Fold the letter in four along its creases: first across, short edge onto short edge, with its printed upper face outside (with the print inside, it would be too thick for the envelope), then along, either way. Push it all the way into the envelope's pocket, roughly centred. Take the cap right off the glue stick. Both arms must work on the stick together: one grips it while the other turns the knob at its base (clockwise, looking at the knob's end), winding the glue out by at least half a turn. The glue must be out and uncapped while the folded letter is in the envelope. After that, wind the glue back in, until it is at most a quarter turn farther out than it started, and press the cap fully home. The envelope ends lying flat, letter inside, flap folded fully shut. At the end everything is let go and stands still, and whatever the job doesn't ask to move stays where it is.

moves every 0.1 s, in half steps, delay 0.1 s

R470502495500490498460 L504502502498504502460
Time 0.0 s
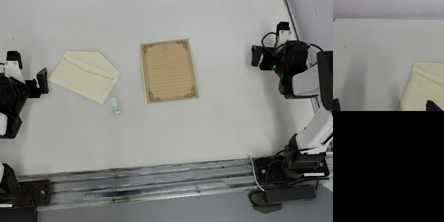C566 R585723409487549586401484494093 L394720386501537593600500499093

R439502487500478496460 L508504503496510502460
R416504480500470496460 L509504505494514503460
R430502482500474496460 L511500507496514504460
R430504480501474494460 L511494511498516504460
R428504480501472494470 L508486517500516504471
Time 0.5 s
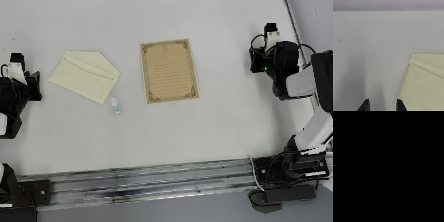C566 R575724407478549584403485483021 L395723384505543590600500495020

R410504476503466492488 L509482523502518504489
R428504480501472494500 L507478523504516504500
R430506480501472494500 L510478521504516504500
R426506482501470494500 L510480519502518504500
R410506480503464492500 L510480521502520504500
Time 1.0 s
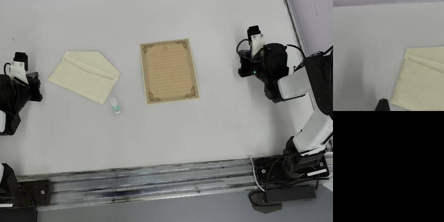C566 R562724404466550580406487468000 L397725385511547588599501487000

R425502485503470494500 L507476523504516504500
R427496490505470494500 L508476521504516504500
R422494491505470494500 L510478519502518504500
R405496487505464494500 L512478521502520504500
R421498487502470496500 L508474521504516504500
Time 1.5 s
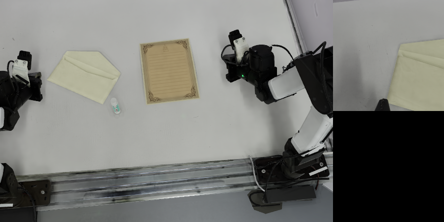C566 R547725400454551572413490452000 L399726385517551584598502479000

R425500485503470494500 L508474519504518504500
R423500485503470494500 L510478517502518504500
R405498483505464494500 L510478519502520504500
R423498485504470496500 L508474521504516502500
R425500484502470496500 L508476519504518502500
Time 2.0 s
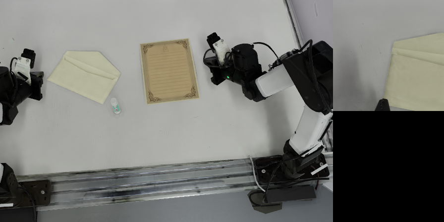C566 R532725397442552563423492436000 L401727386523554581596503471000

R423500483503468494500 L508480517502518502500
R404500481503462494500 L510480519500520502500
R422498481502468496500 L508480519502516502500
R426502480503470494500 L510484517500518502500
R424506477503468494500 L511488513500518502500
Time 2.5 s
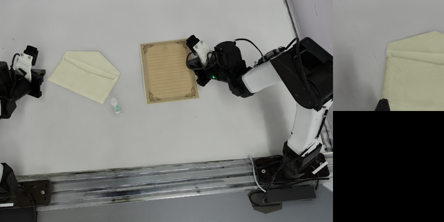C566 R518725394433552553435494424000 L402726388529556578593504463000

R406504475503462494500 L510490515498520504500
R424502477502468496500 L506490515500516502500
R426502476503468494500 L509494513498518502500
R424502475501468494500 L509496511496518502500
R406502473503462494500 L511496513496522502500
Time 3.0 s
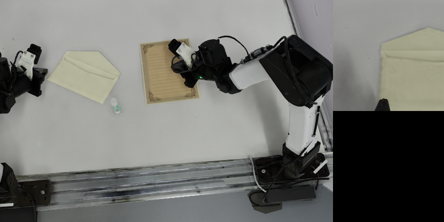C566 R503726391427554541449496414000 L404727388534560573589504455000

R424504475500468496500 L509492513498518502500
R429506472501468494500 L509492511498518502500
R427510472501466494500 L509494509496518502500
R409506472501462494500 L511494511494520501500
R427504472500468496500 L509494513496518500500
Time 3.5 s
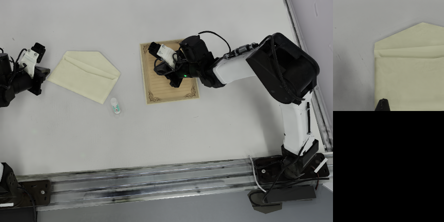C566 R490726389422556529464498407000 L405728389538563568585505448000

R429506468501466494500 L511494509496518500500
R429508466499466494500 L511498507496520500500
R411506468501460494500 L513496510494520499500
R431506468501468494500 L509492511498518500500
R434510462499466494500 L511492509496518500500
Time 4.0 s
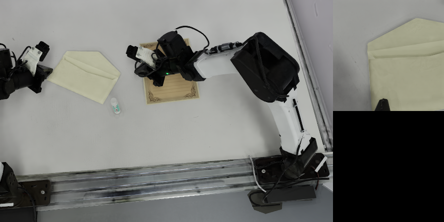C566 R474726386419557516481500402000 L407729390542566562581504441000

R434512462499464492500 L513494508496520500500
R419510467499462494500 L513494508494520499500
R434510464499466494500 L513494508496518498500
R448512460497470494500 L514494504496516498500
R460512463497472494500 L514494504496516498500
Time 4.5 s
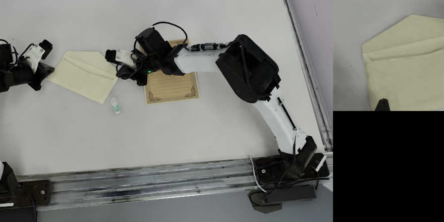C566 R460727383419559502499501400000 L408730391545570556576503435000

R459508471496474496500 L513492506498516498500
R461508471498476496500 L513490508498516496500
R469508470496478496500 L513488508498514496500
R475508469496480496500 L513488506498512496500
R479506471496482498500 L511488505500510496500
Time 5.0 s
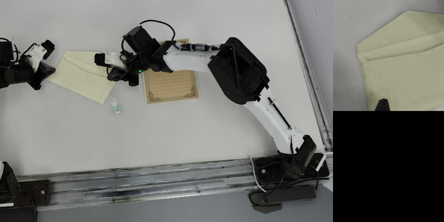C566 R453728381421561494508501400000 L408730391547572552573502431000

R479506473498484498500 L511488505501510494500
R479504475498484498500 L513488506501512494500
R477504475498484500500 L511488507500510496500
R482502478498486500500 L508492503500508496500
R490504479498488500500 L504498498
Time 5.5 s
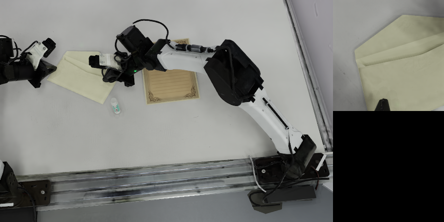C566 R450728380422562491513501401000 L410729392550571550569502428000

R494504481496490500500
R494502481498492502500
R492500483498492502500
R492500483498492502500 L496500504
R494500485498492502500 L496500504
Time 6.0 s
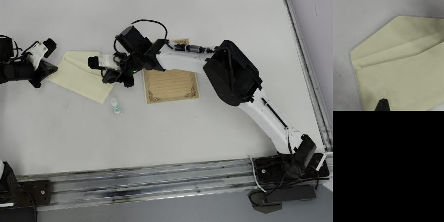C566 R450728379423562489514500401000 L411729391552570548568500427000

R495500489498494502500 L496500504
R499500494 L498498504
L498498504
L498498504
hold
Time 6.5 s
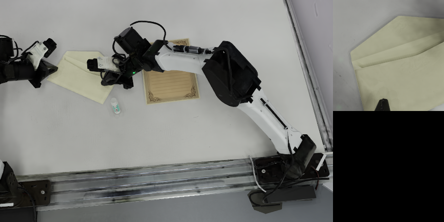C566 R449729377422562486517499402000 L411729392552570548568500427000

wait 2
R500514504 L500514502
R500528504 L500528504
R500528504 L500528504
R499530506 L500530504
R499524508 L500526502
R497520510 L502526502
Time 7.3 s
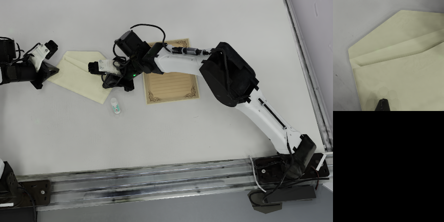C566 R449733377424563485518498402000 L410733392552571548568500427000

R499520508 L502524500
R499520508 L502524496
R501520508 L503524492
R501522506 L501526492
R503528506 L501530488
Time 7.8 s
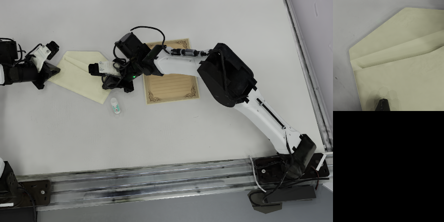C566 R449735377423562485518499402000 L410736394552570549568501427000

R506528505 L502526486
R507528505 L502522484
R509528505 L502522480494498501500
R511528505 L502522480494498501500
R512528503 L502522478494498501500
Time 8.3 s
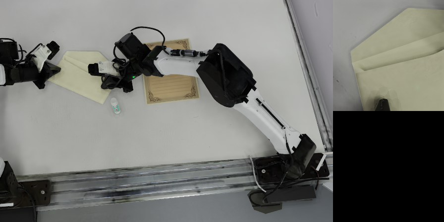C566 R448735378421560485518500402000 L410737395552569551568503427000

R512528503501504494500 L502522480492498501500
R512528501501502494500 L502522480492498501500
R512528501499502494500 L500522480490498501500
R512526501499504494500 L502522480488498501500
R510526499499504492500 L502522480488498501500
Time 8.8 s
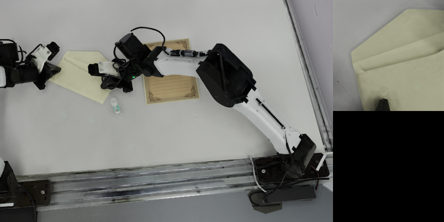C566 R447735378420559486519502402000 L410737395552567552568504427000

R510526497497502492500 L500522478488498501500
R512524497497504492500 L500520480488498501500
R512524499497504490500 L500520480488498501500
R512524497497502492500 L500520480488498501500
R512524499497504490500 L500520482488498501500
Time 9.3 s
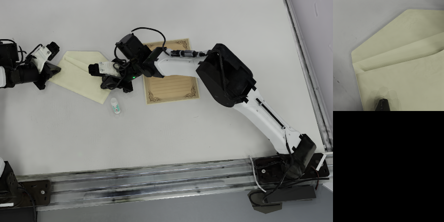C566 R447735378420558486519502402000 L410737395552567552568504427000

R512524499497504490500 L500518482488498503500
R512524497497504490500 L500520482488498501500
R512524499497504490500 L500518482490498501500
R512524499497504490500 L498518482490498501500
R512524499497504490500 L500518482490498503500
R512524499497504490500 L500518482490498503500
R512524499497504490500 L498518482490498503500
R512524499497504490500 L496518483490498501500
R512524499497504490500 L498518484490498501500
R512524499497504490500 L498518482490498501500
R516514504497504490500 L501512476490500501500
R519506506497504490500 L499506472490502503500
R523506509497504490500 L500506464490504503500
R525504511497502492500 L503508456490506503500
R530504516497502492500 L506508446490510503500
R536504522497502492500 L509508443490514503500
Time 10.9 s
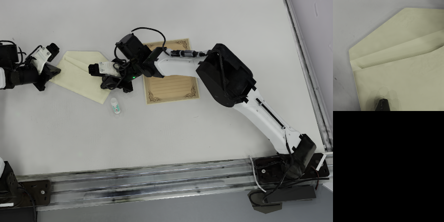C566 R447735378420558485520502402000 L410737393552568552568504427000

R539504529497504490500 L511508439490516501500
R544506535495504489500 L515508435490518501500
R546506541495506489500 L518508432492520499500
R545504545495508489500 L520508430492520499500
R543506547497508488500 L524508430490520499500
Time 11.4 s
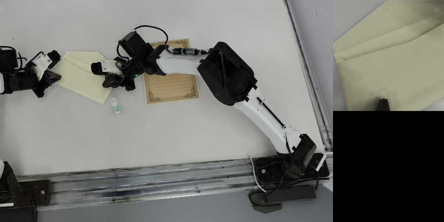C566 R449735380420557484522502402000 L412737387554569548563505422000

R539506547497508488500 L526508430490520499500
R537506548497508488500 L530508431490520499500
R533506550497508490500 L530508431490520499500
R527506547499506492500 L534508431490520499500
R521506545499506492500 L537500444496522500500
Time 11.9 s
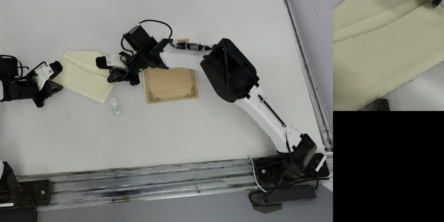C566 R453735384421559484521501402000 L414738378557570542557502418000

R500500500500500500500 L500500500500500500500
R500500500 L500500500500500500500
L495500509
R504500502 L499500508
R504500502 L499500508
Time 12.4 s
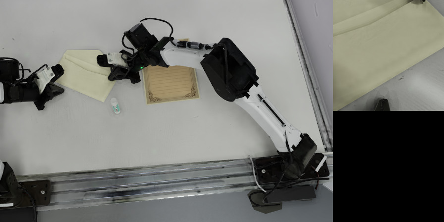C566 R453735386420558483522501402000 L415738376558570541556502417000

R504500500 L499500508
R504492502 L499482508
R504484500 L499466508
R508478499 L487460525500504500500
R512472497498506496500 L475454541502508500500
R523472493499512494500 L460454570508514501500
R532474485497518492500 L449456591516520500500
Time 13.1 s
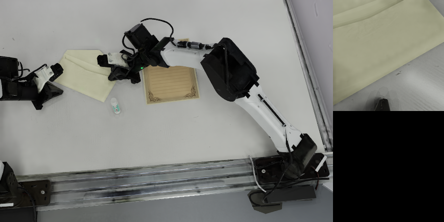C566 R454735385420558484521502402000 L413738375558574535556495417000

R536478484497522490500 L449458597518524498500
R534480486497524492500 L455458596521528494500
R519480492497518494500 L474456572521524494500
R501468494500510502500 L477456564523524495500
R496474496498506502500 L479458560521522494500
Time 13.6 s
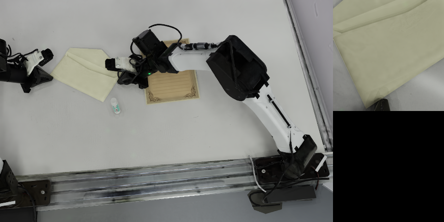C566 R461737383423563492511500401000 L404738387560575529549494413000

R499478494 L474458568523522495500
R499478494 L477458564523516495500
R499484494 L484468549523512495500
R497486494 L492476539523510497500
R497490494 L491482541523508497500
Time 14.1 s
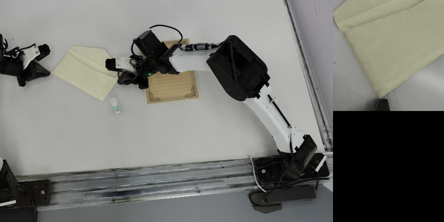C566 R461737383422562493510500400000 L401738392563574524542493410000

R497490494 L491484543523506497500
R497496494 L491490541522506498500
R497502494 L492496539522506500500
R497502494 L490496539522504502500
R497506494 L492502539520504504500
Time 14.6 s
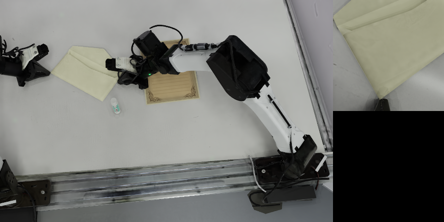C566 R461737383422562493509501400000 L401738392566571524541492409000

R499508494 L490508539519504506500
R499510494 L490508537519504506500
R499510494 L488508535519504508500
R499508494 L488508535517504510500
R499508494 L486508533517504510500
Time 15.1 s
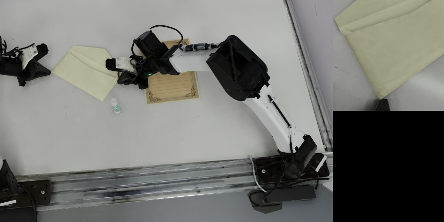C566 R461737383422562493509501400000 L401738393567570525541493409000

R499508494 L486508533517504510500
R499508494 L486508535517504510500
R499508494 L486508533517504510500
R499508494 L486508533517504510500
R499508494 L486508533517504510500
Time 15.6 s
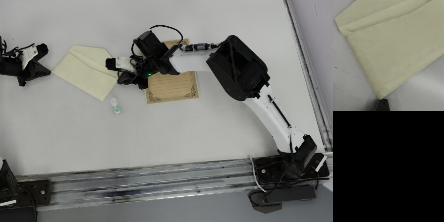C566 R461737383422562493508500400000 L401738393568569525541493409000

R499508494 L486508533517504510500
R499508494 L486508533517504510500
R499508494 L486508533517504510500
R499508494 L486508533517502510500
R499508494 L486508533515502510500
R494504495 L490504531515502510500
R490500499 L497498528515502510500
R486498500 L499498526515502510500
R482498502 L501498524515502510500
R487498505 L500498518515502510500
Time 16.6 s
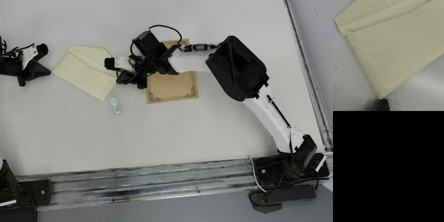C566 R459737384422562494508500400000 L402738393568569525540493409000

R493498507 L503498510515500510500
R499498510 L504498500515500510500
R505498513 L503498492513500510500
R508498517500500500500 L504498482509500509500
R509498523 L507498471503500506500
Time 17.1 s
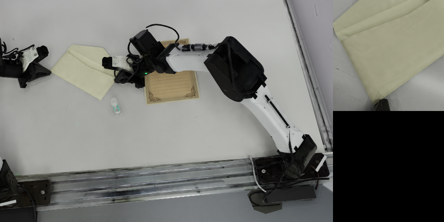C566 R458737385422562494508500400000 L402738393567568530541500409000

R511498527 L508498465501498506500
R511498529 L508500463
R512498534 L508500463
R514500540502502500500 L510498463
R515500546 L510500463498498504500
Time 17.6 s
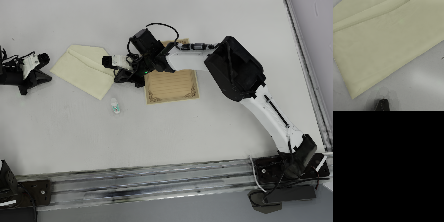C566 R458737385422562492509497400000 L403738386565569532542502409000

R516500550 L512500461
R516500554504504498500 L514500461
R516498558506506499500 L517498460498498504500
R517500560506506497500 L519500460
R517500560508506497500 L518500462
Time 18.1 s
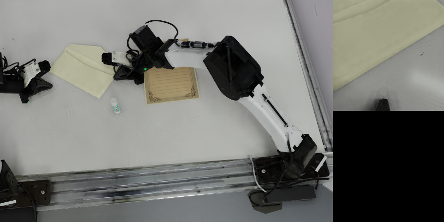C566 R457737388421561490509496400000 L405738379565569532543502410000

R517500560508506497500 L520498464500498504500
R518500558508506497500 L520500464
R516500558506506497500 L522500462
R516498558506506499500 L524500463500498502500
R514500556506506499500 L524500464
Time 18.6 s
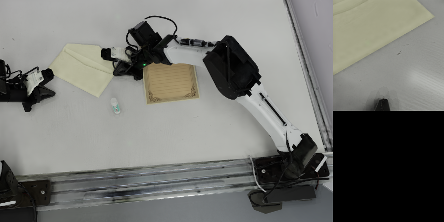C566 R456737392422561491508496400000 L408738372564570533544502410000

R514500552508506499500 L526500465
R512500550508506497500 L524498468498498502500
R513500548506506497500 L523498470
R513500546506504499500 L521498474
R513500542506504499500 L519500478
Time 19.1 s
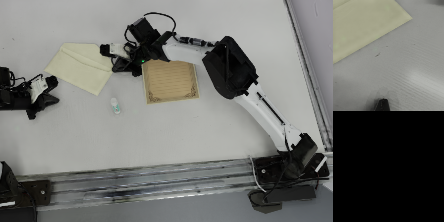C566 R455737395422562492507497400000 L413738366563570534546502411000

R516498538506504499500 L514498485
R516498534506504499500 L509498491
R520496534506504499500 L503494492
R524494537506504499500 L499492492
R528486537506504499500 L497486490
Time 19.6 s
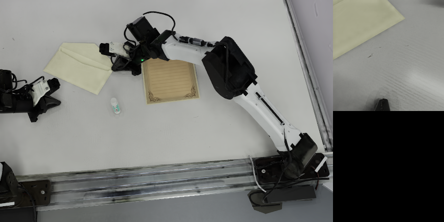C566 R455737396422562492507496400000 L414738364563570534546502411000

R530480540506504499500 L493478487
R533464542508504499500 L491464487
R537450542508504499500 L489452493
R539436543506504499500 L487436505510502501500
R539420543506504499500 L488422519518502502500
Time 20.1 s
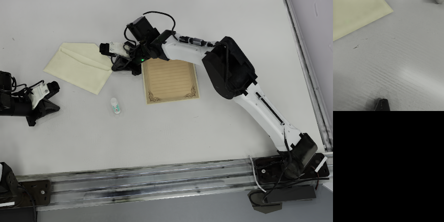C566 R455737396422562492507497400000 L414738358563573527547493412000

R534420540508504501500 L490428531522502500500
R524422537509502505500 L492438539524504501500
R514422534511500507500 L491450545526504501500
R510420533511500509500 L492452549528504501500
R510420533511500509500 L492452551528504501500
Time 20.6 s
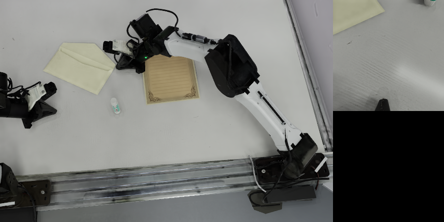C566 R459737398424565492505494400000 L413734355562574525547489412000

R510420533511500509500 L492452553530504501500
R507422531513500512500 L492456549528504501500
R497426526513500513500 L496468534520502498500
R482426516514496516500 L502482518512502497500
R472436503512494515500 L505492509506502497500
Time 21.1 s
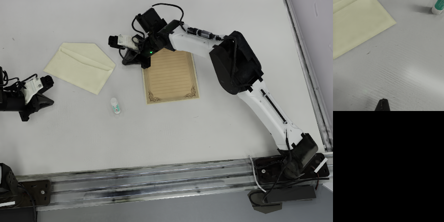C566 R464734402426567495502495400000 L411729361561572532546500411000

R474454497509494513500 L506494505
R480476496505496511500 L504496502
R485492492501496506500 L504498500
R487500490500496504500
R491504489
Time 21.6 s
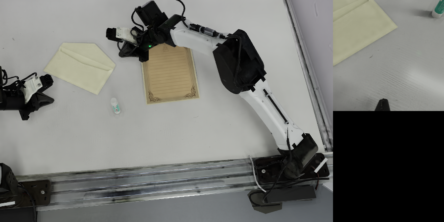C566 R462727404423564498503500400000 L412728361562571533546501411000

R495504493
R498506498
R502506502
R502508502
R502508502
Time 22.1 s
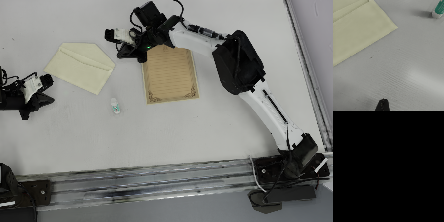C566 R461727402422563496505500400000 L412728362562571533546502411000

R502508502
R502508502
R502508502
R504512500
R504514500
R504514500
R521516512502500498500 L505502529494486501540
R536518524506496497500 L510504557492474503540
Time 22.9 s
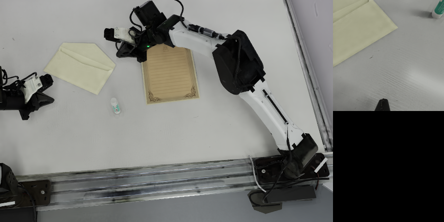C566 R460726403422562497505500400000 L412728362562571533546501411005

R538518522506496497500 L507506565491472505540
R551520532509494495500 L503512581489464507526
R558522535509494493500 L496516590485456508520
R552522524507492493500 L493516580487458509508
R554524522507492493500 L494514588489454511500
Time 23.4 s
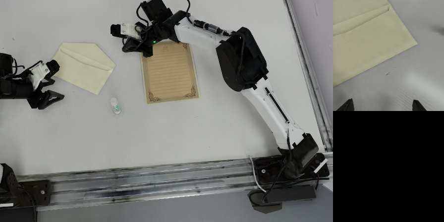C566 R466726409422562499506507400000 L416728373557573538558497418064

R556522522509490493500 L494514590487452511500
R548522518507490495500 L491514579489458511500
R554522520507492493500 L492514588489454511500
R558522523507490493500 L490516587487452511500
R551522516505492493500 L491516578489456511500
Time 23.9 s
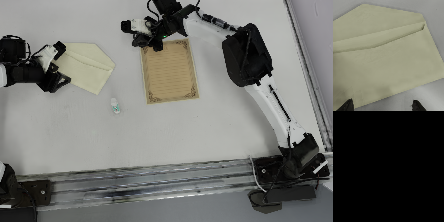C566 R474727415423564501510513401000 L418729387546577543573494432064

R552522520507490493500 L493518582487456511500
R554522524509490493500 L489522577485452512500
R546520517507490495500 L488522567485456512500
R550520524507490495500 L490524571485454512500
R553524526507490495500 L488524571483452512500
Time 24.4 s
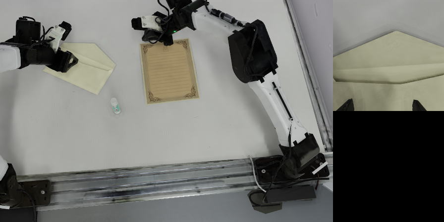C566 R482728421424565503513520403000 L421729403535581548586493450064

R544524519505492494500 L485524563485458512500
R548530520505492494500 L487524565485456512500
R547532515503492492500 L486528553483456512500
R545532515503490494500 L486526557483458512500
R535530510501492494500 L484526536487468513500
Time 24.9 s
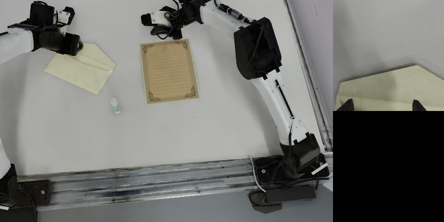C566 R489728427425566505517527405000 L423729418523584549595493469064

R534528506499494494500 L481526524487470513500
R528528501499494494500 L480526518487472513500
R526526501498494496500 L483522526491474511500
R526528503498494496500 L485522524491478511500
R526528503496496496500 L484524516491480511500
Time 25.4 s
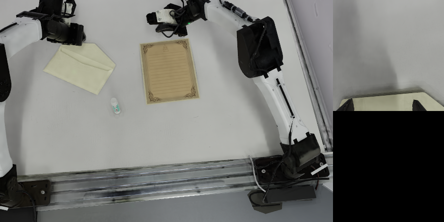C566 R493728430425566506519530407000 L423730425515587547598493482064

R526528501496496496500 L484522514493482511500
R522528498494496495500 L484522514493482511500
R520526498494496497500 L486520515493484511500
R520526498494496497500 L486520515495484511500
R519526494494498497500 L483520508495486511500
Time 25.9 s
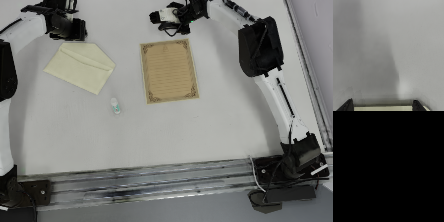C566 R495728432426567507521532408000 L424731428512588545599493488064

R515526492492498497500 L482522500495490511500
R513524491492498497500 L482520500497492510500
R511526489492498497500 L484518502497492510500
R511524489492498497500 L484518502499492510500
R511524491492498497500 L484518502499492510500
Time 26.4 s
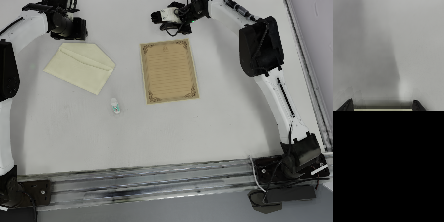C566 R496729432426567506521532408000 L424731428510589544599493490064

R509522493494500497500 L486516502499494508500
R507516495 L490510501499496506500
R502506496 L496504502
hold
L502496502
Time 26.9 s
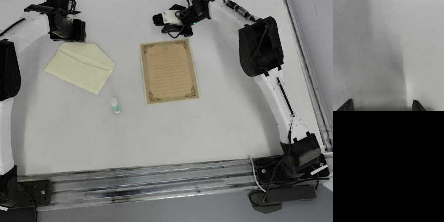C566 R498732431427568504522529407000 L422734428505590543600497494064

R498494500 L502496502
R498490504
R496488504
R495486506
R496488504
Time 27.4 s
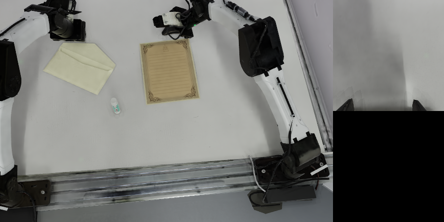C566 R498733431427568503522528407000 L422733429505590544600498494064

R498488504
R498488502
R498490502
R498490502
R498490502 L500510498
R498490502 L500518496
R498490500 L500520496
R500490502 L500526496
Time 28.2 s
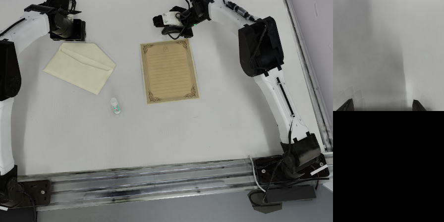C566 R498733431427568504522529407000 L422733429505590544600498494064

R500490502 L499534494
R500492502 L497538492
R500492502 L497546490
R500492502 L497548488
R500492502 L497546488
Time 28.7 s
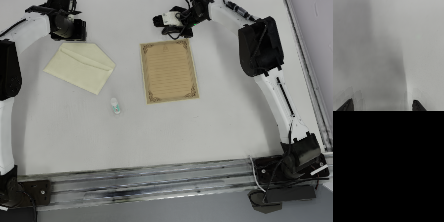C566 R498733431427568504522529407000 L422735430505589545600497494064

R500492502 L497540488
R500494500 L497532490
R500496500 L497528490
L497526488
L497526488
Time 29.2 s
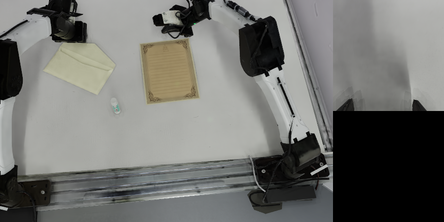C566 R498732431426567504522530407000 L422737430505589545600497494064

R500506500 L498528486
R500506500 L497524488
R500504500 L499514494
R500504500 L499510494
R500504500 L499510492
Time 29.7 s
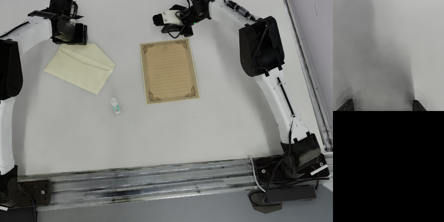C566 R498731431426567504522530407000 L422739429505589545600498494064

R500504500 L499510492
R502504500 L499510492
R502504500 L499510490
R502504500 L499510492
R500504500 L499510492
R500504500 L499510492
L499510492
R500504500 L499510492
R500506500 L499510492
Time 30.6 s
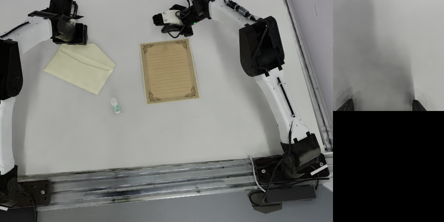C566 R498731431426567504522530407000 L422739429505589546600498494064

R500506500 L500504486
R500506500 L500500482
R500506498 L499500474
R500506498 L496500465
R500506498 L488500460492496501500
R502506500 L481500456488490501500
R502506500 L475500451484484502500
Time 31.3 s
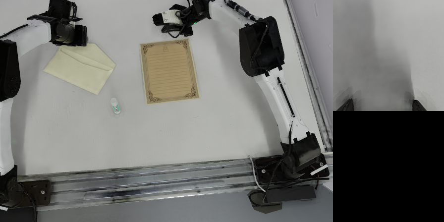C566 R498731431426567504522530407000 L422739428505587549600497494064

R502506500 L472502446482480502500
R500506498 L468502442482478502500
R500506498 L465502438480476502500
R500506498 L461502435480474500500
R502506500 L459502437480472500500
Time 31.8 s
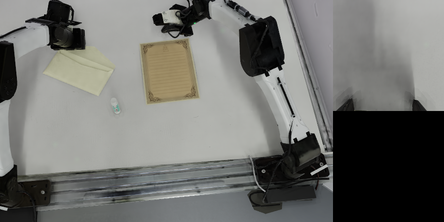C566 R498731431426567504522530407000 L420738424503588547600496500064

R502506500 L455502435480470502500
R500506500 L453502436480470502500
R500506498 L451504434478470502500
R500506498 L451504434478470502500
R500506500 L449506432478468502500
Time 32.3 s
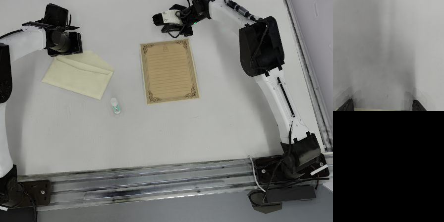C566 R498731431426567504522530407000 L417738418500590544599495511064

R500504498 L448506428478468502500
R500504498 L448506426476468501500
R500504500 L450506426476468501500
R502504500 L452506426476468501500
R502504500 L452508424476468501500
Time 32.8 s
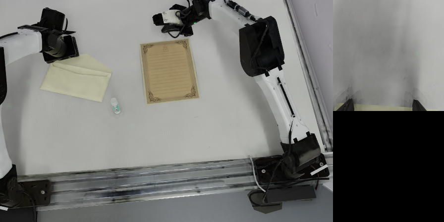C566 R498731431426567505522530407000 L414738411496591540597493525064

R500504498 L453508420476468501500
R500504498 L455508420476468501500
R500504498 L457508419476468501500
L459508419476468499500
L461508419476470499500
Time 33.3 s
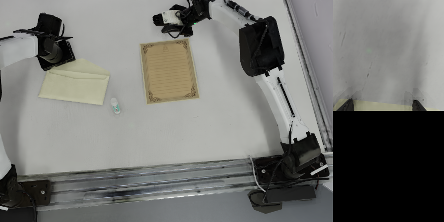C566 R498731431426568504522530407000 L411738405493593536593493536064

L463508419476470499500
L466506424476472499500
L468506424476472499500
L472506428478474500500
L474506429478478500500
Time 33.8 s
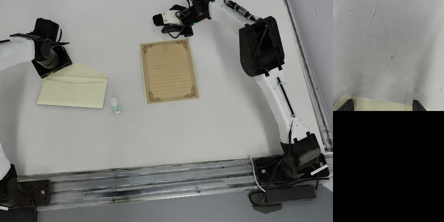C566 R498732431426568504522530407000 L408738398490594533588493547064

L477506437478482500500
L478504447480486500500
L479500455482488500500
L479496457482490500500
L476488461482492502500
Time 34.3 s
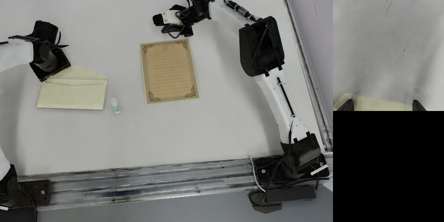C566 R498732431426568504522530407000 L407738396489595531585493552064

L474480465482492502500
L475466473484492500500
L474450481486492500500
L477432491492494501500
L483416506
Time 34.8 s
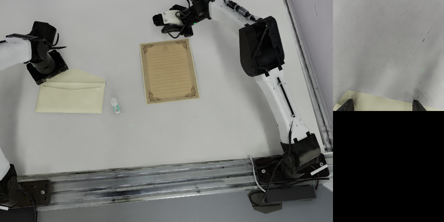C566 R498732431426568504522530407000 L405738390488597520584499554064

L489416525508496499500
L492420533514496498500
L492428535516496498500
L492432535518496498500
L494432538520496498500
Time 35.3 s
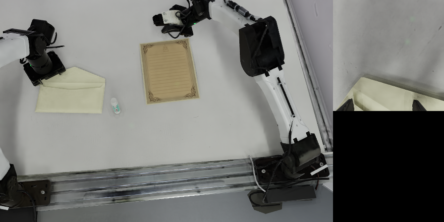C566 R498732431426568504522530407000 L404736387488598513584503554064

L493432542520496498500
L494436540520498498500
L495454528516498500500
L497482510506500501500
L498504498
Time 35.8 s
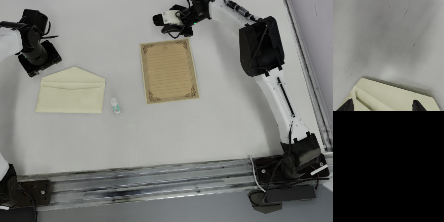C566 R498732431426568504522530407000 L403726392490597523583496556064

L498514496
L498514498
L498514498
L498512498
L498512498
L498512498
L500510498
L500506498
hold
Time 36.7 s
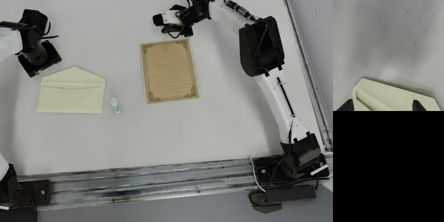C566 R498732431426568504522530407000 L403728392489597521583497556064

hold
hold
L529492493506512499460
L558486484510524497460
L569484480513528495460
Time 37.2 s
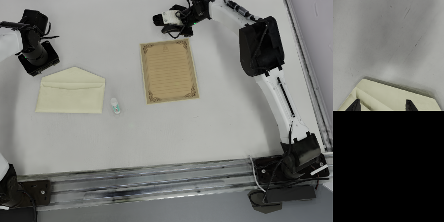C566 R498732431426568504522530407000 L404728392489597521583498555037

R498500500 L585472477517536494475
R498498500 L590458484523538491483
L582458489523536491500
L584460485523536489500
L590464484523538489500
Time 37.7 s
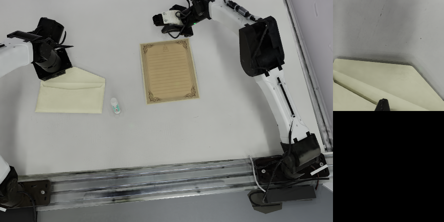C566 R498732431426568504522530407000 L417726387494595529593494537000

L584468483519536488500
R500496500 L591464482521538488500
L593462482522540486500
R500496502 L585466481521536488500
R500496500 L589464480522538486500
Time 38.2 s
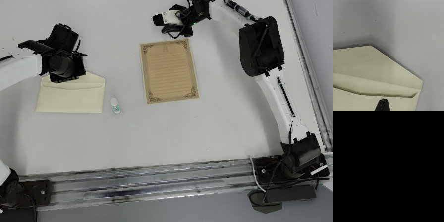C566 R498732431426568504522530407000 L432722383504593538598489516000

R500496502 L593462480522540486500
R498494500 L585464481520538486500
R498494500 L591466480522540486500
R498494502 L593468478522540486500
R500494504 L585472479520538486500
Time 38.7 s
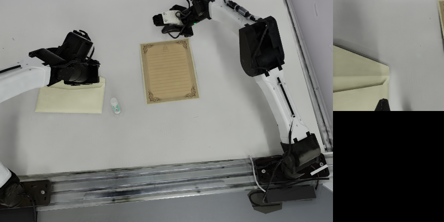C566 R498732431427568504522529407000 L448719379517588544599486491000

R500494504 L591478478522540486500
R500498500 L593484478522540484500
L587488480522538486500
L591496478522540486500
R500502498 L597506479522542486500
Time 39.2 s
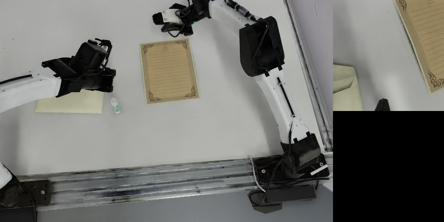C566 R498730431426567505522530407000 L461718375528584547595484471000

L589514478517538488500
R500500498500498500500 L593524476517540488500
L595524475517542488500
L591518476518540486500
R498498500 L596516473518542486500
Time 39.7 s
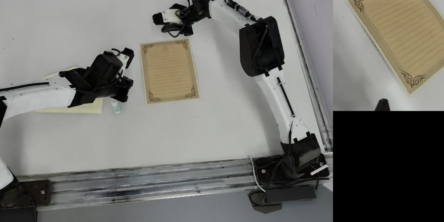C566 R498731431426568504522529407000 L475722371540579547586486451000

L598514473520542486500
R498496502 L591510474518540486500
R498496502 L598510473520542484500
R498494502 L599502477520542482500
R498496500 L601492481520540482500
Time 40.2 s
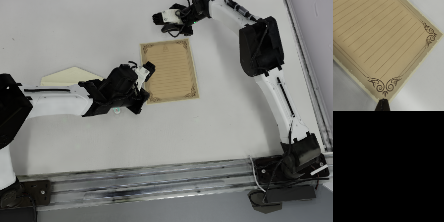C566 R498731431427568504522529407000 L488730366550575542573489433000

L584480487516532482500
L578470491516530480500
L569468494516526480500
R500498500 L569474492514526481500
L563480491512524483500
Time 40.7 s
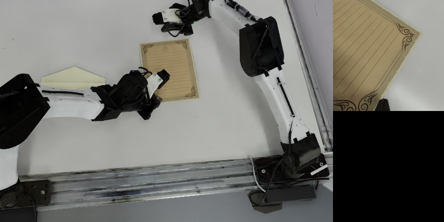C566 R498730431426568504522530407000 L498733364558571539562491422000

L560478487510522485500
L554476488510520485500
L551474490510518485500
L551474490510518485500
L549476489510518485500
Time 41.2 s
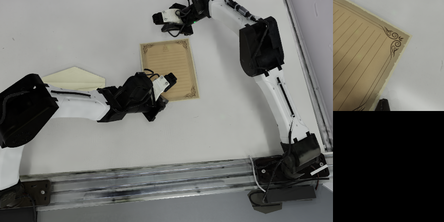C566 R498730431427568504522530407000 L503734363562570536556493418000

L545474491508516485500
L539474492506514485500
L535472494506512485500
L535470496506510485500
L533470496506510487500
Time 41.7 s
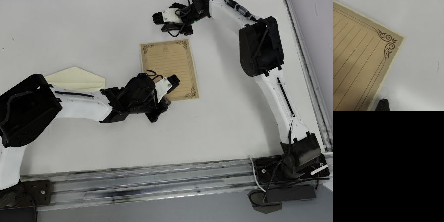C566 R498730431426568504522530407000 L505735362563569535554494416000

L531472495504510486500
L527476495503508488500
L519484494503506492500
L511492495
L504498498
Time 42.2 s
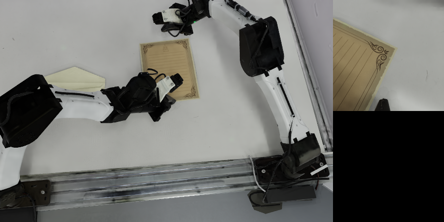C566 R498730431426567504522530407000 L508732362568564534550493414000

hold
L498502504
L496504502
L496502502
L496502502
L496502502
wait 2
R500514500 L498516498
R502528498 L498530498
R502528498 L498530498
R502536498 L498532498
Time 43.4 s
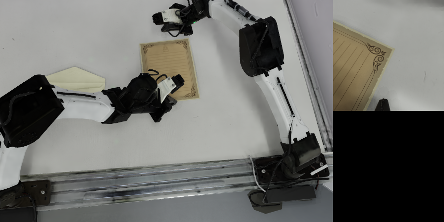C566 R498731431426567504522530407000 L509733361569564533549493413000

R502540496 L498526500
R502540496 L500524500
R503536494 L498524498
R502534496 L496524498
R500532496 L494522497
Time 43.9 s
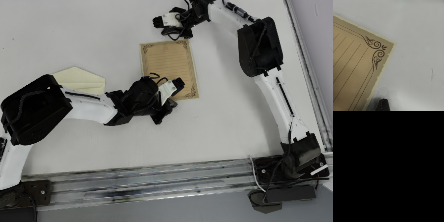C566 R498735431426567504522530407000 L510738362569565533549492413000

R500532498 L494524497
R500536496 L493528495
R502530496 L491528495
R502524496 L489528493
R505524494 L485528490497500506500
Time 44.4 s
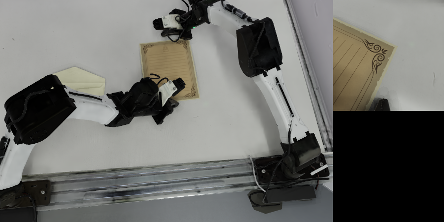C566 R497737432426567504522531408000 L511738363571562535549493413000

R505524493 L485528490495500507500
R505524493 L485528490495500507500
R505524493 L485528490495500507500
R507524493 L485528490495500507500
R509524493497502494500 L483528490495500507500
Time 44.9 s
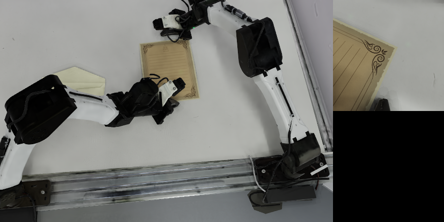C566 R497737432424565505522532408000 L511738363571561535549493413000

R511524493495504493500 L483526490495500507500
R513524493495504491500 L483526490495500507500
R513522493495504491500 L485526490495500507500
R511522493495504489500 L485526490495500509500
R511522493495504489500 L485524490493500509500
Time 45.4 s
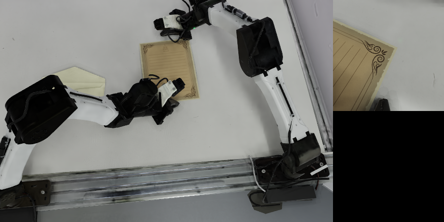C566 R497737432422563504522533408000 L511738363572560535549493413000

R511524493495504489500 L485524490493500509500
R511522493495504489500 L487524490493500507500
R511522493495504489500 L489522491495500507500
R511522495495504489500 L489522491495500507500
R511520495497504490500 L489520491495500507500
R511520495497504490500 L489520493495500507500
R511522495495504489500 L489520493495500507500
R511522495495504489500 L489520493495500507500
R511520495495504489500 L489520493495500507500
R511522495495504489500 L489520493495500507500
R511520495495504489500 L489520493495500507500
R511520495495504489500 L489520493495500507500
R511520495495504489500 L489520493495500507500
R511520495495504489500 L489520493495500507500
R512512487495502489500 L488512497495500507500
R512502481493500489500 L488504503495500507500
R513504471489496489500 L487504509495500507500
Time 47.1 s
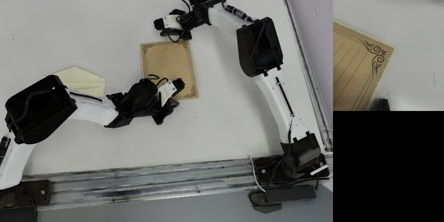C566 R497737432423563504522534408000 L511738363572560535549493413000

R514504461485492490500 L488504513495500507500
R516504449481486490500 L488504519495500507500
R515504439479484492500 L487504527495500507500
R512504431475480491500 L486502537495498506500
R511504425475480493500 L485502545497498506500
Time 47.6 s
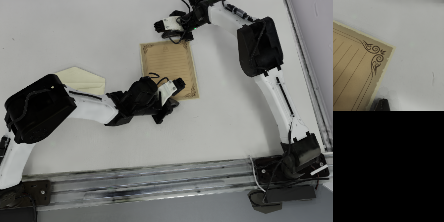C566 R498737429426567501527531409000 L511738363572561532546492412000

R509500421473478493500 L484498555500496504500
R507498418472478497500 L483494562502492504500
R505494416470476497500 L482492572506490505500
R504492414470476497500 L481488580508488503500
R502486408470474497500 L480484588510486503500
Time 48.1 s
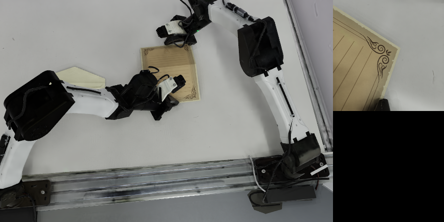C566 R501737419430570486538520410000 L511738365572564525542488410000

R496482411472472501500 L481478593510486501500
R493476423479478504500 L484474591512486501500
R491472439487484507500 L484470589512486499500
R489434471493492509500 L487430565517496494500
R491396493497494510500 L489388543521506488500
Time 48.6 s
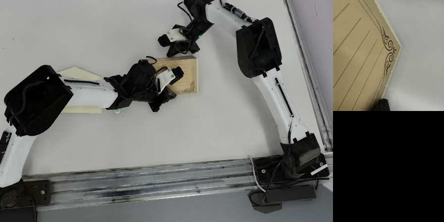C566 R503737407435570470547507412000 L508738371571566524542487410000

R509384513501500512500 L464378534524512483500
R529384527502508520500 L444370530527518477500
R546412519498510520500 L446364532532520469500
R536414522502510522500 L485364541534516466500
R509400531513506528500 L523364545536514464500
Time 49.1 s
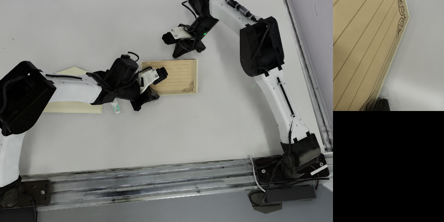C566 R511734406438571466545496411000 L491738369568572517538486409000

R483394526517502528500 L547362546536510464500
R471396521517500528500 L551362546536508464500
R470402519517498528500 L551362550536506464500
R470404519517498528500 L551362550536504464500
R472408519515498528500 L549366550536504464500
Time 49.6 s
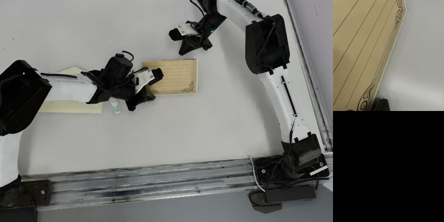C566 R513731408437571468543498410000 L492737368569571515535486407000

R502420520511504525500 L517372548536508464500
R536444520503510523500 L481390542534514464500
R563476515496514516500 L450420533530518469500
R586500520491518511500 L424458518523522476500
R592512522491520509500 L419480503518526482500
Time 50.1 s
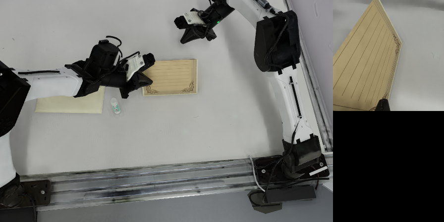C566 R516718410428565474540508409000 L488721374580557519528493404000

R583512517491518509500 L428486496518528482500
R569510510490520513540 L450492518519524472540
R555506508490522515540 L472502535520520466540
R538506504492520513540 L492506535518516468540
R515508506493518511532 L506526535513512471540
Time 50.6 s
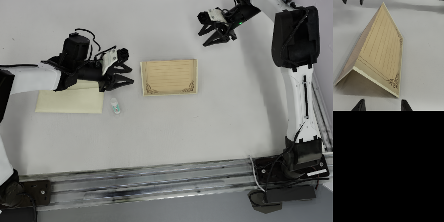C566 R531719412423561480528505404041 L475718378588546514517497402042

R500512504491518511527 L517524532511510475540
R492514501491518509513 L520514538513506475531
R492516501489516509500 L517506542513502477513
R491512505491514507500 L513500542510500481506
R493510507491512507500 L512500538508498483500
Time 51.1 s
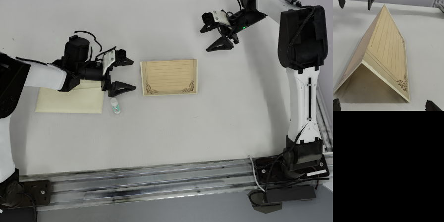C566 R532719412419557486520504402070 L476723382593536510512498401092

R494512501491512507500 L510504535506498485500
R494514499489512507500 L508510533506498485500
R494514497489512507500 L507514531504498486500
R494510501491510505500 L505512529503498488500
R496510500491508505500 L503508523503498490500
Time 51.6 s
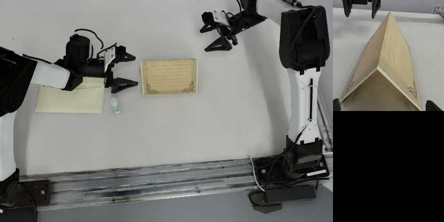C566 R532720413417555489515502401070 L478724386595529511512499401092

R496508500493506505500 L502504518505498493500
R496510498492504503500 L502506514503498494500
R498510496492504503500 L500508514503496494500
R498510496494502503500 L500510514
R498510496494502501500 L499508512
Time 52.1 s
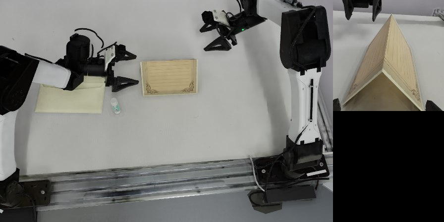C566 R531720413417554490513502401070 L478724387596527511511499401092

R500508498 L499504510
R500506500 L501496508
R500506498 L502494504
R500506500
R500506500
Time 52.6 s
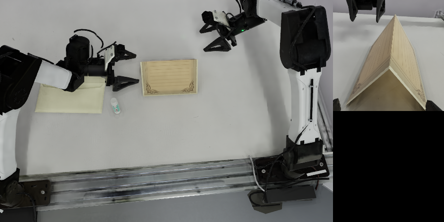C566 R531720413416553490512500401070 L478724388596525512513500401092

R500506500
R500506500 L500504500
R500506500 L500504498
R500506500 L500504498
R500506500 L500504498
R500506500 L500504500
R500506500 L500504498
R500506500
R500506500 L510504497498508502500
R500506500 L523504495500514502500
R500504500 L539502496500516502500
L548502489500518500500
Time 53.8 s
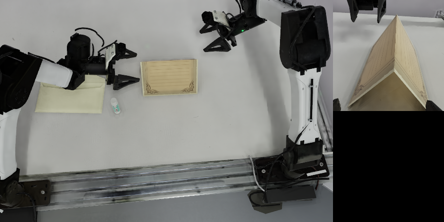C566 R531721413416553490512500401070 L479724390596526512512500401092

L540504482498516500500
L539504478498514500500
L532502482498510500500
L526500487500508500500
L517498492500506498488
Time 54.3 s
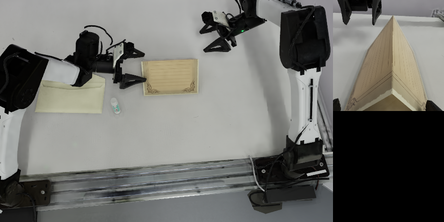C566 R531721413416553490512499401070 L485725390596526507508500400092

L511498491500504500488
L509500493500504500492
L509500493
L509500493
L509498493
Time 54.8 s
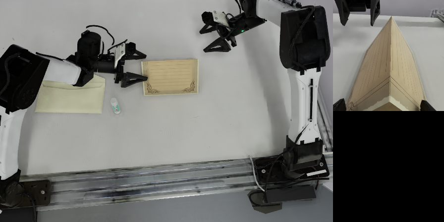C566 R531721413416553490512499401070 L486725389596526506507500400081

L507498495500504498480
L502496496500502500480
L500492498500502500467
L496496498500500502479
L494496497498498502467
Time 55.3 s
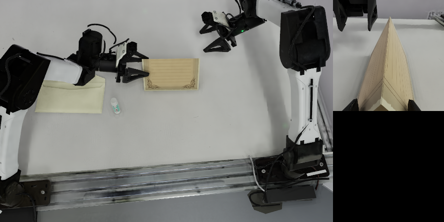C566 R531721413416553490512499401070 L487723389597524504504501400048

L492496497498498504479
L492496497495496506466
L492492497496496504479
L494484499500496502491
L494482501
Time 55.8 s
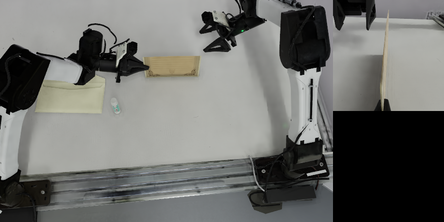C566 R531721413416553490512499401070 L487723388597525503503499400001

L494482501
L494482501
L494482501
L494482501
L494482499
L496484500
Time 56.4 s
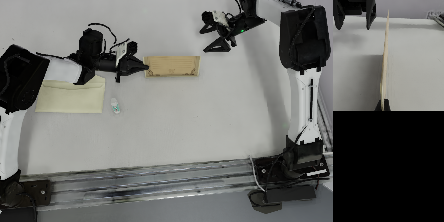C566 R531721413416553490512499401070 L487723389597526504504499400001

L498488498
L498496498
L498502498
hold
hold
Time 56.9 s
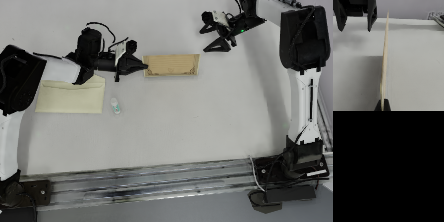C566 R531721413416553490512499401070 L487721388596526505505499400001

hold
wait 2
R481500486500504500500
R461500471500510500500
R445500454500514500500
R439484449504516500500
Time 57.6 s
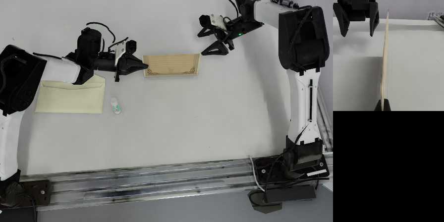C566 R528725409416554489511496401070 L487721388596526505505500400001

R448464460512516503500
R462460463513514506500
R470468460511512505500
R471476452510510503500
R461480453508508503500
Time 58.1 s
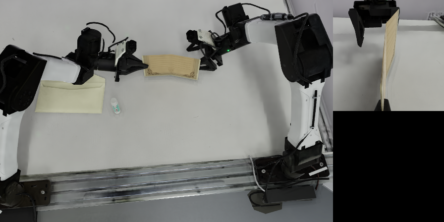C566 R519724396416554492507496400070 L487721388597526505505500400001

R451478456508506503500
R438476477508506503506
R433478490508508503506
R429480508508508503492
R429482520506510505489
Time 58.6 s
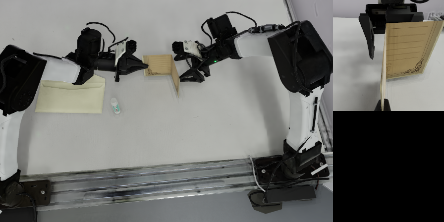C566 R506723386416554492508497400072 L487721388597526505505500400001

R449484526506510505493
R467492528504510502475 L502512500
R482500520502508500476 L502522500
R488502517502508500464 L500520500
R490500513502506500479 L500522500
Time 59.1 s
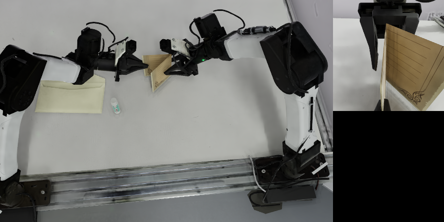C566 R499721388416553494506498400037 L487720389597525505505501400001

R495500511504504500487 L500524500
R497500512 L500526498
R497500512 L498526498
R497500512 L498526498
R497500510 L498524498496500504514
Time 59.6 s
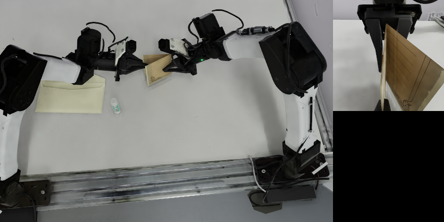C566 R499721388416554495505499400021 L487721389597525505505501400001

R499498508 L500514498498500502514
R499498506 L500504500500500500512
hold
hold
hold
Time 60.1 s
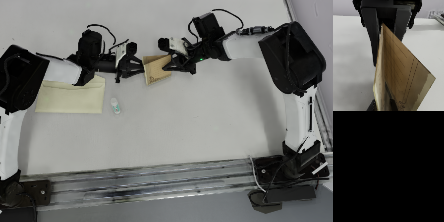C566 R498721390415553497504500400021 L487723388597526505505500400014

L486500498
L474500499
L468500496
L472496499
L470488503
L472484503
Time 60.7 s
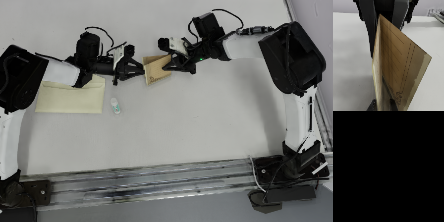C566 R498721390416553497504500400021 L484725388596526505505499400014

L472484499
L472480501
L472476501
L472474501
L478472502
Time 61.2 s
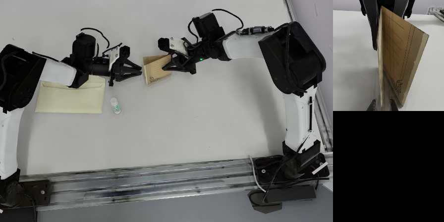C566 R498721390416553497504500400021 L481727387596527505505499400014

L484470502
L490466501
L492466501
L492468501
L492468501
L492470501
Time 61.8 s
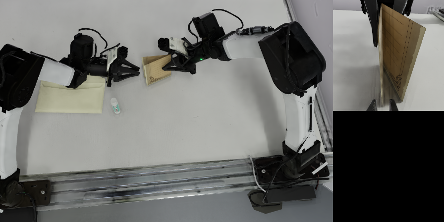C566 R498721390416553497504500400021 L479727387596526504505499400014

L494476503
L496490502
hold
L500508498
L500508498
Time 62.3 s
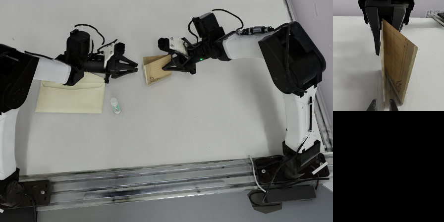C566 R498721390416553497504500400021 L478722388597525505505501400014

L500508500
L502506500
L500506500
L502506500
L502506500
L500506500
L500506500
R500500500500500500479 L500506500498500502526
R500500500500500500479 L500506500498500502526
R500500500500500500491 L502506500498500502516
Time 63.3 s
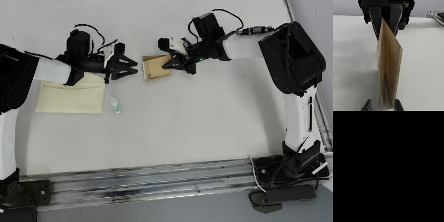C566 R498721389416554497504500400001 L478723388597525504505500400039

hold
hold
hold
R494478499499500508500 L492482501501500494500
R488454497498500514500 L482460500501500488500
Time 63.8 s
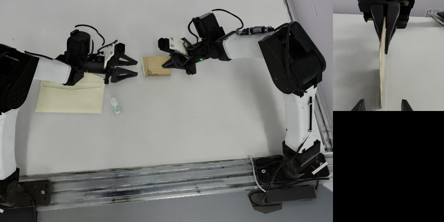C566 R498721389416554497504500400001 L478723387597526504504499400040

R480442496499500526500 L474442497502500480500
R472432495500498536500 L466424496503500476500
R468426494501498544499 L464406496505500472500
R467428490501498548499 L468388496507502471500
R465428490502498551499 L470380497512502469500
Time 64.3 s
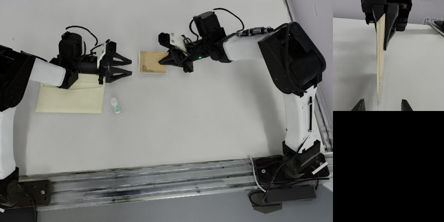C566 R495716390409542497502498400001 L473720387598518505506496400040

R463430488502496551500 L470380495511504471500
R463436486501496548499 L469386492509504471500
R466442484501496548499 L467390490507502473500
R472444485499496546499 L491410491506502479500
R476446485501496542499 L513430491508500485500
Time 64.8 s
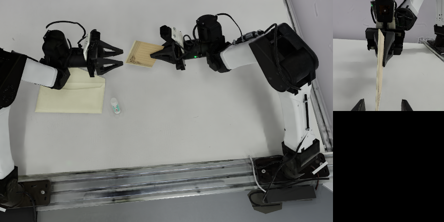C566 R489706391401517497502498400001 L469706387600503505505497400040

R482450484502498536499 L529446493507500491500
R490456485503498527499 L525456497507500493500
R495464487504498519499 L526460501505498494500
R499474492503500512499 L525460507507496495500
R501486492501500506499 L525460511507496495500
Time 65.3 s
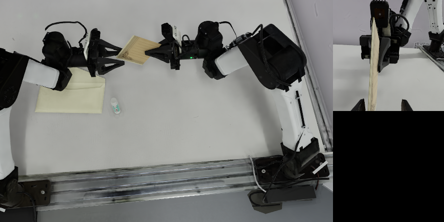C566 R486701389400501496504499400001 L471703385600500502502497400040

R501492494 L524462515507494495500
R501496494 L527466513507494495500
R501498494 L527470513504494496500
R501500494 L523472513502494496500
R501502494 L517474514502494496500
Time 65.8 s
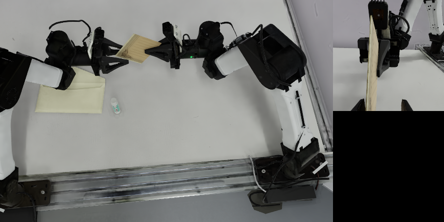C566 R486699389400498496504500400001 L474701385600499501501499400040

L511476513502494496500
L509478513502494496500
L507478513502494496500
L507478513502494496500
L507480511502494498500
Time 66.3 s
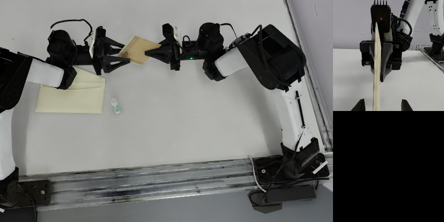C566 R486700388400499495505499400001 L475700386600499502502499400040

L505484507
L504488502
L500488502
L498488500
L498488500
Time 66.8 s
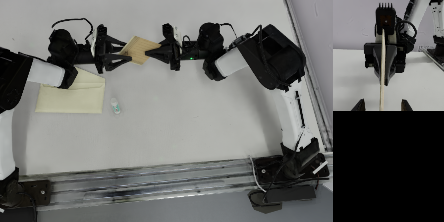C566 R486700388400499495505499400001 L476700387600499505505499400040

L498490500
L498492498
hold
hold
hold
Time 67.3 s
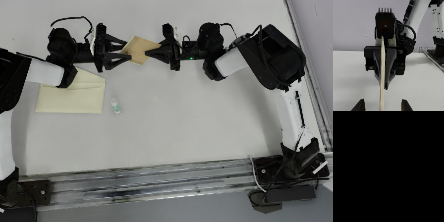C566 R486700388400499495505499400001 L476698387600498505505500400040

hold
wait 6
L500504500498500500461
L500502500500500500460
L500502500498500500479
hold
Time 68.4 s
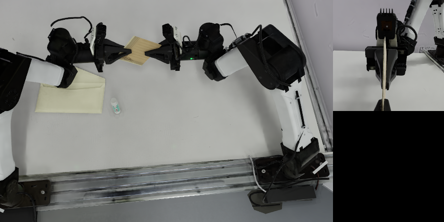C566 R486700388400499495505499400001 L476698387600498505505500400001

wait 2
R500498502502502502540
R500498502502502502540
R500498502502500502539
R500498500502500502511
R500498498502498502507
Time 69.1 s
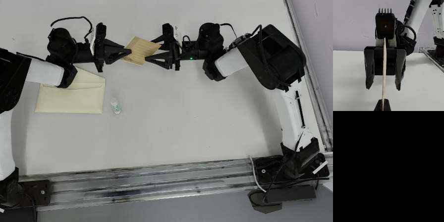C566 R486700389400499496504499400046 L476698387600498505505499400001

hold
hold
hold
L470506497500500502500
R500504498 L440508493499502506500
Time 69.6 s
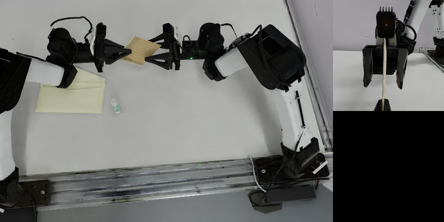C566 R486699389400498496504501400050 L476698387600498505505499400001

R500506498 L421510489499502508500
R498506498 L415510488498502516500
R500506500 L427510486498504520500
R500504500 L444516478495508526500
R500504500 L451530470489510529500
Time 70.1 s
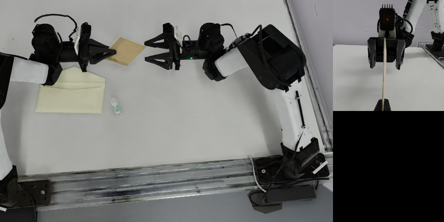C566 R486699389400497496504500400050 L464697387600504505505500400002

R506502497498502496500 L447542470484508530500
R515500494499504494500 L445542474484508530500
R521498490499506492500 L441538469487508529500
R525488491501508490500 L442532465487510529500
R492470485507512489500 L438532461484510532500
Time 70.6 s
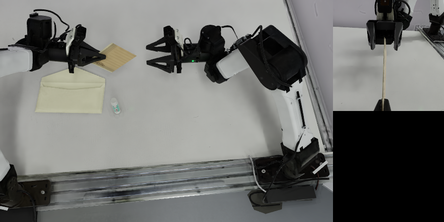C566 R487701387400501496504496400050 L456702385598521501501496400002

R460462481508518485500 L434532460484510534500
R432466478508522481500 L428538458482510536500
R440482479506518483500 L444544459481508528500
R437484487506522481500 L448550464477508530500
R438480499506526479500 L451550470476510532500
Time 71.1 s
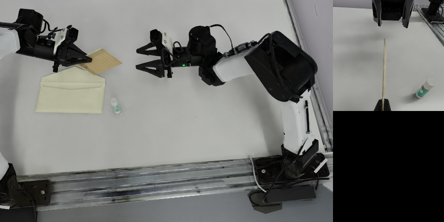C566 R478697379400509501499497400050 L445704382592540496499494400002

R428470498507530477500 L446544480478510536500
R440462495510522483500 L454534483481506526500
R441464491510522483460 L452536480479506528500
R442474495508526479460 L452536482477508530500
R430476494509530477465 L449538492476508534500
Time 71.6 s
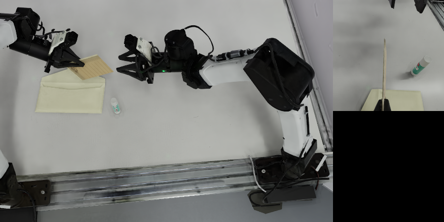C566 R466695376403520511489498401023 L439708382584554492497490401002

R444476494508522483489 L457532489479506526500
R445502490508520481500 L455534485477506528500
R450534496506522479500 L453534485475506529500
R438552499507526475500 L448534494474508533500
R452552499504520478500 L457532489477506526500
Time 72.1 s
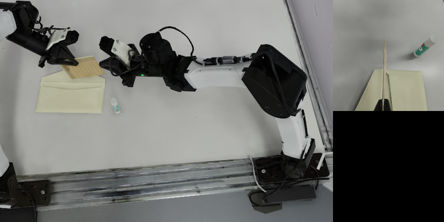C566 R453692372407528523477503403000 L432712386571569487496485401002

R453564491504518478500 L453532485475506527500
R456566495504518480500 L452532480475506529500
R444566498506522481500 L447532490474508533500
R458552501506518485500 L455530485475506525500
R457556491504516484500 L464524476476504517500
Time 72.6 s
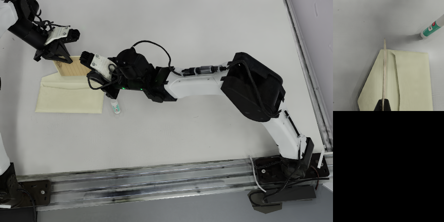C566 R443703369412537529471506405000 L426715389560578483497481402002

R455556493502518484500 L476518465477502509500
R442558495504522484500 L482510468481502504500
R457552493502518486500 L485510472482502502500
R461562488502516484500 L487508474484502500500
R461564490502518482500 L489508477484502500500
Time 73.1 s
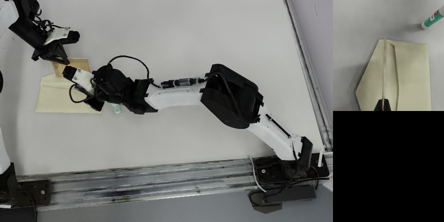C566 R434712365417544535465510407000 L424717388555581479497477403002

R450560496502520484500 L494506483488502501500
R462554494502518484500 L499502488492502499500
R473558489502516484500 L501498494
R481550494502516484500 L502496498
R478540500501514488500
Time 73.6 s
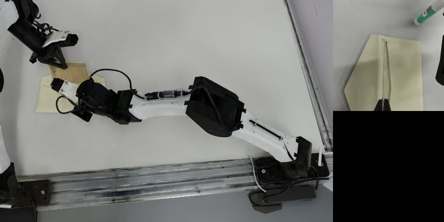C566 R425722362423549541460513409000 L422718385555579473496471404002

R482536498501514488500
R488536497501512488500
R492534497503510488500
R492530497503508490500
R492528497503508490500
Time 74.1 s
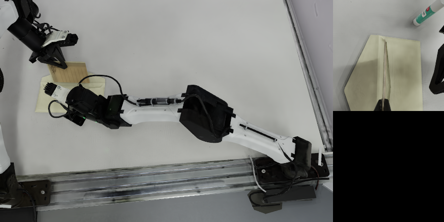C566 R420726361427552544457515411000 L422718385555579473496471404002

R492526497503508492500
R492524497503508492500
R498522496501508492500
R500518498501506494500
R504516500503506494500
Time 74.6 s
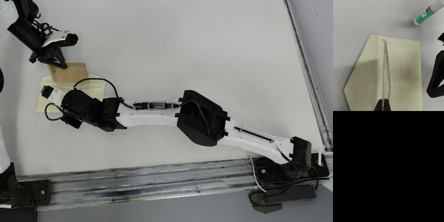C566 R419729360429553545455515412000 L422718385555579473496471404002

R504510502502506496500
R502508502502506496500
R502510502502504496500
R502508500
R502508498
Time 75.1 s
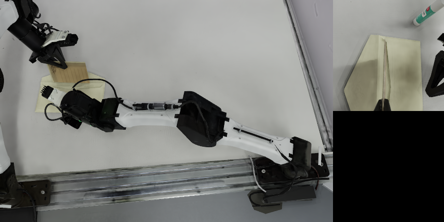C566 R419729361430554547454516413000 L422718385555579473496471404002

R502506498
hold
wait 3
R501508506 L500506500
R505518511 L498514500500498502500
R507528513 L496520500
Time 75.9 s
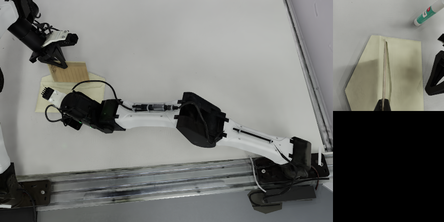C566 R419730360431555548454517413000 L422718386555579474496472404002

R508536517 L494526497
R512546517 L493532491496500504500
R512546519 L491536487495500506500
R510536519 L492532483493500505500
R506522519 L492528481493500505500
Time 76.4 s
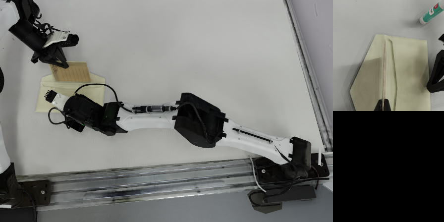C566 R420735360431555548454517413000 L422720387555580476496474404002

R506520517 L492520483495500506524
R507520513 L492516485495500506524
R507520511 L492512485495500506519
R507520511 L491510487495500506500
R509520509 L491508487495498506500
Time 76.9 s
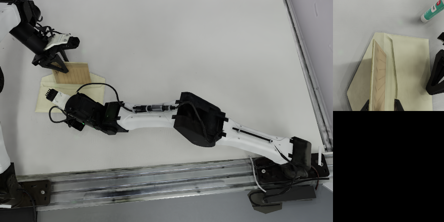C566 R419735362430553548453516413000 L422722387555580476496473404024

R509518505 L491506487495500506500
R510518503 L502490504502498502508
R510518501501500494500 L512470521508498499508
R510518501499502494500 L512480538514498498512
R510518501499502494500 L512490552520500498508
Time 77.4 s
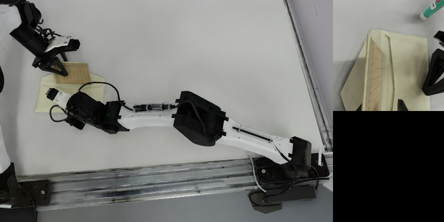C566 R419735362428551547454516413000 L422723386554580475497473404034

R510518499499502492500 L512516556521500496505
R510516499499502492500 L512538558519500496500
R510516499499502492500 L512556558514500498494
R510516499499502492500 L513562560514500498494
R508514501499502494500 L512540550512500497500
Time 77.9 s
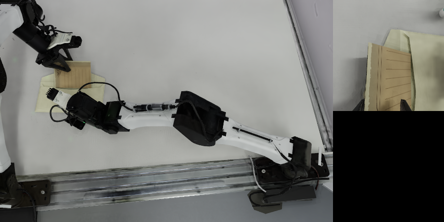C566 R419735362428551547454516413000 L422728393555582481497479402036

R508514501499502494500 L511528548512500497493
R508514501499502494500 L511522546512500497493
R508514501499502494500 L511514542510500497495
R508514501499502494500 L512516538506500497473
R508512501 L512514538504502496473
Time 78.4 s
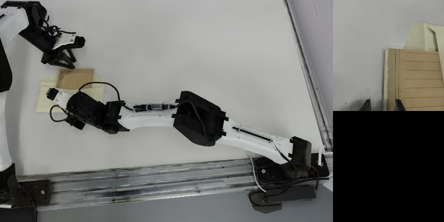C566 R419735362429552547454516413000 L423735399555582485498483401020

R508512501 L510512537504502496488
R506512501 L511510527
R506512501 L510506515
R506512499 L509506509
R506512499 L509508505
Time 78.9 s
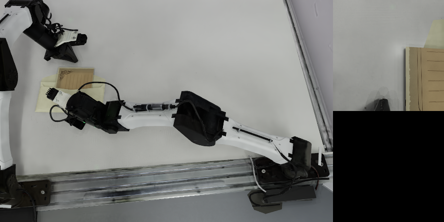C566 R419735363429552547454516413000 L423738405555583487498486401000

R506512501 L510514503
R506512501 L510516503
R506512501 L510516503
R506512499 L510516503
R506512501 L510516503
R506512501 L510516503
R506512501 L508516503
R506512499 L506516501
R506512501 L502514500
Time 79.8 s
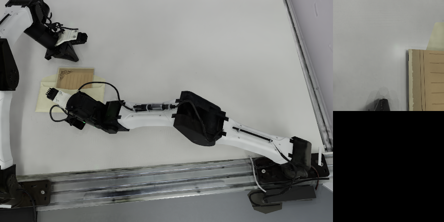C566 R419735363429552547454516413000 L424738405557581487498486401000

R506512501 L500516498
R506512501 L500514500
R506512501 L498514498
R506512501 L498514498
R506512501 L496514498
R506512499 L496514498
R506512499 L496514498
R506512499 L496514498
R506512501 L507506491
R506512501 L516498484496502504500
R506512501 L515498474492502503500
R506512501 L512498463489502505500
R506512501 L512498449485502504500
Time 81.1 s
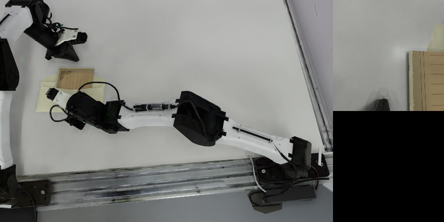C566 R419735363429552547454516413000 L424738405558581487498485401000

R506512501 L509498437481502506500
R506512499 L507498424477504507500
R506512499 L503496420475504509500
R506512501 L500496415475504509500
R506512501 L498496413475504511500
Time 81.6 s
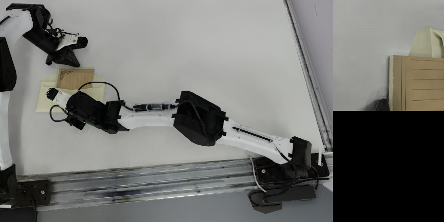C566 R419735363429552547454516413000 L426738398560578482497480402000

R506512499 L496496407471504511500
R506512501 L494496393464504512500
R506512501 L493498380456504513500
R506512501 L493498368450504514500
R506512501 L491500380454506515500
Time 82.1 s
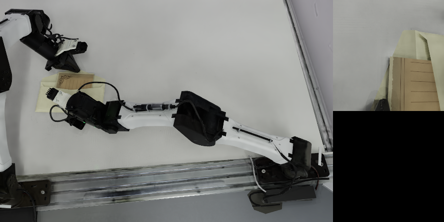C566 R419735363429552547454516413000 L426738392561577480497477403000

R506512501 L487498398464506516500
R506512501 L484498414470506517500
R506512499 L484498426474506517500
R506512501 L485496440478506516500
R506512501 L484494448482506516500
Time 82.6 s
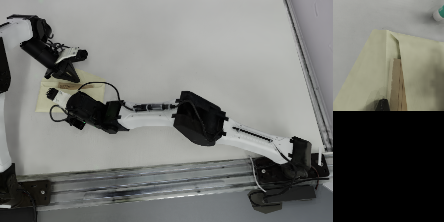C566 R419735363429552547454516413000 L427738384561574472496467406000

R506512501 L484492448482506516500
R506512501 L484492450482506516500
R506512501 L483490452482506516500
R506512501 L483484452484506516500
R506512501 L483480454484506516500
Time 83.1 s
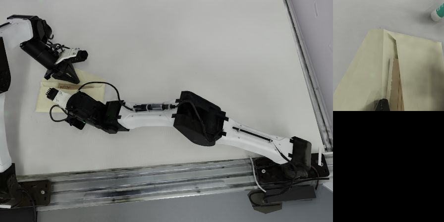C566 R419735363429552547454516413000 L427738383561574470496465406000

R506512499 L485470458486504515500
R506512501 L485460458486504515500
R506512501 L485460458486504515500
R506512501 L484462460486504515500
R506512499 L487464468491504511500
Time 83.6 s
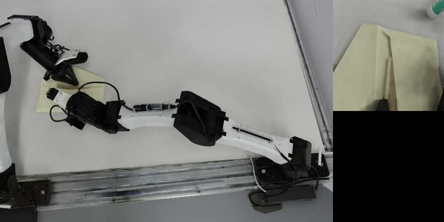C566 R419735363429552547454516413000 L426738381559574467496462407000

R506512499 L487464470493504511500
R506512501 L487464472493504511500
R506512501 L489464473493504509500
R506512501 L491464477495502507500
R506512501 L496468483
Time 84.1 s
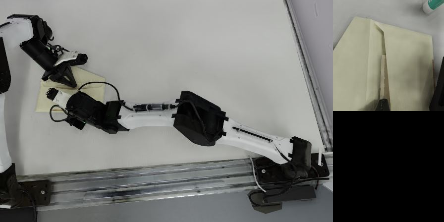C566 R419735363429552547454516413000 L425737378555575464496459409000

R506512501 L500474496
R506512501 L503486506
R506512499 L505498507
R506512501 L505504507
R506512501 L505504507
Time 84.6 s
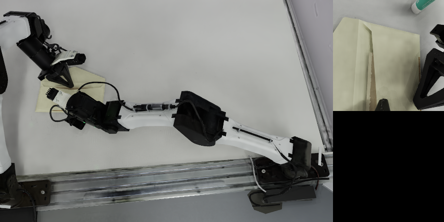C566 R419735363429552547454516413000 L424732376553576463497458409000

R506512501 L505504507
R506512501 L505504507
R506512501 L505504507
R506512501 L505504507
R506512501 L504504504
R506512501 L502504502
R506512501 L502504502
R506512501
R506512499
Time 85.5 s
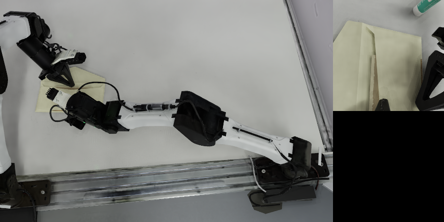C566 R419735363429552547454516413000 L425732377555576464497460409000

R506512501
R506512499 L500504498
R506512501
R506512501
R506512499
R506512501
R506512501
R502504500 L493502529506500501500
R500494500 L487500559512500499500
R500492500 L486498569516500500500
R498492500 L489492575518500500500
R494492499 L489488575518500500500
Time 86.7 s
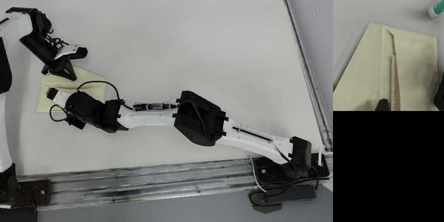C566 R420735363431555548454518413000 L425734386555578469497465406000

R494492499 L489488577518500500500
R492492499 L489500579524500501500
R492492499 L487508577528500501500
R492492499 L485508563526500501500
R492492499 L484514553522500500500
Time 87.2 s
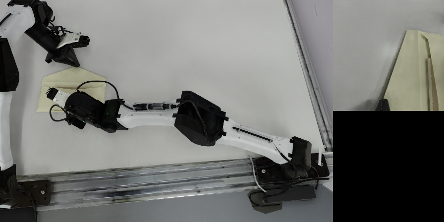C566 R421735363432555548454518413000 L426735398556580478496477403000

R492492499 L484520538516500502500
R492492499 L484518520510500501500
R492492499 L483512506508500501500
R492492499 L483502494504500502500
R494494499 L484502484
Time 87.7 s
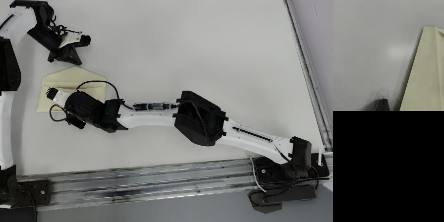C566 R421735363432555548454518413000 L426738401557580482497480402000

R494494499 L482500480501502506500
R494494499 L483500476499502508500
R494494499 L482492478499502510500
R494494499 L480486478499504510500
R494494499 L479478475499504510500
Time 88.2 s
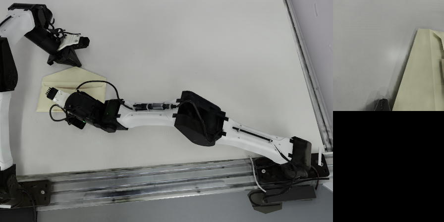C566 R420735363432555548454518413000 L427738399559579483497480402000

R496494500 L479470469499504510500
R496488500 L478460459499504510500
R498482498 L480450449497504510500
R498474498 L480446443497504510500
R500464500 L480448441497502510500
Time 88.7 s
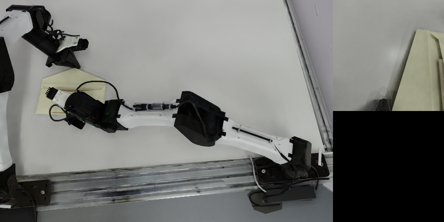C566 R420735363431554548454517413000 L426736396559579483497481402000

R500450500 L481458435497502510500
R500436500 L483464436499502508500
R500424500 L484468446505502507500
R500410500 L485468456511504507500
R499398488 L486476466515504506500
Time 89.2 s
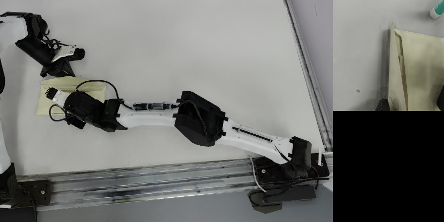C566 R420735363432556547454518413000 L425733382558578476497473404000

R497388475501500506500 L487486470517504506500
R495378469503500508500 L489500477515504506500
R494372465503500510500 L488506483515504506500
R489372469504500515500 L488502497517504506500
R485372472506498519500 L488502501517502506500
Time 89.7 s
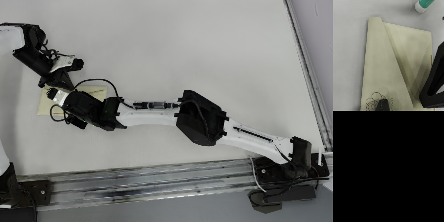C566 R423735362436561547454519413000 L425735374558578476497472404000

R480372478506498521500 L489498505517502506500
R478370481505498523500 L489496507515502506500
R478370483505498523500 L489494507513502506500
R476370483507498523500 L489500505511502507500
R476372485507498523500 L489504505511502507500
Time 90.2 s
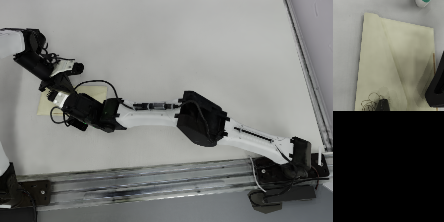C566 R424735360437563546455520413000 L424737373558579478497475403000

R477378491507500523500 L489504505511502507500
R482398502506500521500 L489508505509502507500
R489428509504502515500 L489514507509502507500
R495462511503502510500 L489512507509502507500
R497494510 L487512505509502507500
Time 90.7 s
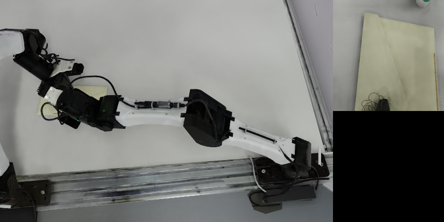C566 R421719357431555547454518413000 L424737373558579479497476403000

R499510508 L488512503507502507500
R502514504 L488512503507502507500
R500514502 L490512503507502507500
R502516500 L490512503507502507500
R502516500 L490512503507502507500
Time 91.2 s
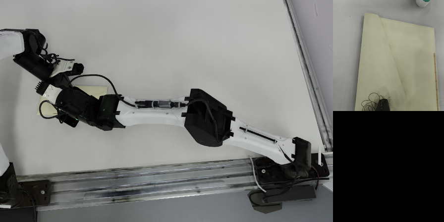C566 R420717357430553548454517413000 L425737373558579479497476403000

R502516500 L488512503507502507500
R502516500 L490512503507502507500
R502514500 L490512503507502507500
R502514500 L490512503507502507500
R502514500 L488512503507502507500
R502512500 L488512503507502507500
R500512500 L488512503507502507500
R500510500 L490512503507502507500
R500508500 L490512503507502507500
R500508500 L490512503507502507500
R500508500 L490512503507502507500
R500508500 L488512503507502507500
R500508500 L488512503507502507500
R500506500 L488512503507502507500
L490512503507502507500
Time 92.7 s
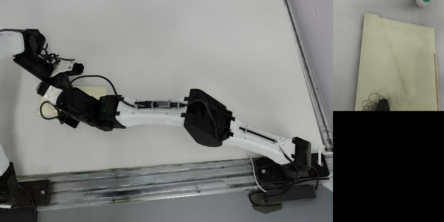C566 R420719357431554548454518413000 L425737373558579479497476403000

L490512503507502507500
L490512503507502507500
L488512503507502507500
L488512503507502507500
L488512503507502507500
L490512503507502507500
L490512503507502507500
L490512503507504507500
L488512503507502507500
R500486500 L488492503507502507500
R500476500 L488472503507502507500
R500464500 L488448503507502507500
R500454500 L487424505507502507500
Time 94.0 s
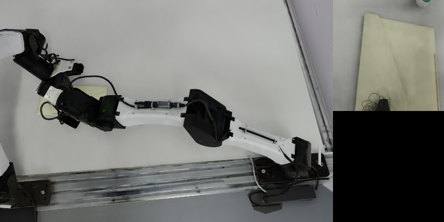C566 R420719357431555548454518413000 L425736373558579479497476403000

R500448500 L487402505509504507500
R502444500 L489386509511504507500
R529444495514492502540 L489408507511504507500
R555448492528484501540 L488438501507502507500
R578444489540476501540 L499462488505496513540
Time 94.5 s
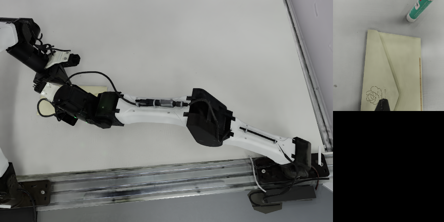C566 R423717357432556547456520413024 L425725374558579480497478403000

R565392491551472516528 L510470483504488519540
R551356496555468528523 L521466478505482525539
R549354495557468531510 L527466477507478527511
R553370492557466529500 L526468485509474527507
R557386490558466525500 L519476488509470529500
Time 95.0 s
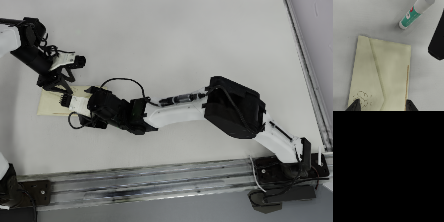C566 R440714355427548548472543414066 L429721369552583482505476403049

R564398487558466521500 L517480490507468529500
R566398485558466519500 L517480492509468529500
R566394483558466521500 L519478492509468529500
R567392481558466521500 L519478492509468529500
R569396480558466521500 L517476492511468529500
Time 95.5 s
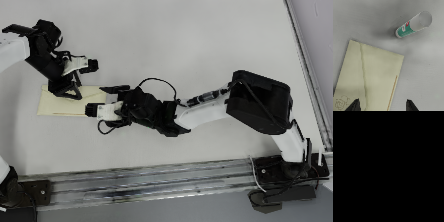C566 R456706353416532544487567427066 L437718363541590487523476406050

R571404478558466519500 L517478492511466527500
R575410476558464517500 L515478492511466527500
R575412474558464517500 L515476494511466527500
R578414473558464517500 L517476496511466527500
R576418468558464517500 L517474496511466527500
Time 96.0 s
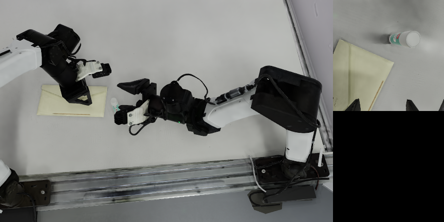C566 R471698352408518535497585448066 L444717357528596491540480410050

R578424467559462515500 L517468496513466526500
R580428465557462512500 L518460500515466526500
R581432463557462510500 L520456502515466524500
R583436459557462510500 L522456504515466524500
R581444457557462509500 L520462502515466526500
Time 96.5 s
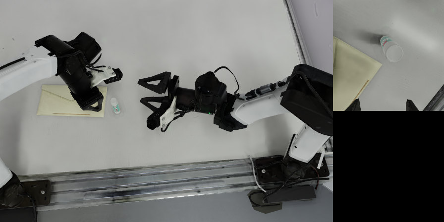C566 R485690351403508523501596472066 L450715352516598494553486416050

R584454455558462507500 L518468502513466528500
R577462456554462504500 L519480508511468525500
R569470456548464503500 L516488516509472523500
R559482456540468501500 L512492521510476519500
R539502460527474497500 L503490523511482513500
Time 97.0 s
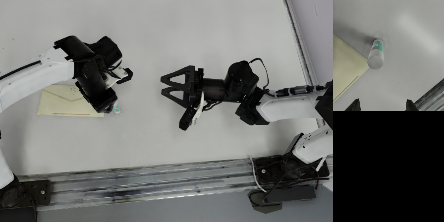C566 R500679348400498508498600503066 L457713350505600496565494425050

R532510463521478494500 L503492528511488509500
R530512469517482494500 L504492533511492507500
R533512474515484494500 L510492537513496506500
R533508476513486495500 L510494537514498504500
R527512475511488495500 L508494535512498503500
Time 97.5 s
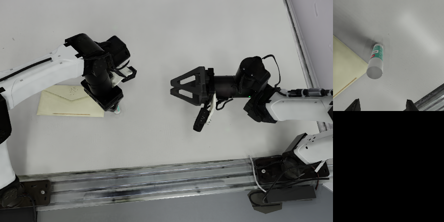C566 R505677346400497498497598517066 L459714351502600495570495429050

R525516477509488495500 L510492535514498504500
R525516477507488495500 L512492538514498504500
R524514481507490495500 L508492533514498504500
R520516480505492494500 L505490529512500503500
R514518481501494494500 L501488526512500503500
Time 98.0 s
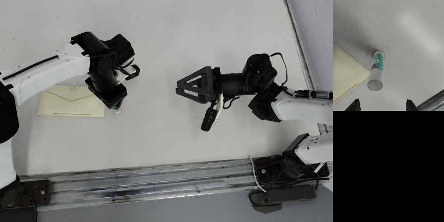C566 R509676345400497494496597524066 L462715354502600495570496429050

R510520483499494494500 L499486524512500503500
R508522485497496494500 L498484522514500504500
R508520487496496496500 L496486522514500504500
R508518487496498496500 L496486522514500504500
R507514489 L498486520512500501500
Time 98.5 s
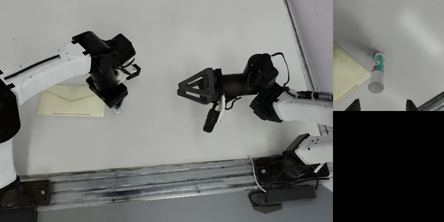C566 R510677344400499492497597525066 L462715354501600496570497429050

R505508493 L500486516508500501500
R500502496 L501490510
L499492506
L498498500
hold
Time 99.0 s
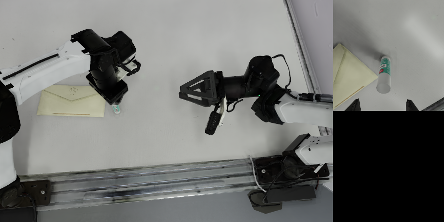C566 R510677342400499492497597524066 L462714357500600501570501429050

hold
L498516498
L500528498
L500538496
L499538494
L498540496
L500536498
L500540498
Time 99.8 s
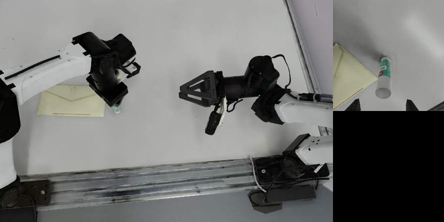C566 R510678342400500492498597524066 L462716357500600501570501429050

L498542496
L498542496
L498544496
L498540496
L496536496
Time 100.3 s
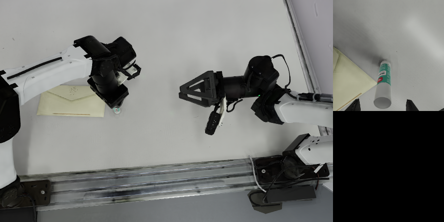C566 R510678343400500492498597524066 L462719357501600502570501429050

L497530494
L497526494
L497526494
L495526493
L495524493
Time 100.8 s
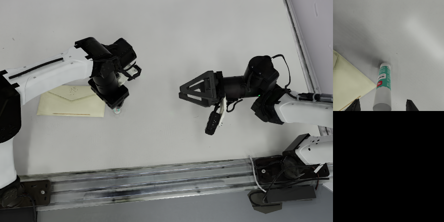C566 R510678343400500492498597524066 L462721357501600501570501429050

L498516496
L500506498
hold
hold
hold
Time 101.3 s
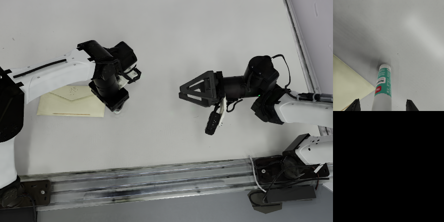C566 R510678343400500492498597524066 L461724356499600500570501429050

hold
L500496500502500500460
L500498500500500500460
L500496500500500498465
L500496500500500498483
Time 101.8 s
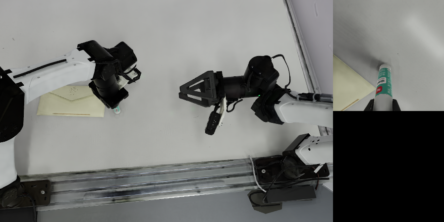C566 R510678343400500492498597524066 L461724356499600500570501429019

L500496500500500498483
L500496500502500500483
L497468492
L492438485502500496490
L490416481
L496410481510506481490
L506416485516510468490
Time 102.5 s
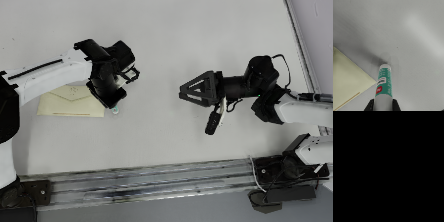C566 R510678343400500492498597524066 L460720355500600501570501429018

L514432483521516458490
L524446485522520452490
L537450490524522448490
L545450497524524444490
L548446501527524443490
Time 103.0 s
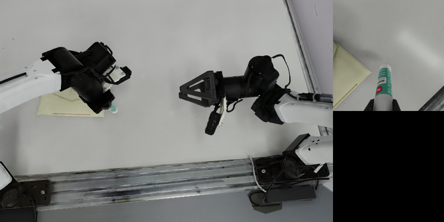C566 R510678343400500492498597524066 L459710349520597510564494424018

L548442503529524441490
L548440505529522439490
L547436507529522439490
L549434508531522439490
L550430506531524439490
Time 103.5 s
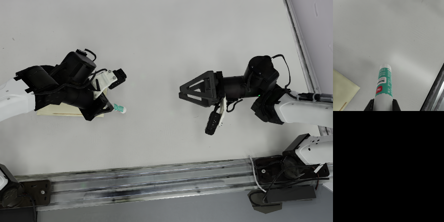C566 R510678343400500492498597524066 L463705345548586517553487416018

L548428503531524439490
L548424503533524437490
L548420503533524437490
L546418503535524436490
L544414501535526436490
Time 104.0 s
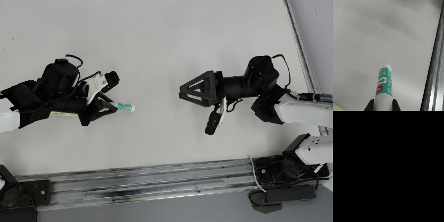C566 R510678343400500492498597524066 L467700343572566520540484410018

L542410501537524436490
L542406499537524436490
L541402497538524434490
L537400494536524434490
L533400492536524434490
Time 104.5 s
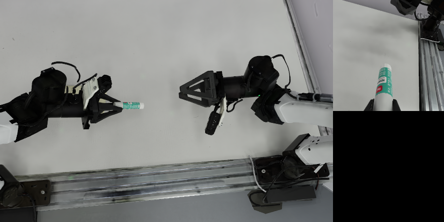C566 R510678343400500492498597524066 L473693340591536518524488404018

R480500498 L531404491536524434490
R460500497 L529412491535522436490
R446498496 L535420496530518449490
R445484502 L538424498526512463490
R452470511507506507500 L540426499521508472490
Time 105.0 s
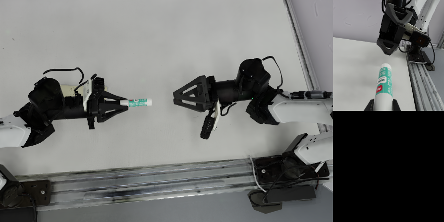C566 R506682340401503489500598520066 L478688340599511513514492401018

R466466514507506509500 L532436500519506478490
R470472513507506507500 L523444507514502481490
R473474509505504507500 L515450514512500485490
R471472507505504507500 L511452511512500487490
R471472507505504507500 L511454513512500487490
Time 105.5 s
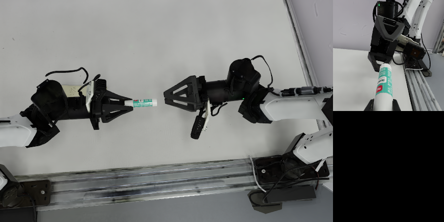C566 R500681340401503490500598521066 L481685338599505509509495401018

R473472507505504507500 L511456513512500487490
R473472507505504507500 L509462511509498489490
R477472507505502507500 L505478507507500493490
R481472508505502507500 L502492502
R487472509505502509500
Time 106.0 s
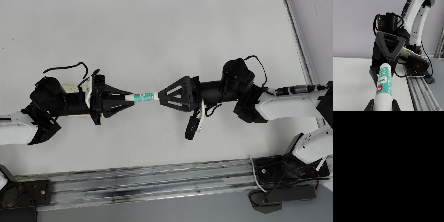C566 R497681340401503490501598521066 L482679339600499509509500400019

R489472507505502509500
R489472507505502507500
R489474505505502507500
R491476505505502507500
R496486504
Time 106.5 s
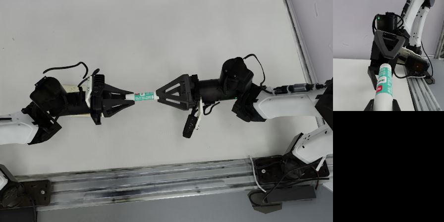C566 R496679341400501491499597523066 L482679339600499509509500400019

R500494502
hold
hold
hold
R501494494500500500484
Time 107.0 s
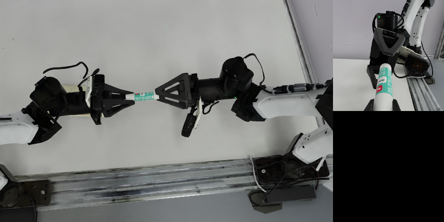C566 R496678341400500491498597524066 L482679339600499509509500400019

R501490490500500500484
R501490490500500500490
R503490492
R502494496
R502498498
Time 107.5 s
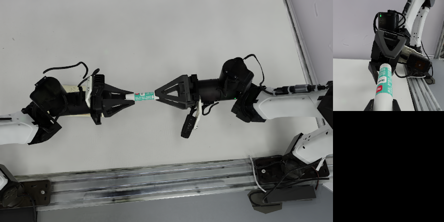C566 R495677340400499491497597524050 L482679339600499509509500400019

R502500498498500498460
R502500500498500498460
R509502507498502498465 L491506507498496502490
R516506516498506498483 L483506512498492502490
R517506514498506498483 L483508512498494502490
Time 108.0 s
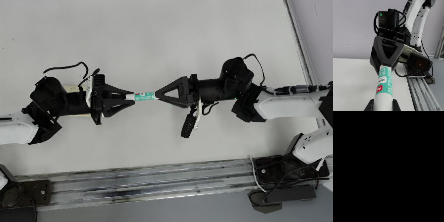C566 R495677340400500491497597524018 L482679339600499509509500400019

R520508516498506498483 L476510515498492502490
R524510521498508498490 L472512519498490502490
R527512525498510498490 L467512522498488504490
R529512525498510498490 L465512522498488504490
R533514530498510498490 L461514526498486504490
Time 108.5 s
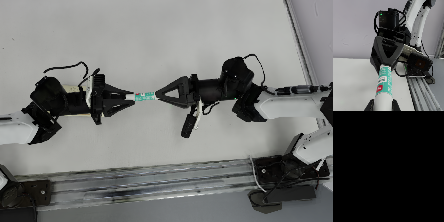C566 R496677340400500492498597524018 L482679339600499510510500400019

R537514532498512498490 L457516527496486504490
R538516537498514498490 L452518531496484504490
R538516537498514498490 L452518531496484504490
R526516519498508498490 L466518514496490504490
R514520502 L485518494
R510522499 L485518492
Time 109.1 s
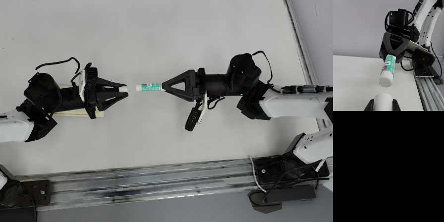C566 R500677346400499498499597524018 L478679345599499516516500401019

R510520497 L485516492
R510520497 L485518492
R508516499 L489514495
R506506501 L492506499
hold
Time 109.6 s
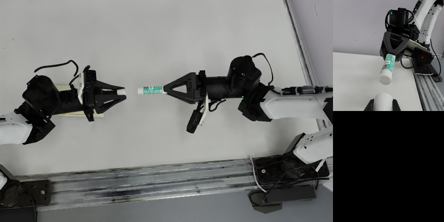C566 R501679346400501499501597522018 L476681344599501517517499401019

hold
hold
hold
hold
hold
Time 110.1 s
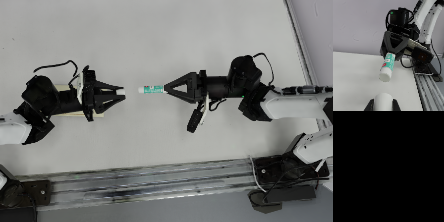C566 R501679346400501499501597523018 L476681344599501517517498401019

hold
hold
R498500498 L476500483500498502490
L449500468497498506490
R496500498 L442498463497496506490
R496500496 L460508477490494515490
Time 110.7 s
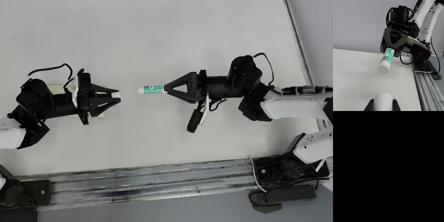C566 R501679346400501498500597523018 L471681342598502520520498402019

R495498493 L483534492481490528490
R493498493500498500490 L497566510469486543490
R493496493 L502574520466482549490
R491496491 L505562527468480549490
R489496491 L503560525473480547490
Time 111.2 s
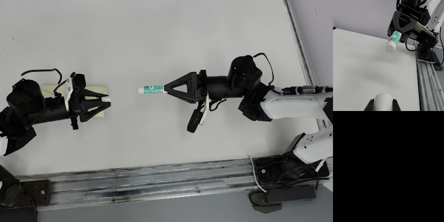C566 R501679346400501498500597523018 L466686341594520527529489405019

R489496489500496500490 L502562522473480547490
R489496491 L499566524472480549490
R489494493 L501564524472480549490
R487494492 L499560524473480547490
R487494490500496500490 L500556522473480547490
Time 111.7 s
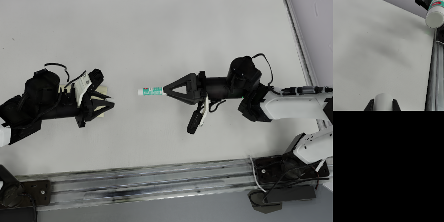C566 R500679344400501497500597523018 L465697345581550531546481413019

R487492492 L498554522473480545490
R487492494 L498552522471478545490
R485492492502496502490 L498552522471478545490
R483492492 L498552520471478545490
R483490492 L498552518471478545490
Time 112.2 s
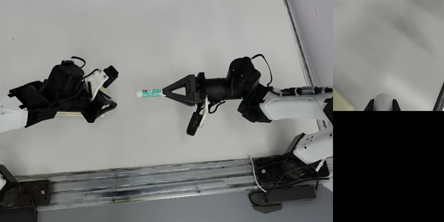C566 R500679343400501496500597523018 L465708349559575529561482423019

R483490494 L496552516471478545490
R482492496 L494552513471478545490
R482490498500498500490 L494550513471478545490
R482490498 L493550511469478545490
R480490498 L493550511469478545490
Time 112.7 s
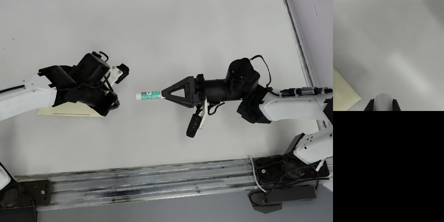C566 R499679342400500494499597523018 L464718354533592520575487436019

R480492496500498500490 L491552509469478545490
R480492498 L490552503469478547490
R480492500 L488552499469478547490
R480492500500498500490 L489552493476486536490
R480494500 L487548487483492524490
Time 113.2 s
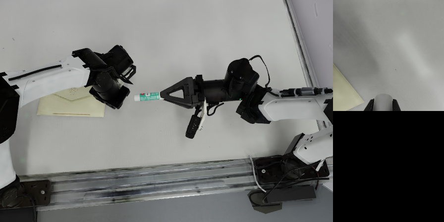C566 R498678340400500492498597524018 L464728358509599506586496449019

R482496502 L488540485490498515490
R482496502 L495526489495500509490
R484494500 L497528490495502507490
R482494500 L499534490495502507490
R486498502 L499538490495502507490
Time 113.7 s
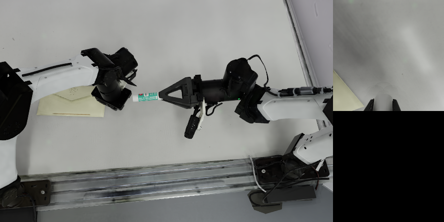C566 R497677340400499491497597524018 L463732358503600502587499451019

R492502503 L499540488495502507490
R494506503 L497540488495502507490
R494504503 L499540488497502506490
R496502504 L499534490497502506490
R496502504 L499528490497502506490
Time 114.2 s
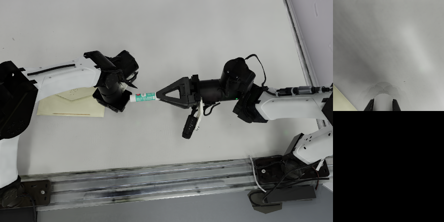C566 R496677340400499491497597524018 L463736358502600502587499451019

R498502504 L499524490497502506490
R498502502 L499520490497504506490
L497520488495504507490
L497518488495502506490
L499512490
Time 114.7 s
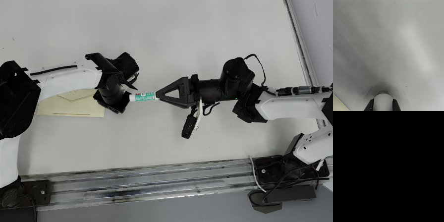C566 R496677340400500492498597524018 L463738357501600501587500451019

L499502494
hold
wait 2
L500498498500500500525
L500498498500500500525
L500498498500500500522
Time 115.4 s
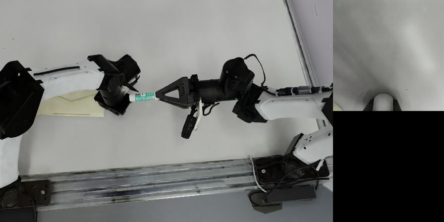C566 R496677340400500492498597524018 L463739357500600501587500451031

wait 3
L500454500
L498408498
L503390494507506491500
L512376499517512476500
L518386498524518463500
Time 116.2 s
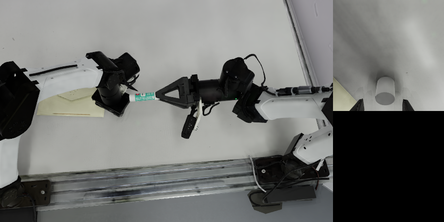C566 R496677340400500492498597524018 L462733355499600500587501451042

L515410492527522459500
L519434490527526457500
L527444495529528455500
L536438502534530451500
L540430504536530448500
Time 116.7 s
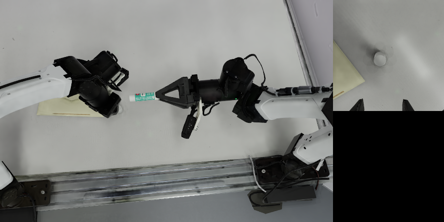C566 R496677340400500492498597524018 L460720350518598511581492442042

L544424505538532446500
L544424505539532444500
L543422507539532444500
L539422508539530444500
L539418510539530444500
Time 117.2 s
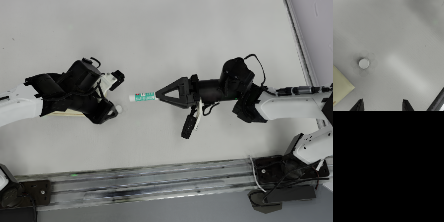C566 R496677340400500492498597524018 L463712346547586521567482428042

L537416508541530444500
L538412506541530444500
L538410504541530444500
L536408502543530444500
L534406502543530442500
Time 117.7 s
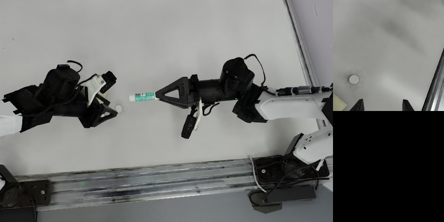C566 R496677340400500492498597524018 L465705344568569525553478418042

L532404500545532443500
L530400497545532443500
L531396495547532443500
L527394491547532443500
L525394489549530441500
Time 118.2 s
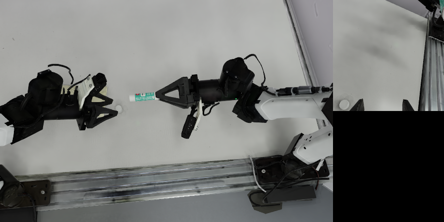C566 R496677340400500492498597524018 L467698342586546523536479409042

L523394489549530441500
L525398489549530441500
L525400491549530441500
L535410492542524450500
L541412491537520458500
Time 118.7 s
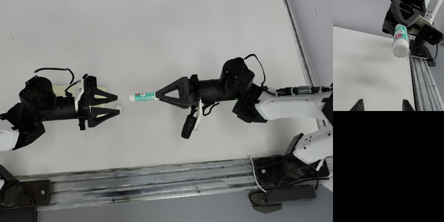C566 R496677340400500492498597524018 L472689340598515515516488402042

L551416492530514467500
L555426494525510475500
L552432504520506480500
L537434514520500482500
L530442518518496484500
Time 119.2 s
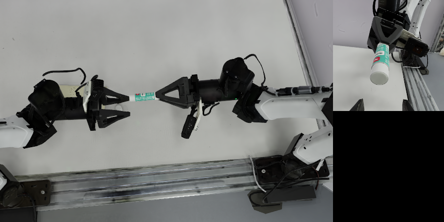C566 R496677340400500492498597524018 L480685337599506508508493401042

L528448517516496486500
L530452516515498488500
L530450518515498488500
L528450517516498486500
L528454517513498487500
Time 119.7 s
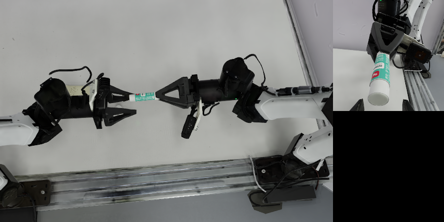C566 R496677340400500492498597524018 L483684338599506509509494401042

L526456515513498487500
L521454514513496487500
L517450514514498485500
L513452513514498485500
L511452513514498485500
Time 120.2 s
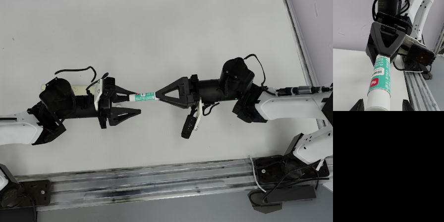C566 R496677340400500492498597524018 L486684338599506509509494401042

L511452513514498485500
L511450513516498486500
L509456511513498487500
L505470507509500491500
L502488502504500496500
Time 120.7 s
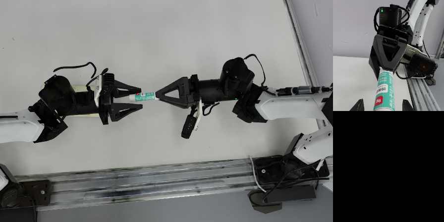C566 R496677340400500492498597524018 L487679340600501510510498401042

hold
hold
hold
L500502500500500502460
L500502500500500502460
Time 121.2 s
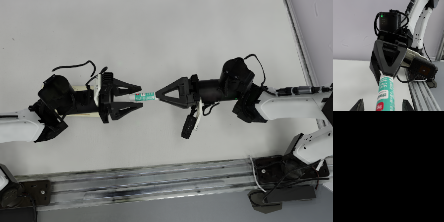C566 R496677340400500492498597524018 L487678340599499510510500401033

L500502500500500502477
L500502500500500502482
L500502500500500502482
L500502500500500502482
R500500500454498497490
R500500500408496492490
R500500500366496489490
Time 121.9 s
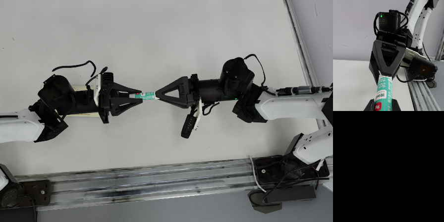C566 R496677340400500493499599512018 L487678340600499510510500400019

R498500500345496486490
R498500500333496485490
R498498500327496484490
R500498500325496484490
R500498500322496486490
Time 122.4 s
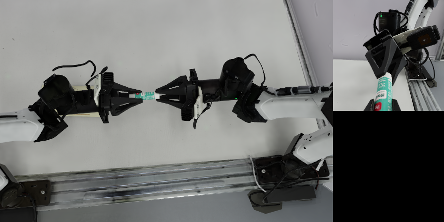C566 R496677341400501492506577436018 L487678340600500510510500400019

R500498500323496484490
R500498500323498484490
R500496500323498484490
R500498500323498484490
R500498502323498484490
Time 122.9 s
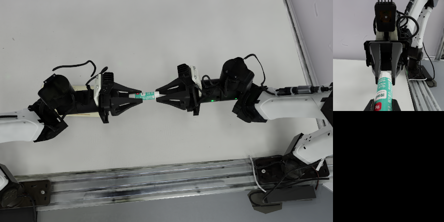C566 R496677341400501491509487401018 L487678340600500510510500400019

R500496502323498484490
R500498502323498484490
R500498502325500484490
R500498502325500484490
R500498502325498484490
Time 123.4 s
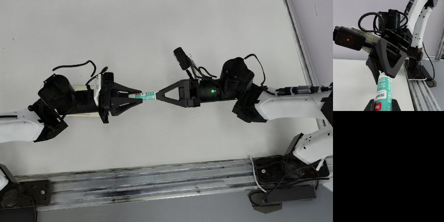C566 R496677341400500490504409459018 L487678340600500510510500400019

R500498502369500487490
R500498502414500492490
R500500502454500495490
R500500502476502497490
R500500502486502498490
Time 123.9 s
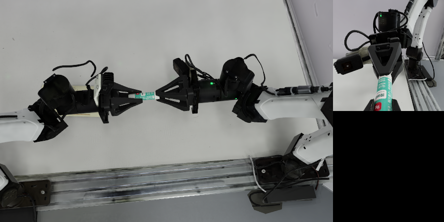C566 R496677340400499490499402520018 L487678340600500510510500400019

R500500502492502499490
hold
hold
hold
hold
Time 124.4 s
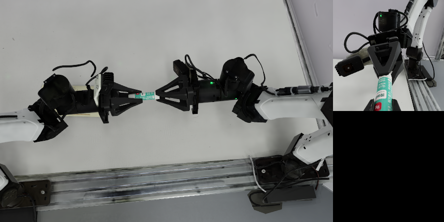C566 R496677340400499490498403525018 L487678340600500510510500400019

R500500502548502503490
R500500502594504509490
R500500502633504513490
R500498502657504516490
R500498502669504517490
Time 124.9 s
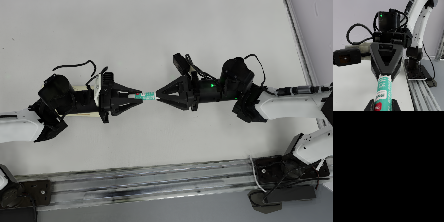C566 R496677341400500490501401489018 L487678340600500510510500400019

R500498502675504518490
R500498502677504518490
R500498502679504518490
R500498502681504518490
R500498500681504518490
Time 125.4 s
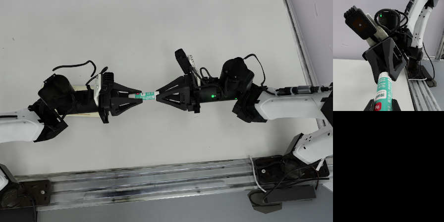C566 R496677341400501491508452413018 L487678340600500510510500400019

R500498500683502519490
R500496500683502519490
R500496500685502519490
R500496500685502519490
R500498498685502519490
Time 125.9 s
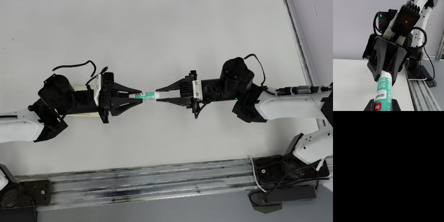C566 R496677340400501492508548412018 L487678340600500510510500400019

R500498498685502519490
R500498498685502519490
R500498498683502519490
R500498498637500514490
R500498498592500508490
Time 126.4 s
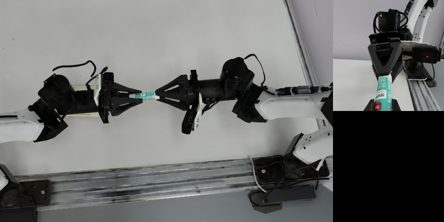C566 R496677340400500492501600493018 L487678340600500510510500400019

R500498498552498506490
R500498498528498503490
R500498498516498502490
R500500498510498501490
R500500498506498501490
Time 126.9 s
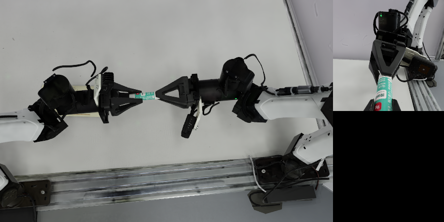C566 R496677340400500492498597523018 L487678340600500510510500400019

L500500500500500500524
L500500500500500500524
L500500500500500500522
hold
hold
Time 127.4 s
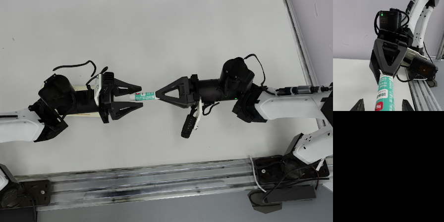C566 R496677340400500492498597524018 L487678340599500510510500401042

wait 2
L470500495
L440502493
L413504488
L425496489
L439504489495500506500
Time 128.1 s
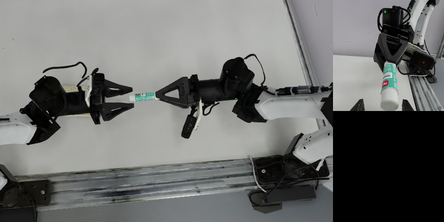C566 R496677340400500492498597524018 L480679341599500513513499401042

L451526490488498517500
L456550499477490530500
L463560504471484539500
L475572507467482545500
L482578518466478549500
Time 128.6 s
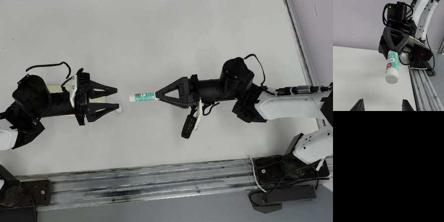C566 R496677340400500492498597524018 L472681340598510516517495402042

L487570523468476549500
L487566523468476549500
L488566521468476549500
L486568521468476549500
L484572520468474549500
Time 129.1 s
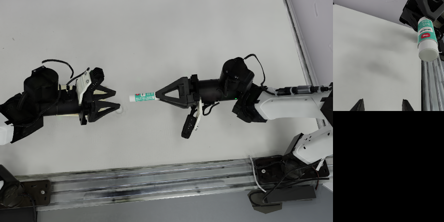C566 R496677340400500492498597524018 L470692345588539526534484407042

L482570518468474549500
L480564518468474549500
L480560518469472547500
L480560518469472547500
L478560514469472545500
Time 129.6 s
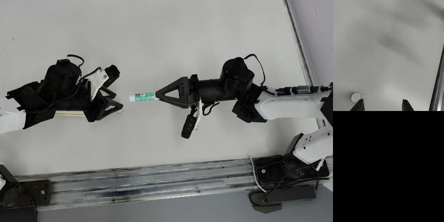C566 R496677340400500492498597524018 L469703349569567527551481416042

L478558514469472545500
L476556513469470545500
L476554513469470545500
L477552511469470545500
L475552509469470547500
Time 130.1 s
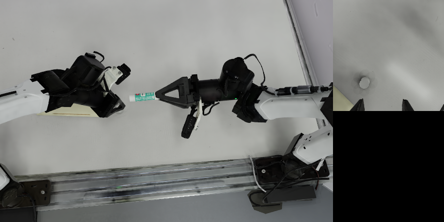C566 R496677340400500492498597524018 L467714353545586523567484428042

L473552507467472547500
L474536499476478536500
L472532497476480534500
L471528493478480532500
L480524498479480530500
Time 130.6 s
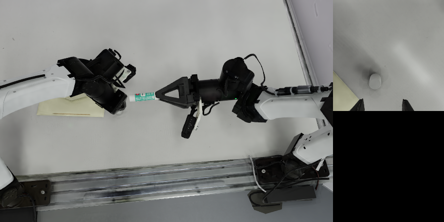C566 R496677340400500492498597524018 L466722356523596514578490439042

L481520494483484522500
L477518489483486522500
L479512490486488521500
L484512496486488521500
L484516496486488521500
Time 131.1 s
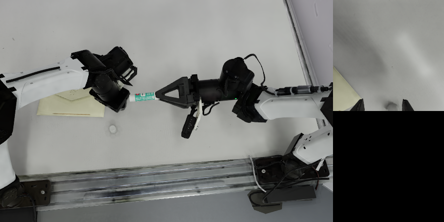C566 R496677340400500492498597524018 L465727357510599507584495445042

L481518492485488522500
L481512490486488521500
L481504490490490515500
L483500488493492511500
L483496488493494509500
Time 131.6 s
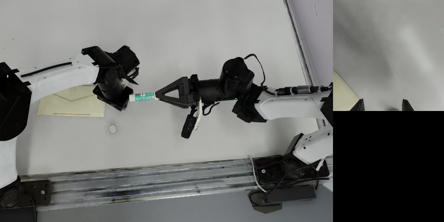C566 R496677340400500492498597524018 L465729358504600503586499449042

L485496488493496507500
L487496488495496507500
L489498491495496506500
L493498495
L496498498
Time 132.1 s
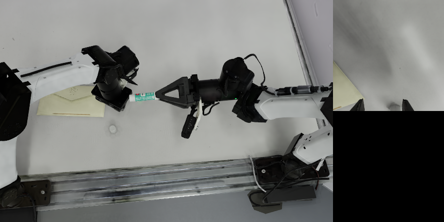C566 R496677340400500492498597524018 L463729357501600501587500450042

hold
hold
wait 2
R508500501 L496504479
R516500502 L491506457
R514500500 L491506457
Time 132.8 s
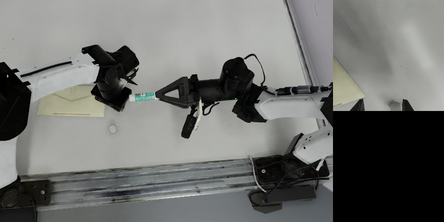C566 R496677340400500492498597524018 L462729356500600500587500451042

R520500498 L489500451
R525500497 L496486463507500493500
R527500497 L494482463507500493500
R525506495 L497482475507498493500
R523514493 L498486478507498493500
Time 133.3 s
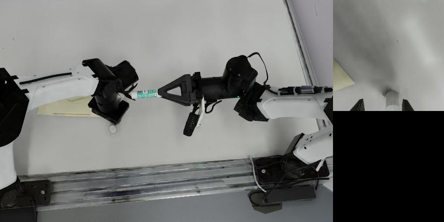C566 R497675341400498492496597525018 L460732347497600498587502450042

R521516492 L496490481505498493500
R521516494 L493492477505498494500
R521514494 L496488479505500494500
R521516494 L498488480505500494500
R521518494496500496490 L496490479505500494500
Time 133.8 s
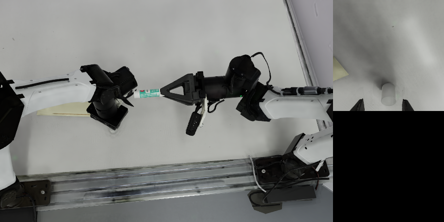C566 R499675341400498491496597526018 L460732343497600498587502450042

R521518494496500496490 L494490481505500494500
R519516494496500496490 L496490485505500494500
R515514492 L499488494505500494500
R513516493 L498490496505500494500
R513518493496500496490 L498490498505500494500
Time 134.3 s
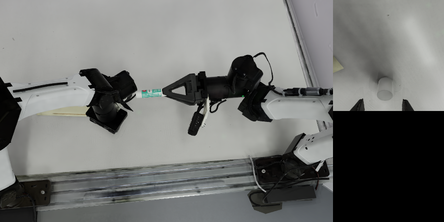C566 R500675341400498492496597526018 L459732340497600498587502450042

R513518493494500495490 L498490498505500494500
R511514495 L496490496505500494500
R506508497 L498490498
R502504498 L500492500
R502506500
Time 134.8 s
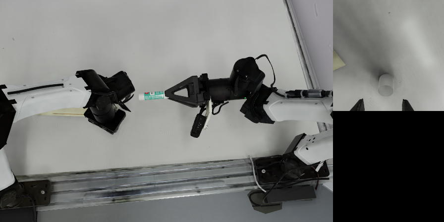C566 R501676340400499492497597525018 L459730340499600500587501450042

R500504500
L498504498
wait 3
L500516500
L500526498
L500534498
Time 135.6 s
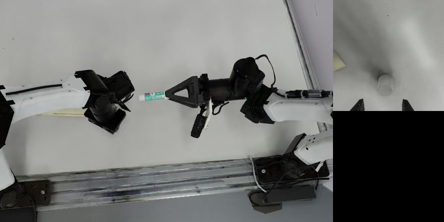C566 R501677340400499492497597523018 L459731340501600501587500450042

L502530500
L502530502
L502532502
L500536498
L498538498495500506500
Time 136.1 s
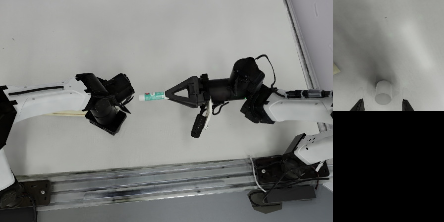C566 R501677340400499492497597523018 L460733340502600502587499450042

L498538498
L498534498
L498528498
L498522498
L498520498
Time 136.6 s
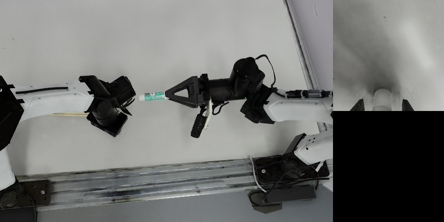C566 R501677340400499492497597523018 L460736340501600502587500450042

L496520498
L496520496
L494516495
L496508498
hold
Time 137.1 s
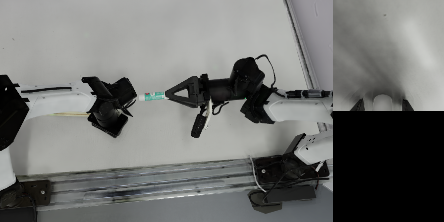C566 R501677340400499492497597523018 L459739340499600500587501450042

hold
hold
L500500500500500500460
L500500500500500500460
L500500500500500500477
L500500500500500500482
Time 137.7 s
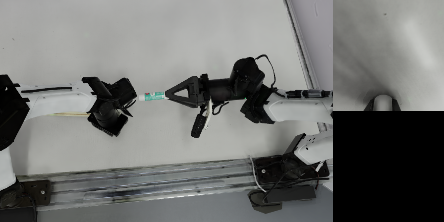C566 R501677340400499492497597523018 L459739340499600500587501450019

L500500500500500500482
L500500500500500500482
L500470500
L500440500
L502410500
L507410505
L513406508512506481490
L510414503519512472490
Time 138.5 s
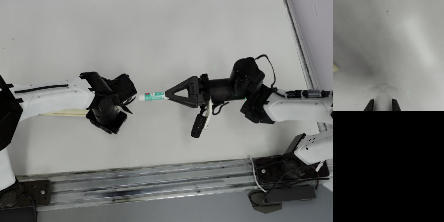C566 R501677340400499492497597523018 L460731340499600500587501450019

L506420499524518463490
L510426499527524457490
L519432506529528453490
L529434509532530451490
L531434510532530449490
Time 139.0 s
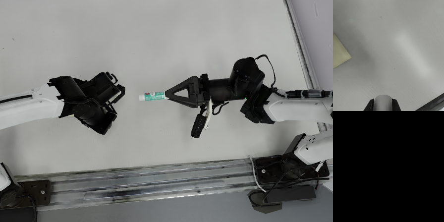C566 R501677340400499492497597523018 L458720338519597513580492441019

L531432512532530449490
L532426516534530448490
L534424516534530446490
R494500499 L533424514534530446490
R488500499 L533422514536532446490
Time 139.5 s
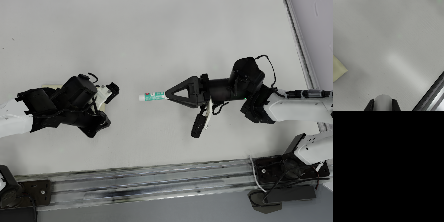C566 R501677340400499492497597523018 L459713337543588522570484430019

R482500500 L535418512536532446490
R478500500 L535416512539534444490
R473496503 L535414508539534444490
R471488505 L533410508541534444490
R469482507506502505490 L534406506541534444490
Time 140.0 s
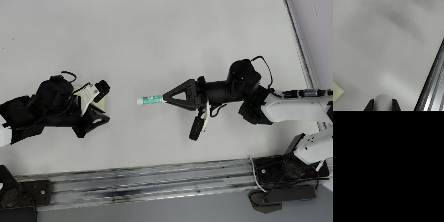C566 R500679339400501490499598522018 L461706338566570527555479419019

R469482507506502505490 L532402504543534442490
R477484507506502505490 L530402501543534442490
R483484508506502505490 L528400499545536443490
R487482509506504505490 L527396497547536443490
R489482509506502505490 L525392497547536441490
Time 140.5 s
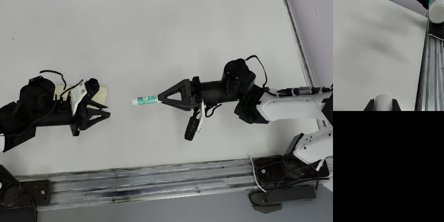C566 R497679339401502490499598522018 L463697339585545525538479410019

R489482509506502505490 L521394492549534441490
R489484507506502505490 L519394492549534443490
R491488505506502505490 L521402490544532447490
R494494503 L523406491542530450490
R498498502 L517418488535524460490
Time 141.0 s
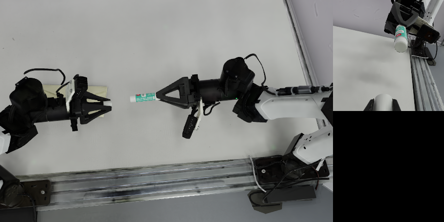C566 R496677340400500491498597523018 L467686339598514516518489402019

R498496502 L517432490529516471490
L515442490523510478490
L517454492518508486490
L519464496513506489490
L522466498513504491490
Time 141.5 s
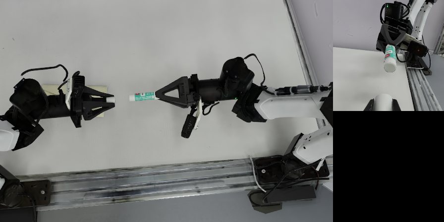C566 R495677340400499491497597524018 L470682339599504512512495401019

L524462503513502489490
L519458506513500489490
L513452510515500490490
L509450511515500488490
L507450509515500488490
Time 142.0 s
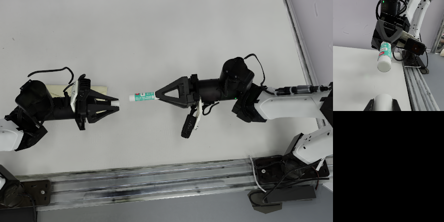C566 R495677340400499491497597524018 L472684337599505510510494401019

L507454509513500489490
L507454509513500489490
L505460507513500491490
L502472502509500493490
L500488500
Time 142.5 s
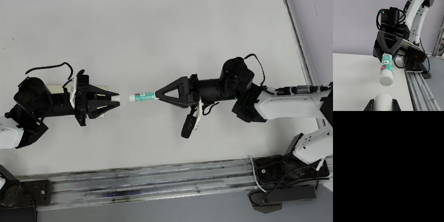C566 R495677340400499491497597524018 L473679339599501510510498401019

L498494498
hold
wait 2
L508502497
L517506496
L523506497
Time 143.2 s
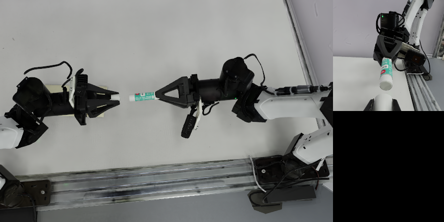C566 R495677340400499491497597524018 L474678338600499510510500400019

L524506503
L523506509
L523506511
L523508511
L525508509
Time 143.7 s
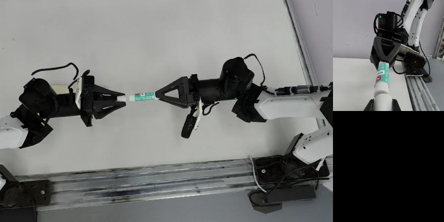C566 R495677340400499491497597524018 L478678338599499511511500401019

R493498491498498500490 L536502500500504500490
R486496484500494500490 L545496491502506500490
R478492477500492500490 L548494483502510498490
R471488469500488502490 L551492476502512498490
R471488469502488502490 L543490477504514498490
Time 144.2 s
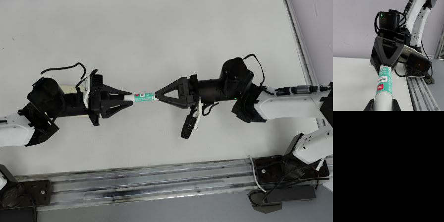C566 R495677340400500491497597524018 L482678338599500511511499401019

R469486468502488502490 L543488475504514498490
R471484469502488502490 L539486474504514498490
R471484469502488502490 L539486476504514498490
R480488480502492502490 L528490485502510498490
R487490488500494502490 L519492490502506498490
R495492493500496500490 L513494495502504498490
R495494493 L513496495
R498496498500498500490 L508498499502502500490
R502496502500500500490 L504498502
R506498505 L499500506502500500490
R507500507500502500490 L495502506
R511500511500504500490 L493502509502498500490
R515502512 L489504509500496500490
R515502512498504500490 L489504509
R515502512 L489504509
R515502512 L489504509
R515502512 L489506509
R515502512 L491504509
R513502512 L491504507
R513504510 L491506507
R513504510 L491506507
R513504510 L491506507
R513504510 L491506507
R513504510 L491506507
R513504510 L491506507
R513504510 L491506507
R513504510 L491506507
R500498496500498500490 L507502495502502500490
R488494483500494500490 L522496484502508500490
R495496489500496500490 L513498489502506500490
R502498500500500500490 L504502496500502500490
R504498502500500500533 L504502500
R504498500500500500533 L506502497
R502500498500500500529 L506502497
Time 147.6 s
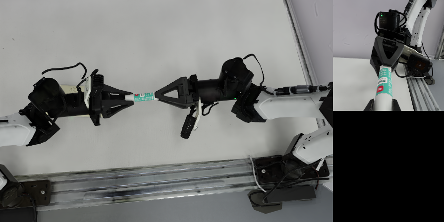C566 R495677340400500491497597524035 L482678339599499511511499401019

L506502497
L506504497
L506504497
L506504497
R532500500 L478510498497500508490
R562500503 L452516501494496515490
R558502503 L452516499494498513490
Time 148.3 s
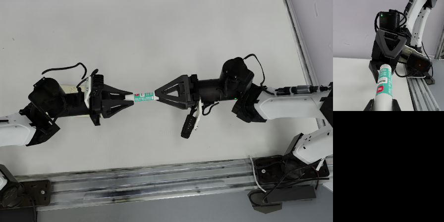C566 R497677341400499492497597524050 L481678339599500511511499401019

R566506499 L458528499489494525490
R569514494494492495500 L474556497482494538490
R557526492493492491500 L484564496480494538490
R535520492493494493500 L483556506479490540490
R508520483493490493500 L482548514481486542490
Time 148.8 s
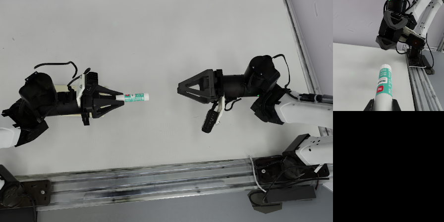C566 R510674343400496495495596528050 L475681340598513515516494401019

R500528486491492491500 L480550516480484548490
R499528490491494491500 L476552515480484552490
R499526492491496491500 L473560511478484556490
R501524494491496493500 L471566509475484558490
R500518496493498495500 L469568507473484557490
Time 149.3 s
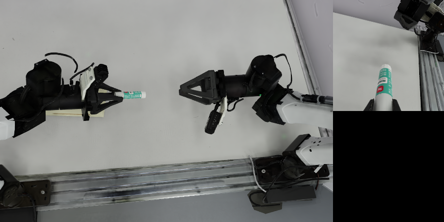C566 R511675342400498492496596526050 L473686345590538522529489405019

R498512498 L469574507471484559490
L468576502471484559490
L468570502473484559490
L466566500473486557490
R500496498 L464562500473486557490
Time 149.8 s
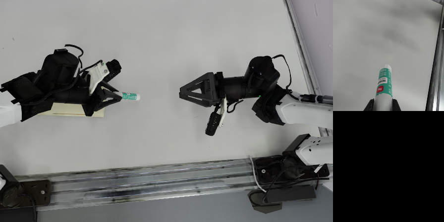C566 R510677342400500492498597524050 L470695349571566524543486411019

R500496500 L462560500474484555490
L460558497471484557490
L458556495471484557490
L458554497471482557490
L455552493472482555490
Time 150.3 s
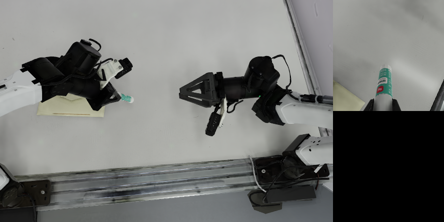C566 R510677342400500491498597523050 L467704353546586519555489417019

L453552491469482557490
L453548491469480557490
L455546489469480557490
L455546485472482553490
L456546481472484549490
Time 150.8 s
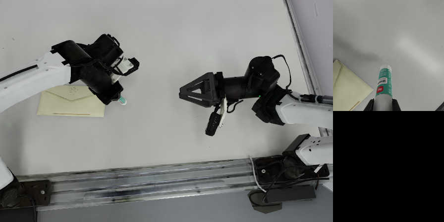C566 R510677342400500491498597523050 L465712357519598511566496425019

L460542479480490538490
L466536480485494526490
L472528479490498519490
L478518479490500513490
L480522480491500511490
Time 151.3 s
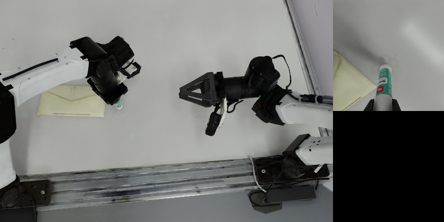C566 R510677342400499491497597523050 L463719358505600504571500429019

L482526482491500511490
L484528482491500511490
L482532482491500511490
L482532480491500511490
L482528480491500511490
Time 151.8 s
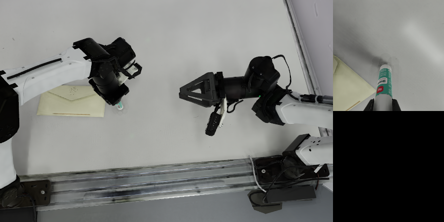C566 R510677342400499491497597523050 L463721358505600504571500429019

L478524477491502511490
L477522475491502511490
L475518475491502511490
L475518473490502513490
L475516473490502513490
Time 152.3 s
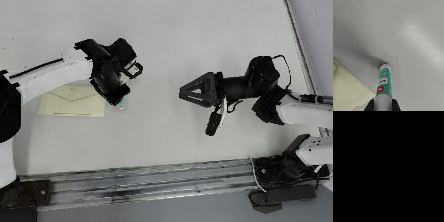C566 R510677342400499491497597523050 L464722359505600505571500429019

L477514475491502511490
L480510480491500509490
L488506485493500507490
L493504489496500504490
L497502494
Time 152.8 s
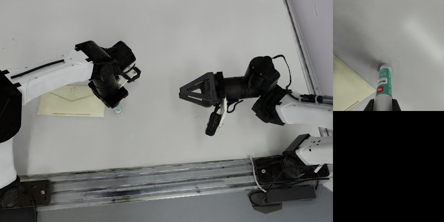C566 R510677342400499491497597523050 L461724357501600502571500429019

L496502496
L496502496
L498502496
L498502498
hold
L498502498500500502532
L498502500500500502532
L498502500500500502529
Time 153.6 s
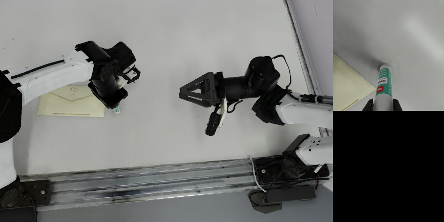C566 R510677342400499491497597523050 L461724356500600501571501429035

L504498504
L507494507
L507494507
L507494507
L500454498
L491412491
L480394480511500489500
L473382473521500478500
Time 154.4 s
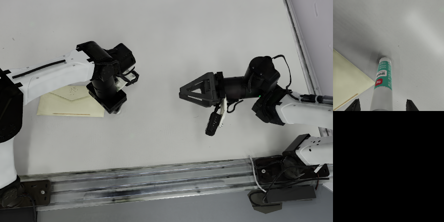C566 R510677342400499491497597523050 L459723354497600498570501429050

L466396466530500469500
L464428464530500469500
L476458477527500473500
L496478496520500480500
L504482504518500480500
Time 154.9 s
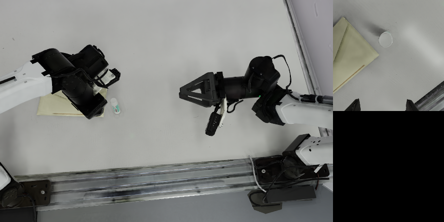C566 R510677342400499491497597523050 L451708346510599510571500429050

L504482504518500482500
L498480500518500482500
L500472500520500480500
L502470502518500480500
L500476502518500482500
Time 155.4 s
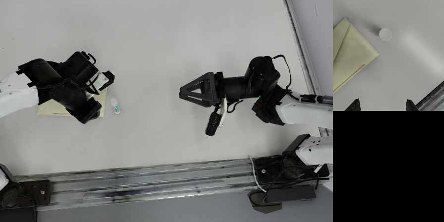C566 R510677342400499491497597523050 L449707343517597517570500429050

L500478502516500484500
L504480504514500485500
L507482509512500487500
L511484511511500489500
L509488511509500491500
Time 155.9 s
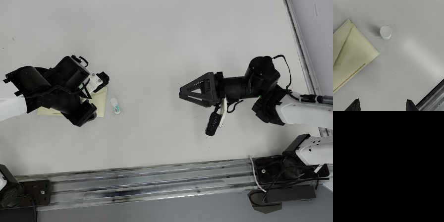C566 R510677342400499491497597523050 L447706342521596521570500429050

L509488509509500493500
L509486509509500493500
L507486509507500493500
L505490507505500494500
L502496504
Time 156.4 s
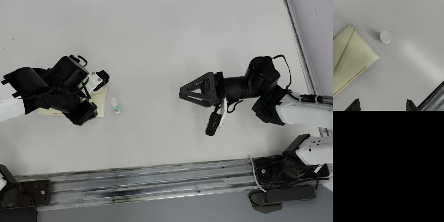C566 R510677342400499491497597523050 L448704343523594524570500429050

hold
hold
hold
hold
hold
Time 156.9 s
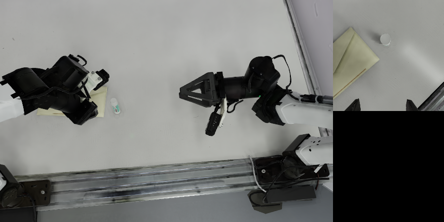C566 R510677342400499491497597523050 L449704344524594525570500429050

hold
hold
hold
hold
hold
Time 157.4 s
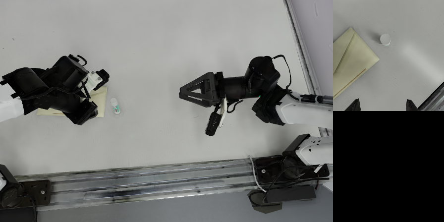C566 R510677342400499491497597523050 L449704344524594525570500429050

hold
hold
hold
hold
hold
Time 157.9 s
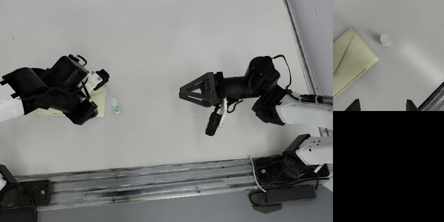C566 R510677342400499491497597523050 L449704344524594525570500429050

done
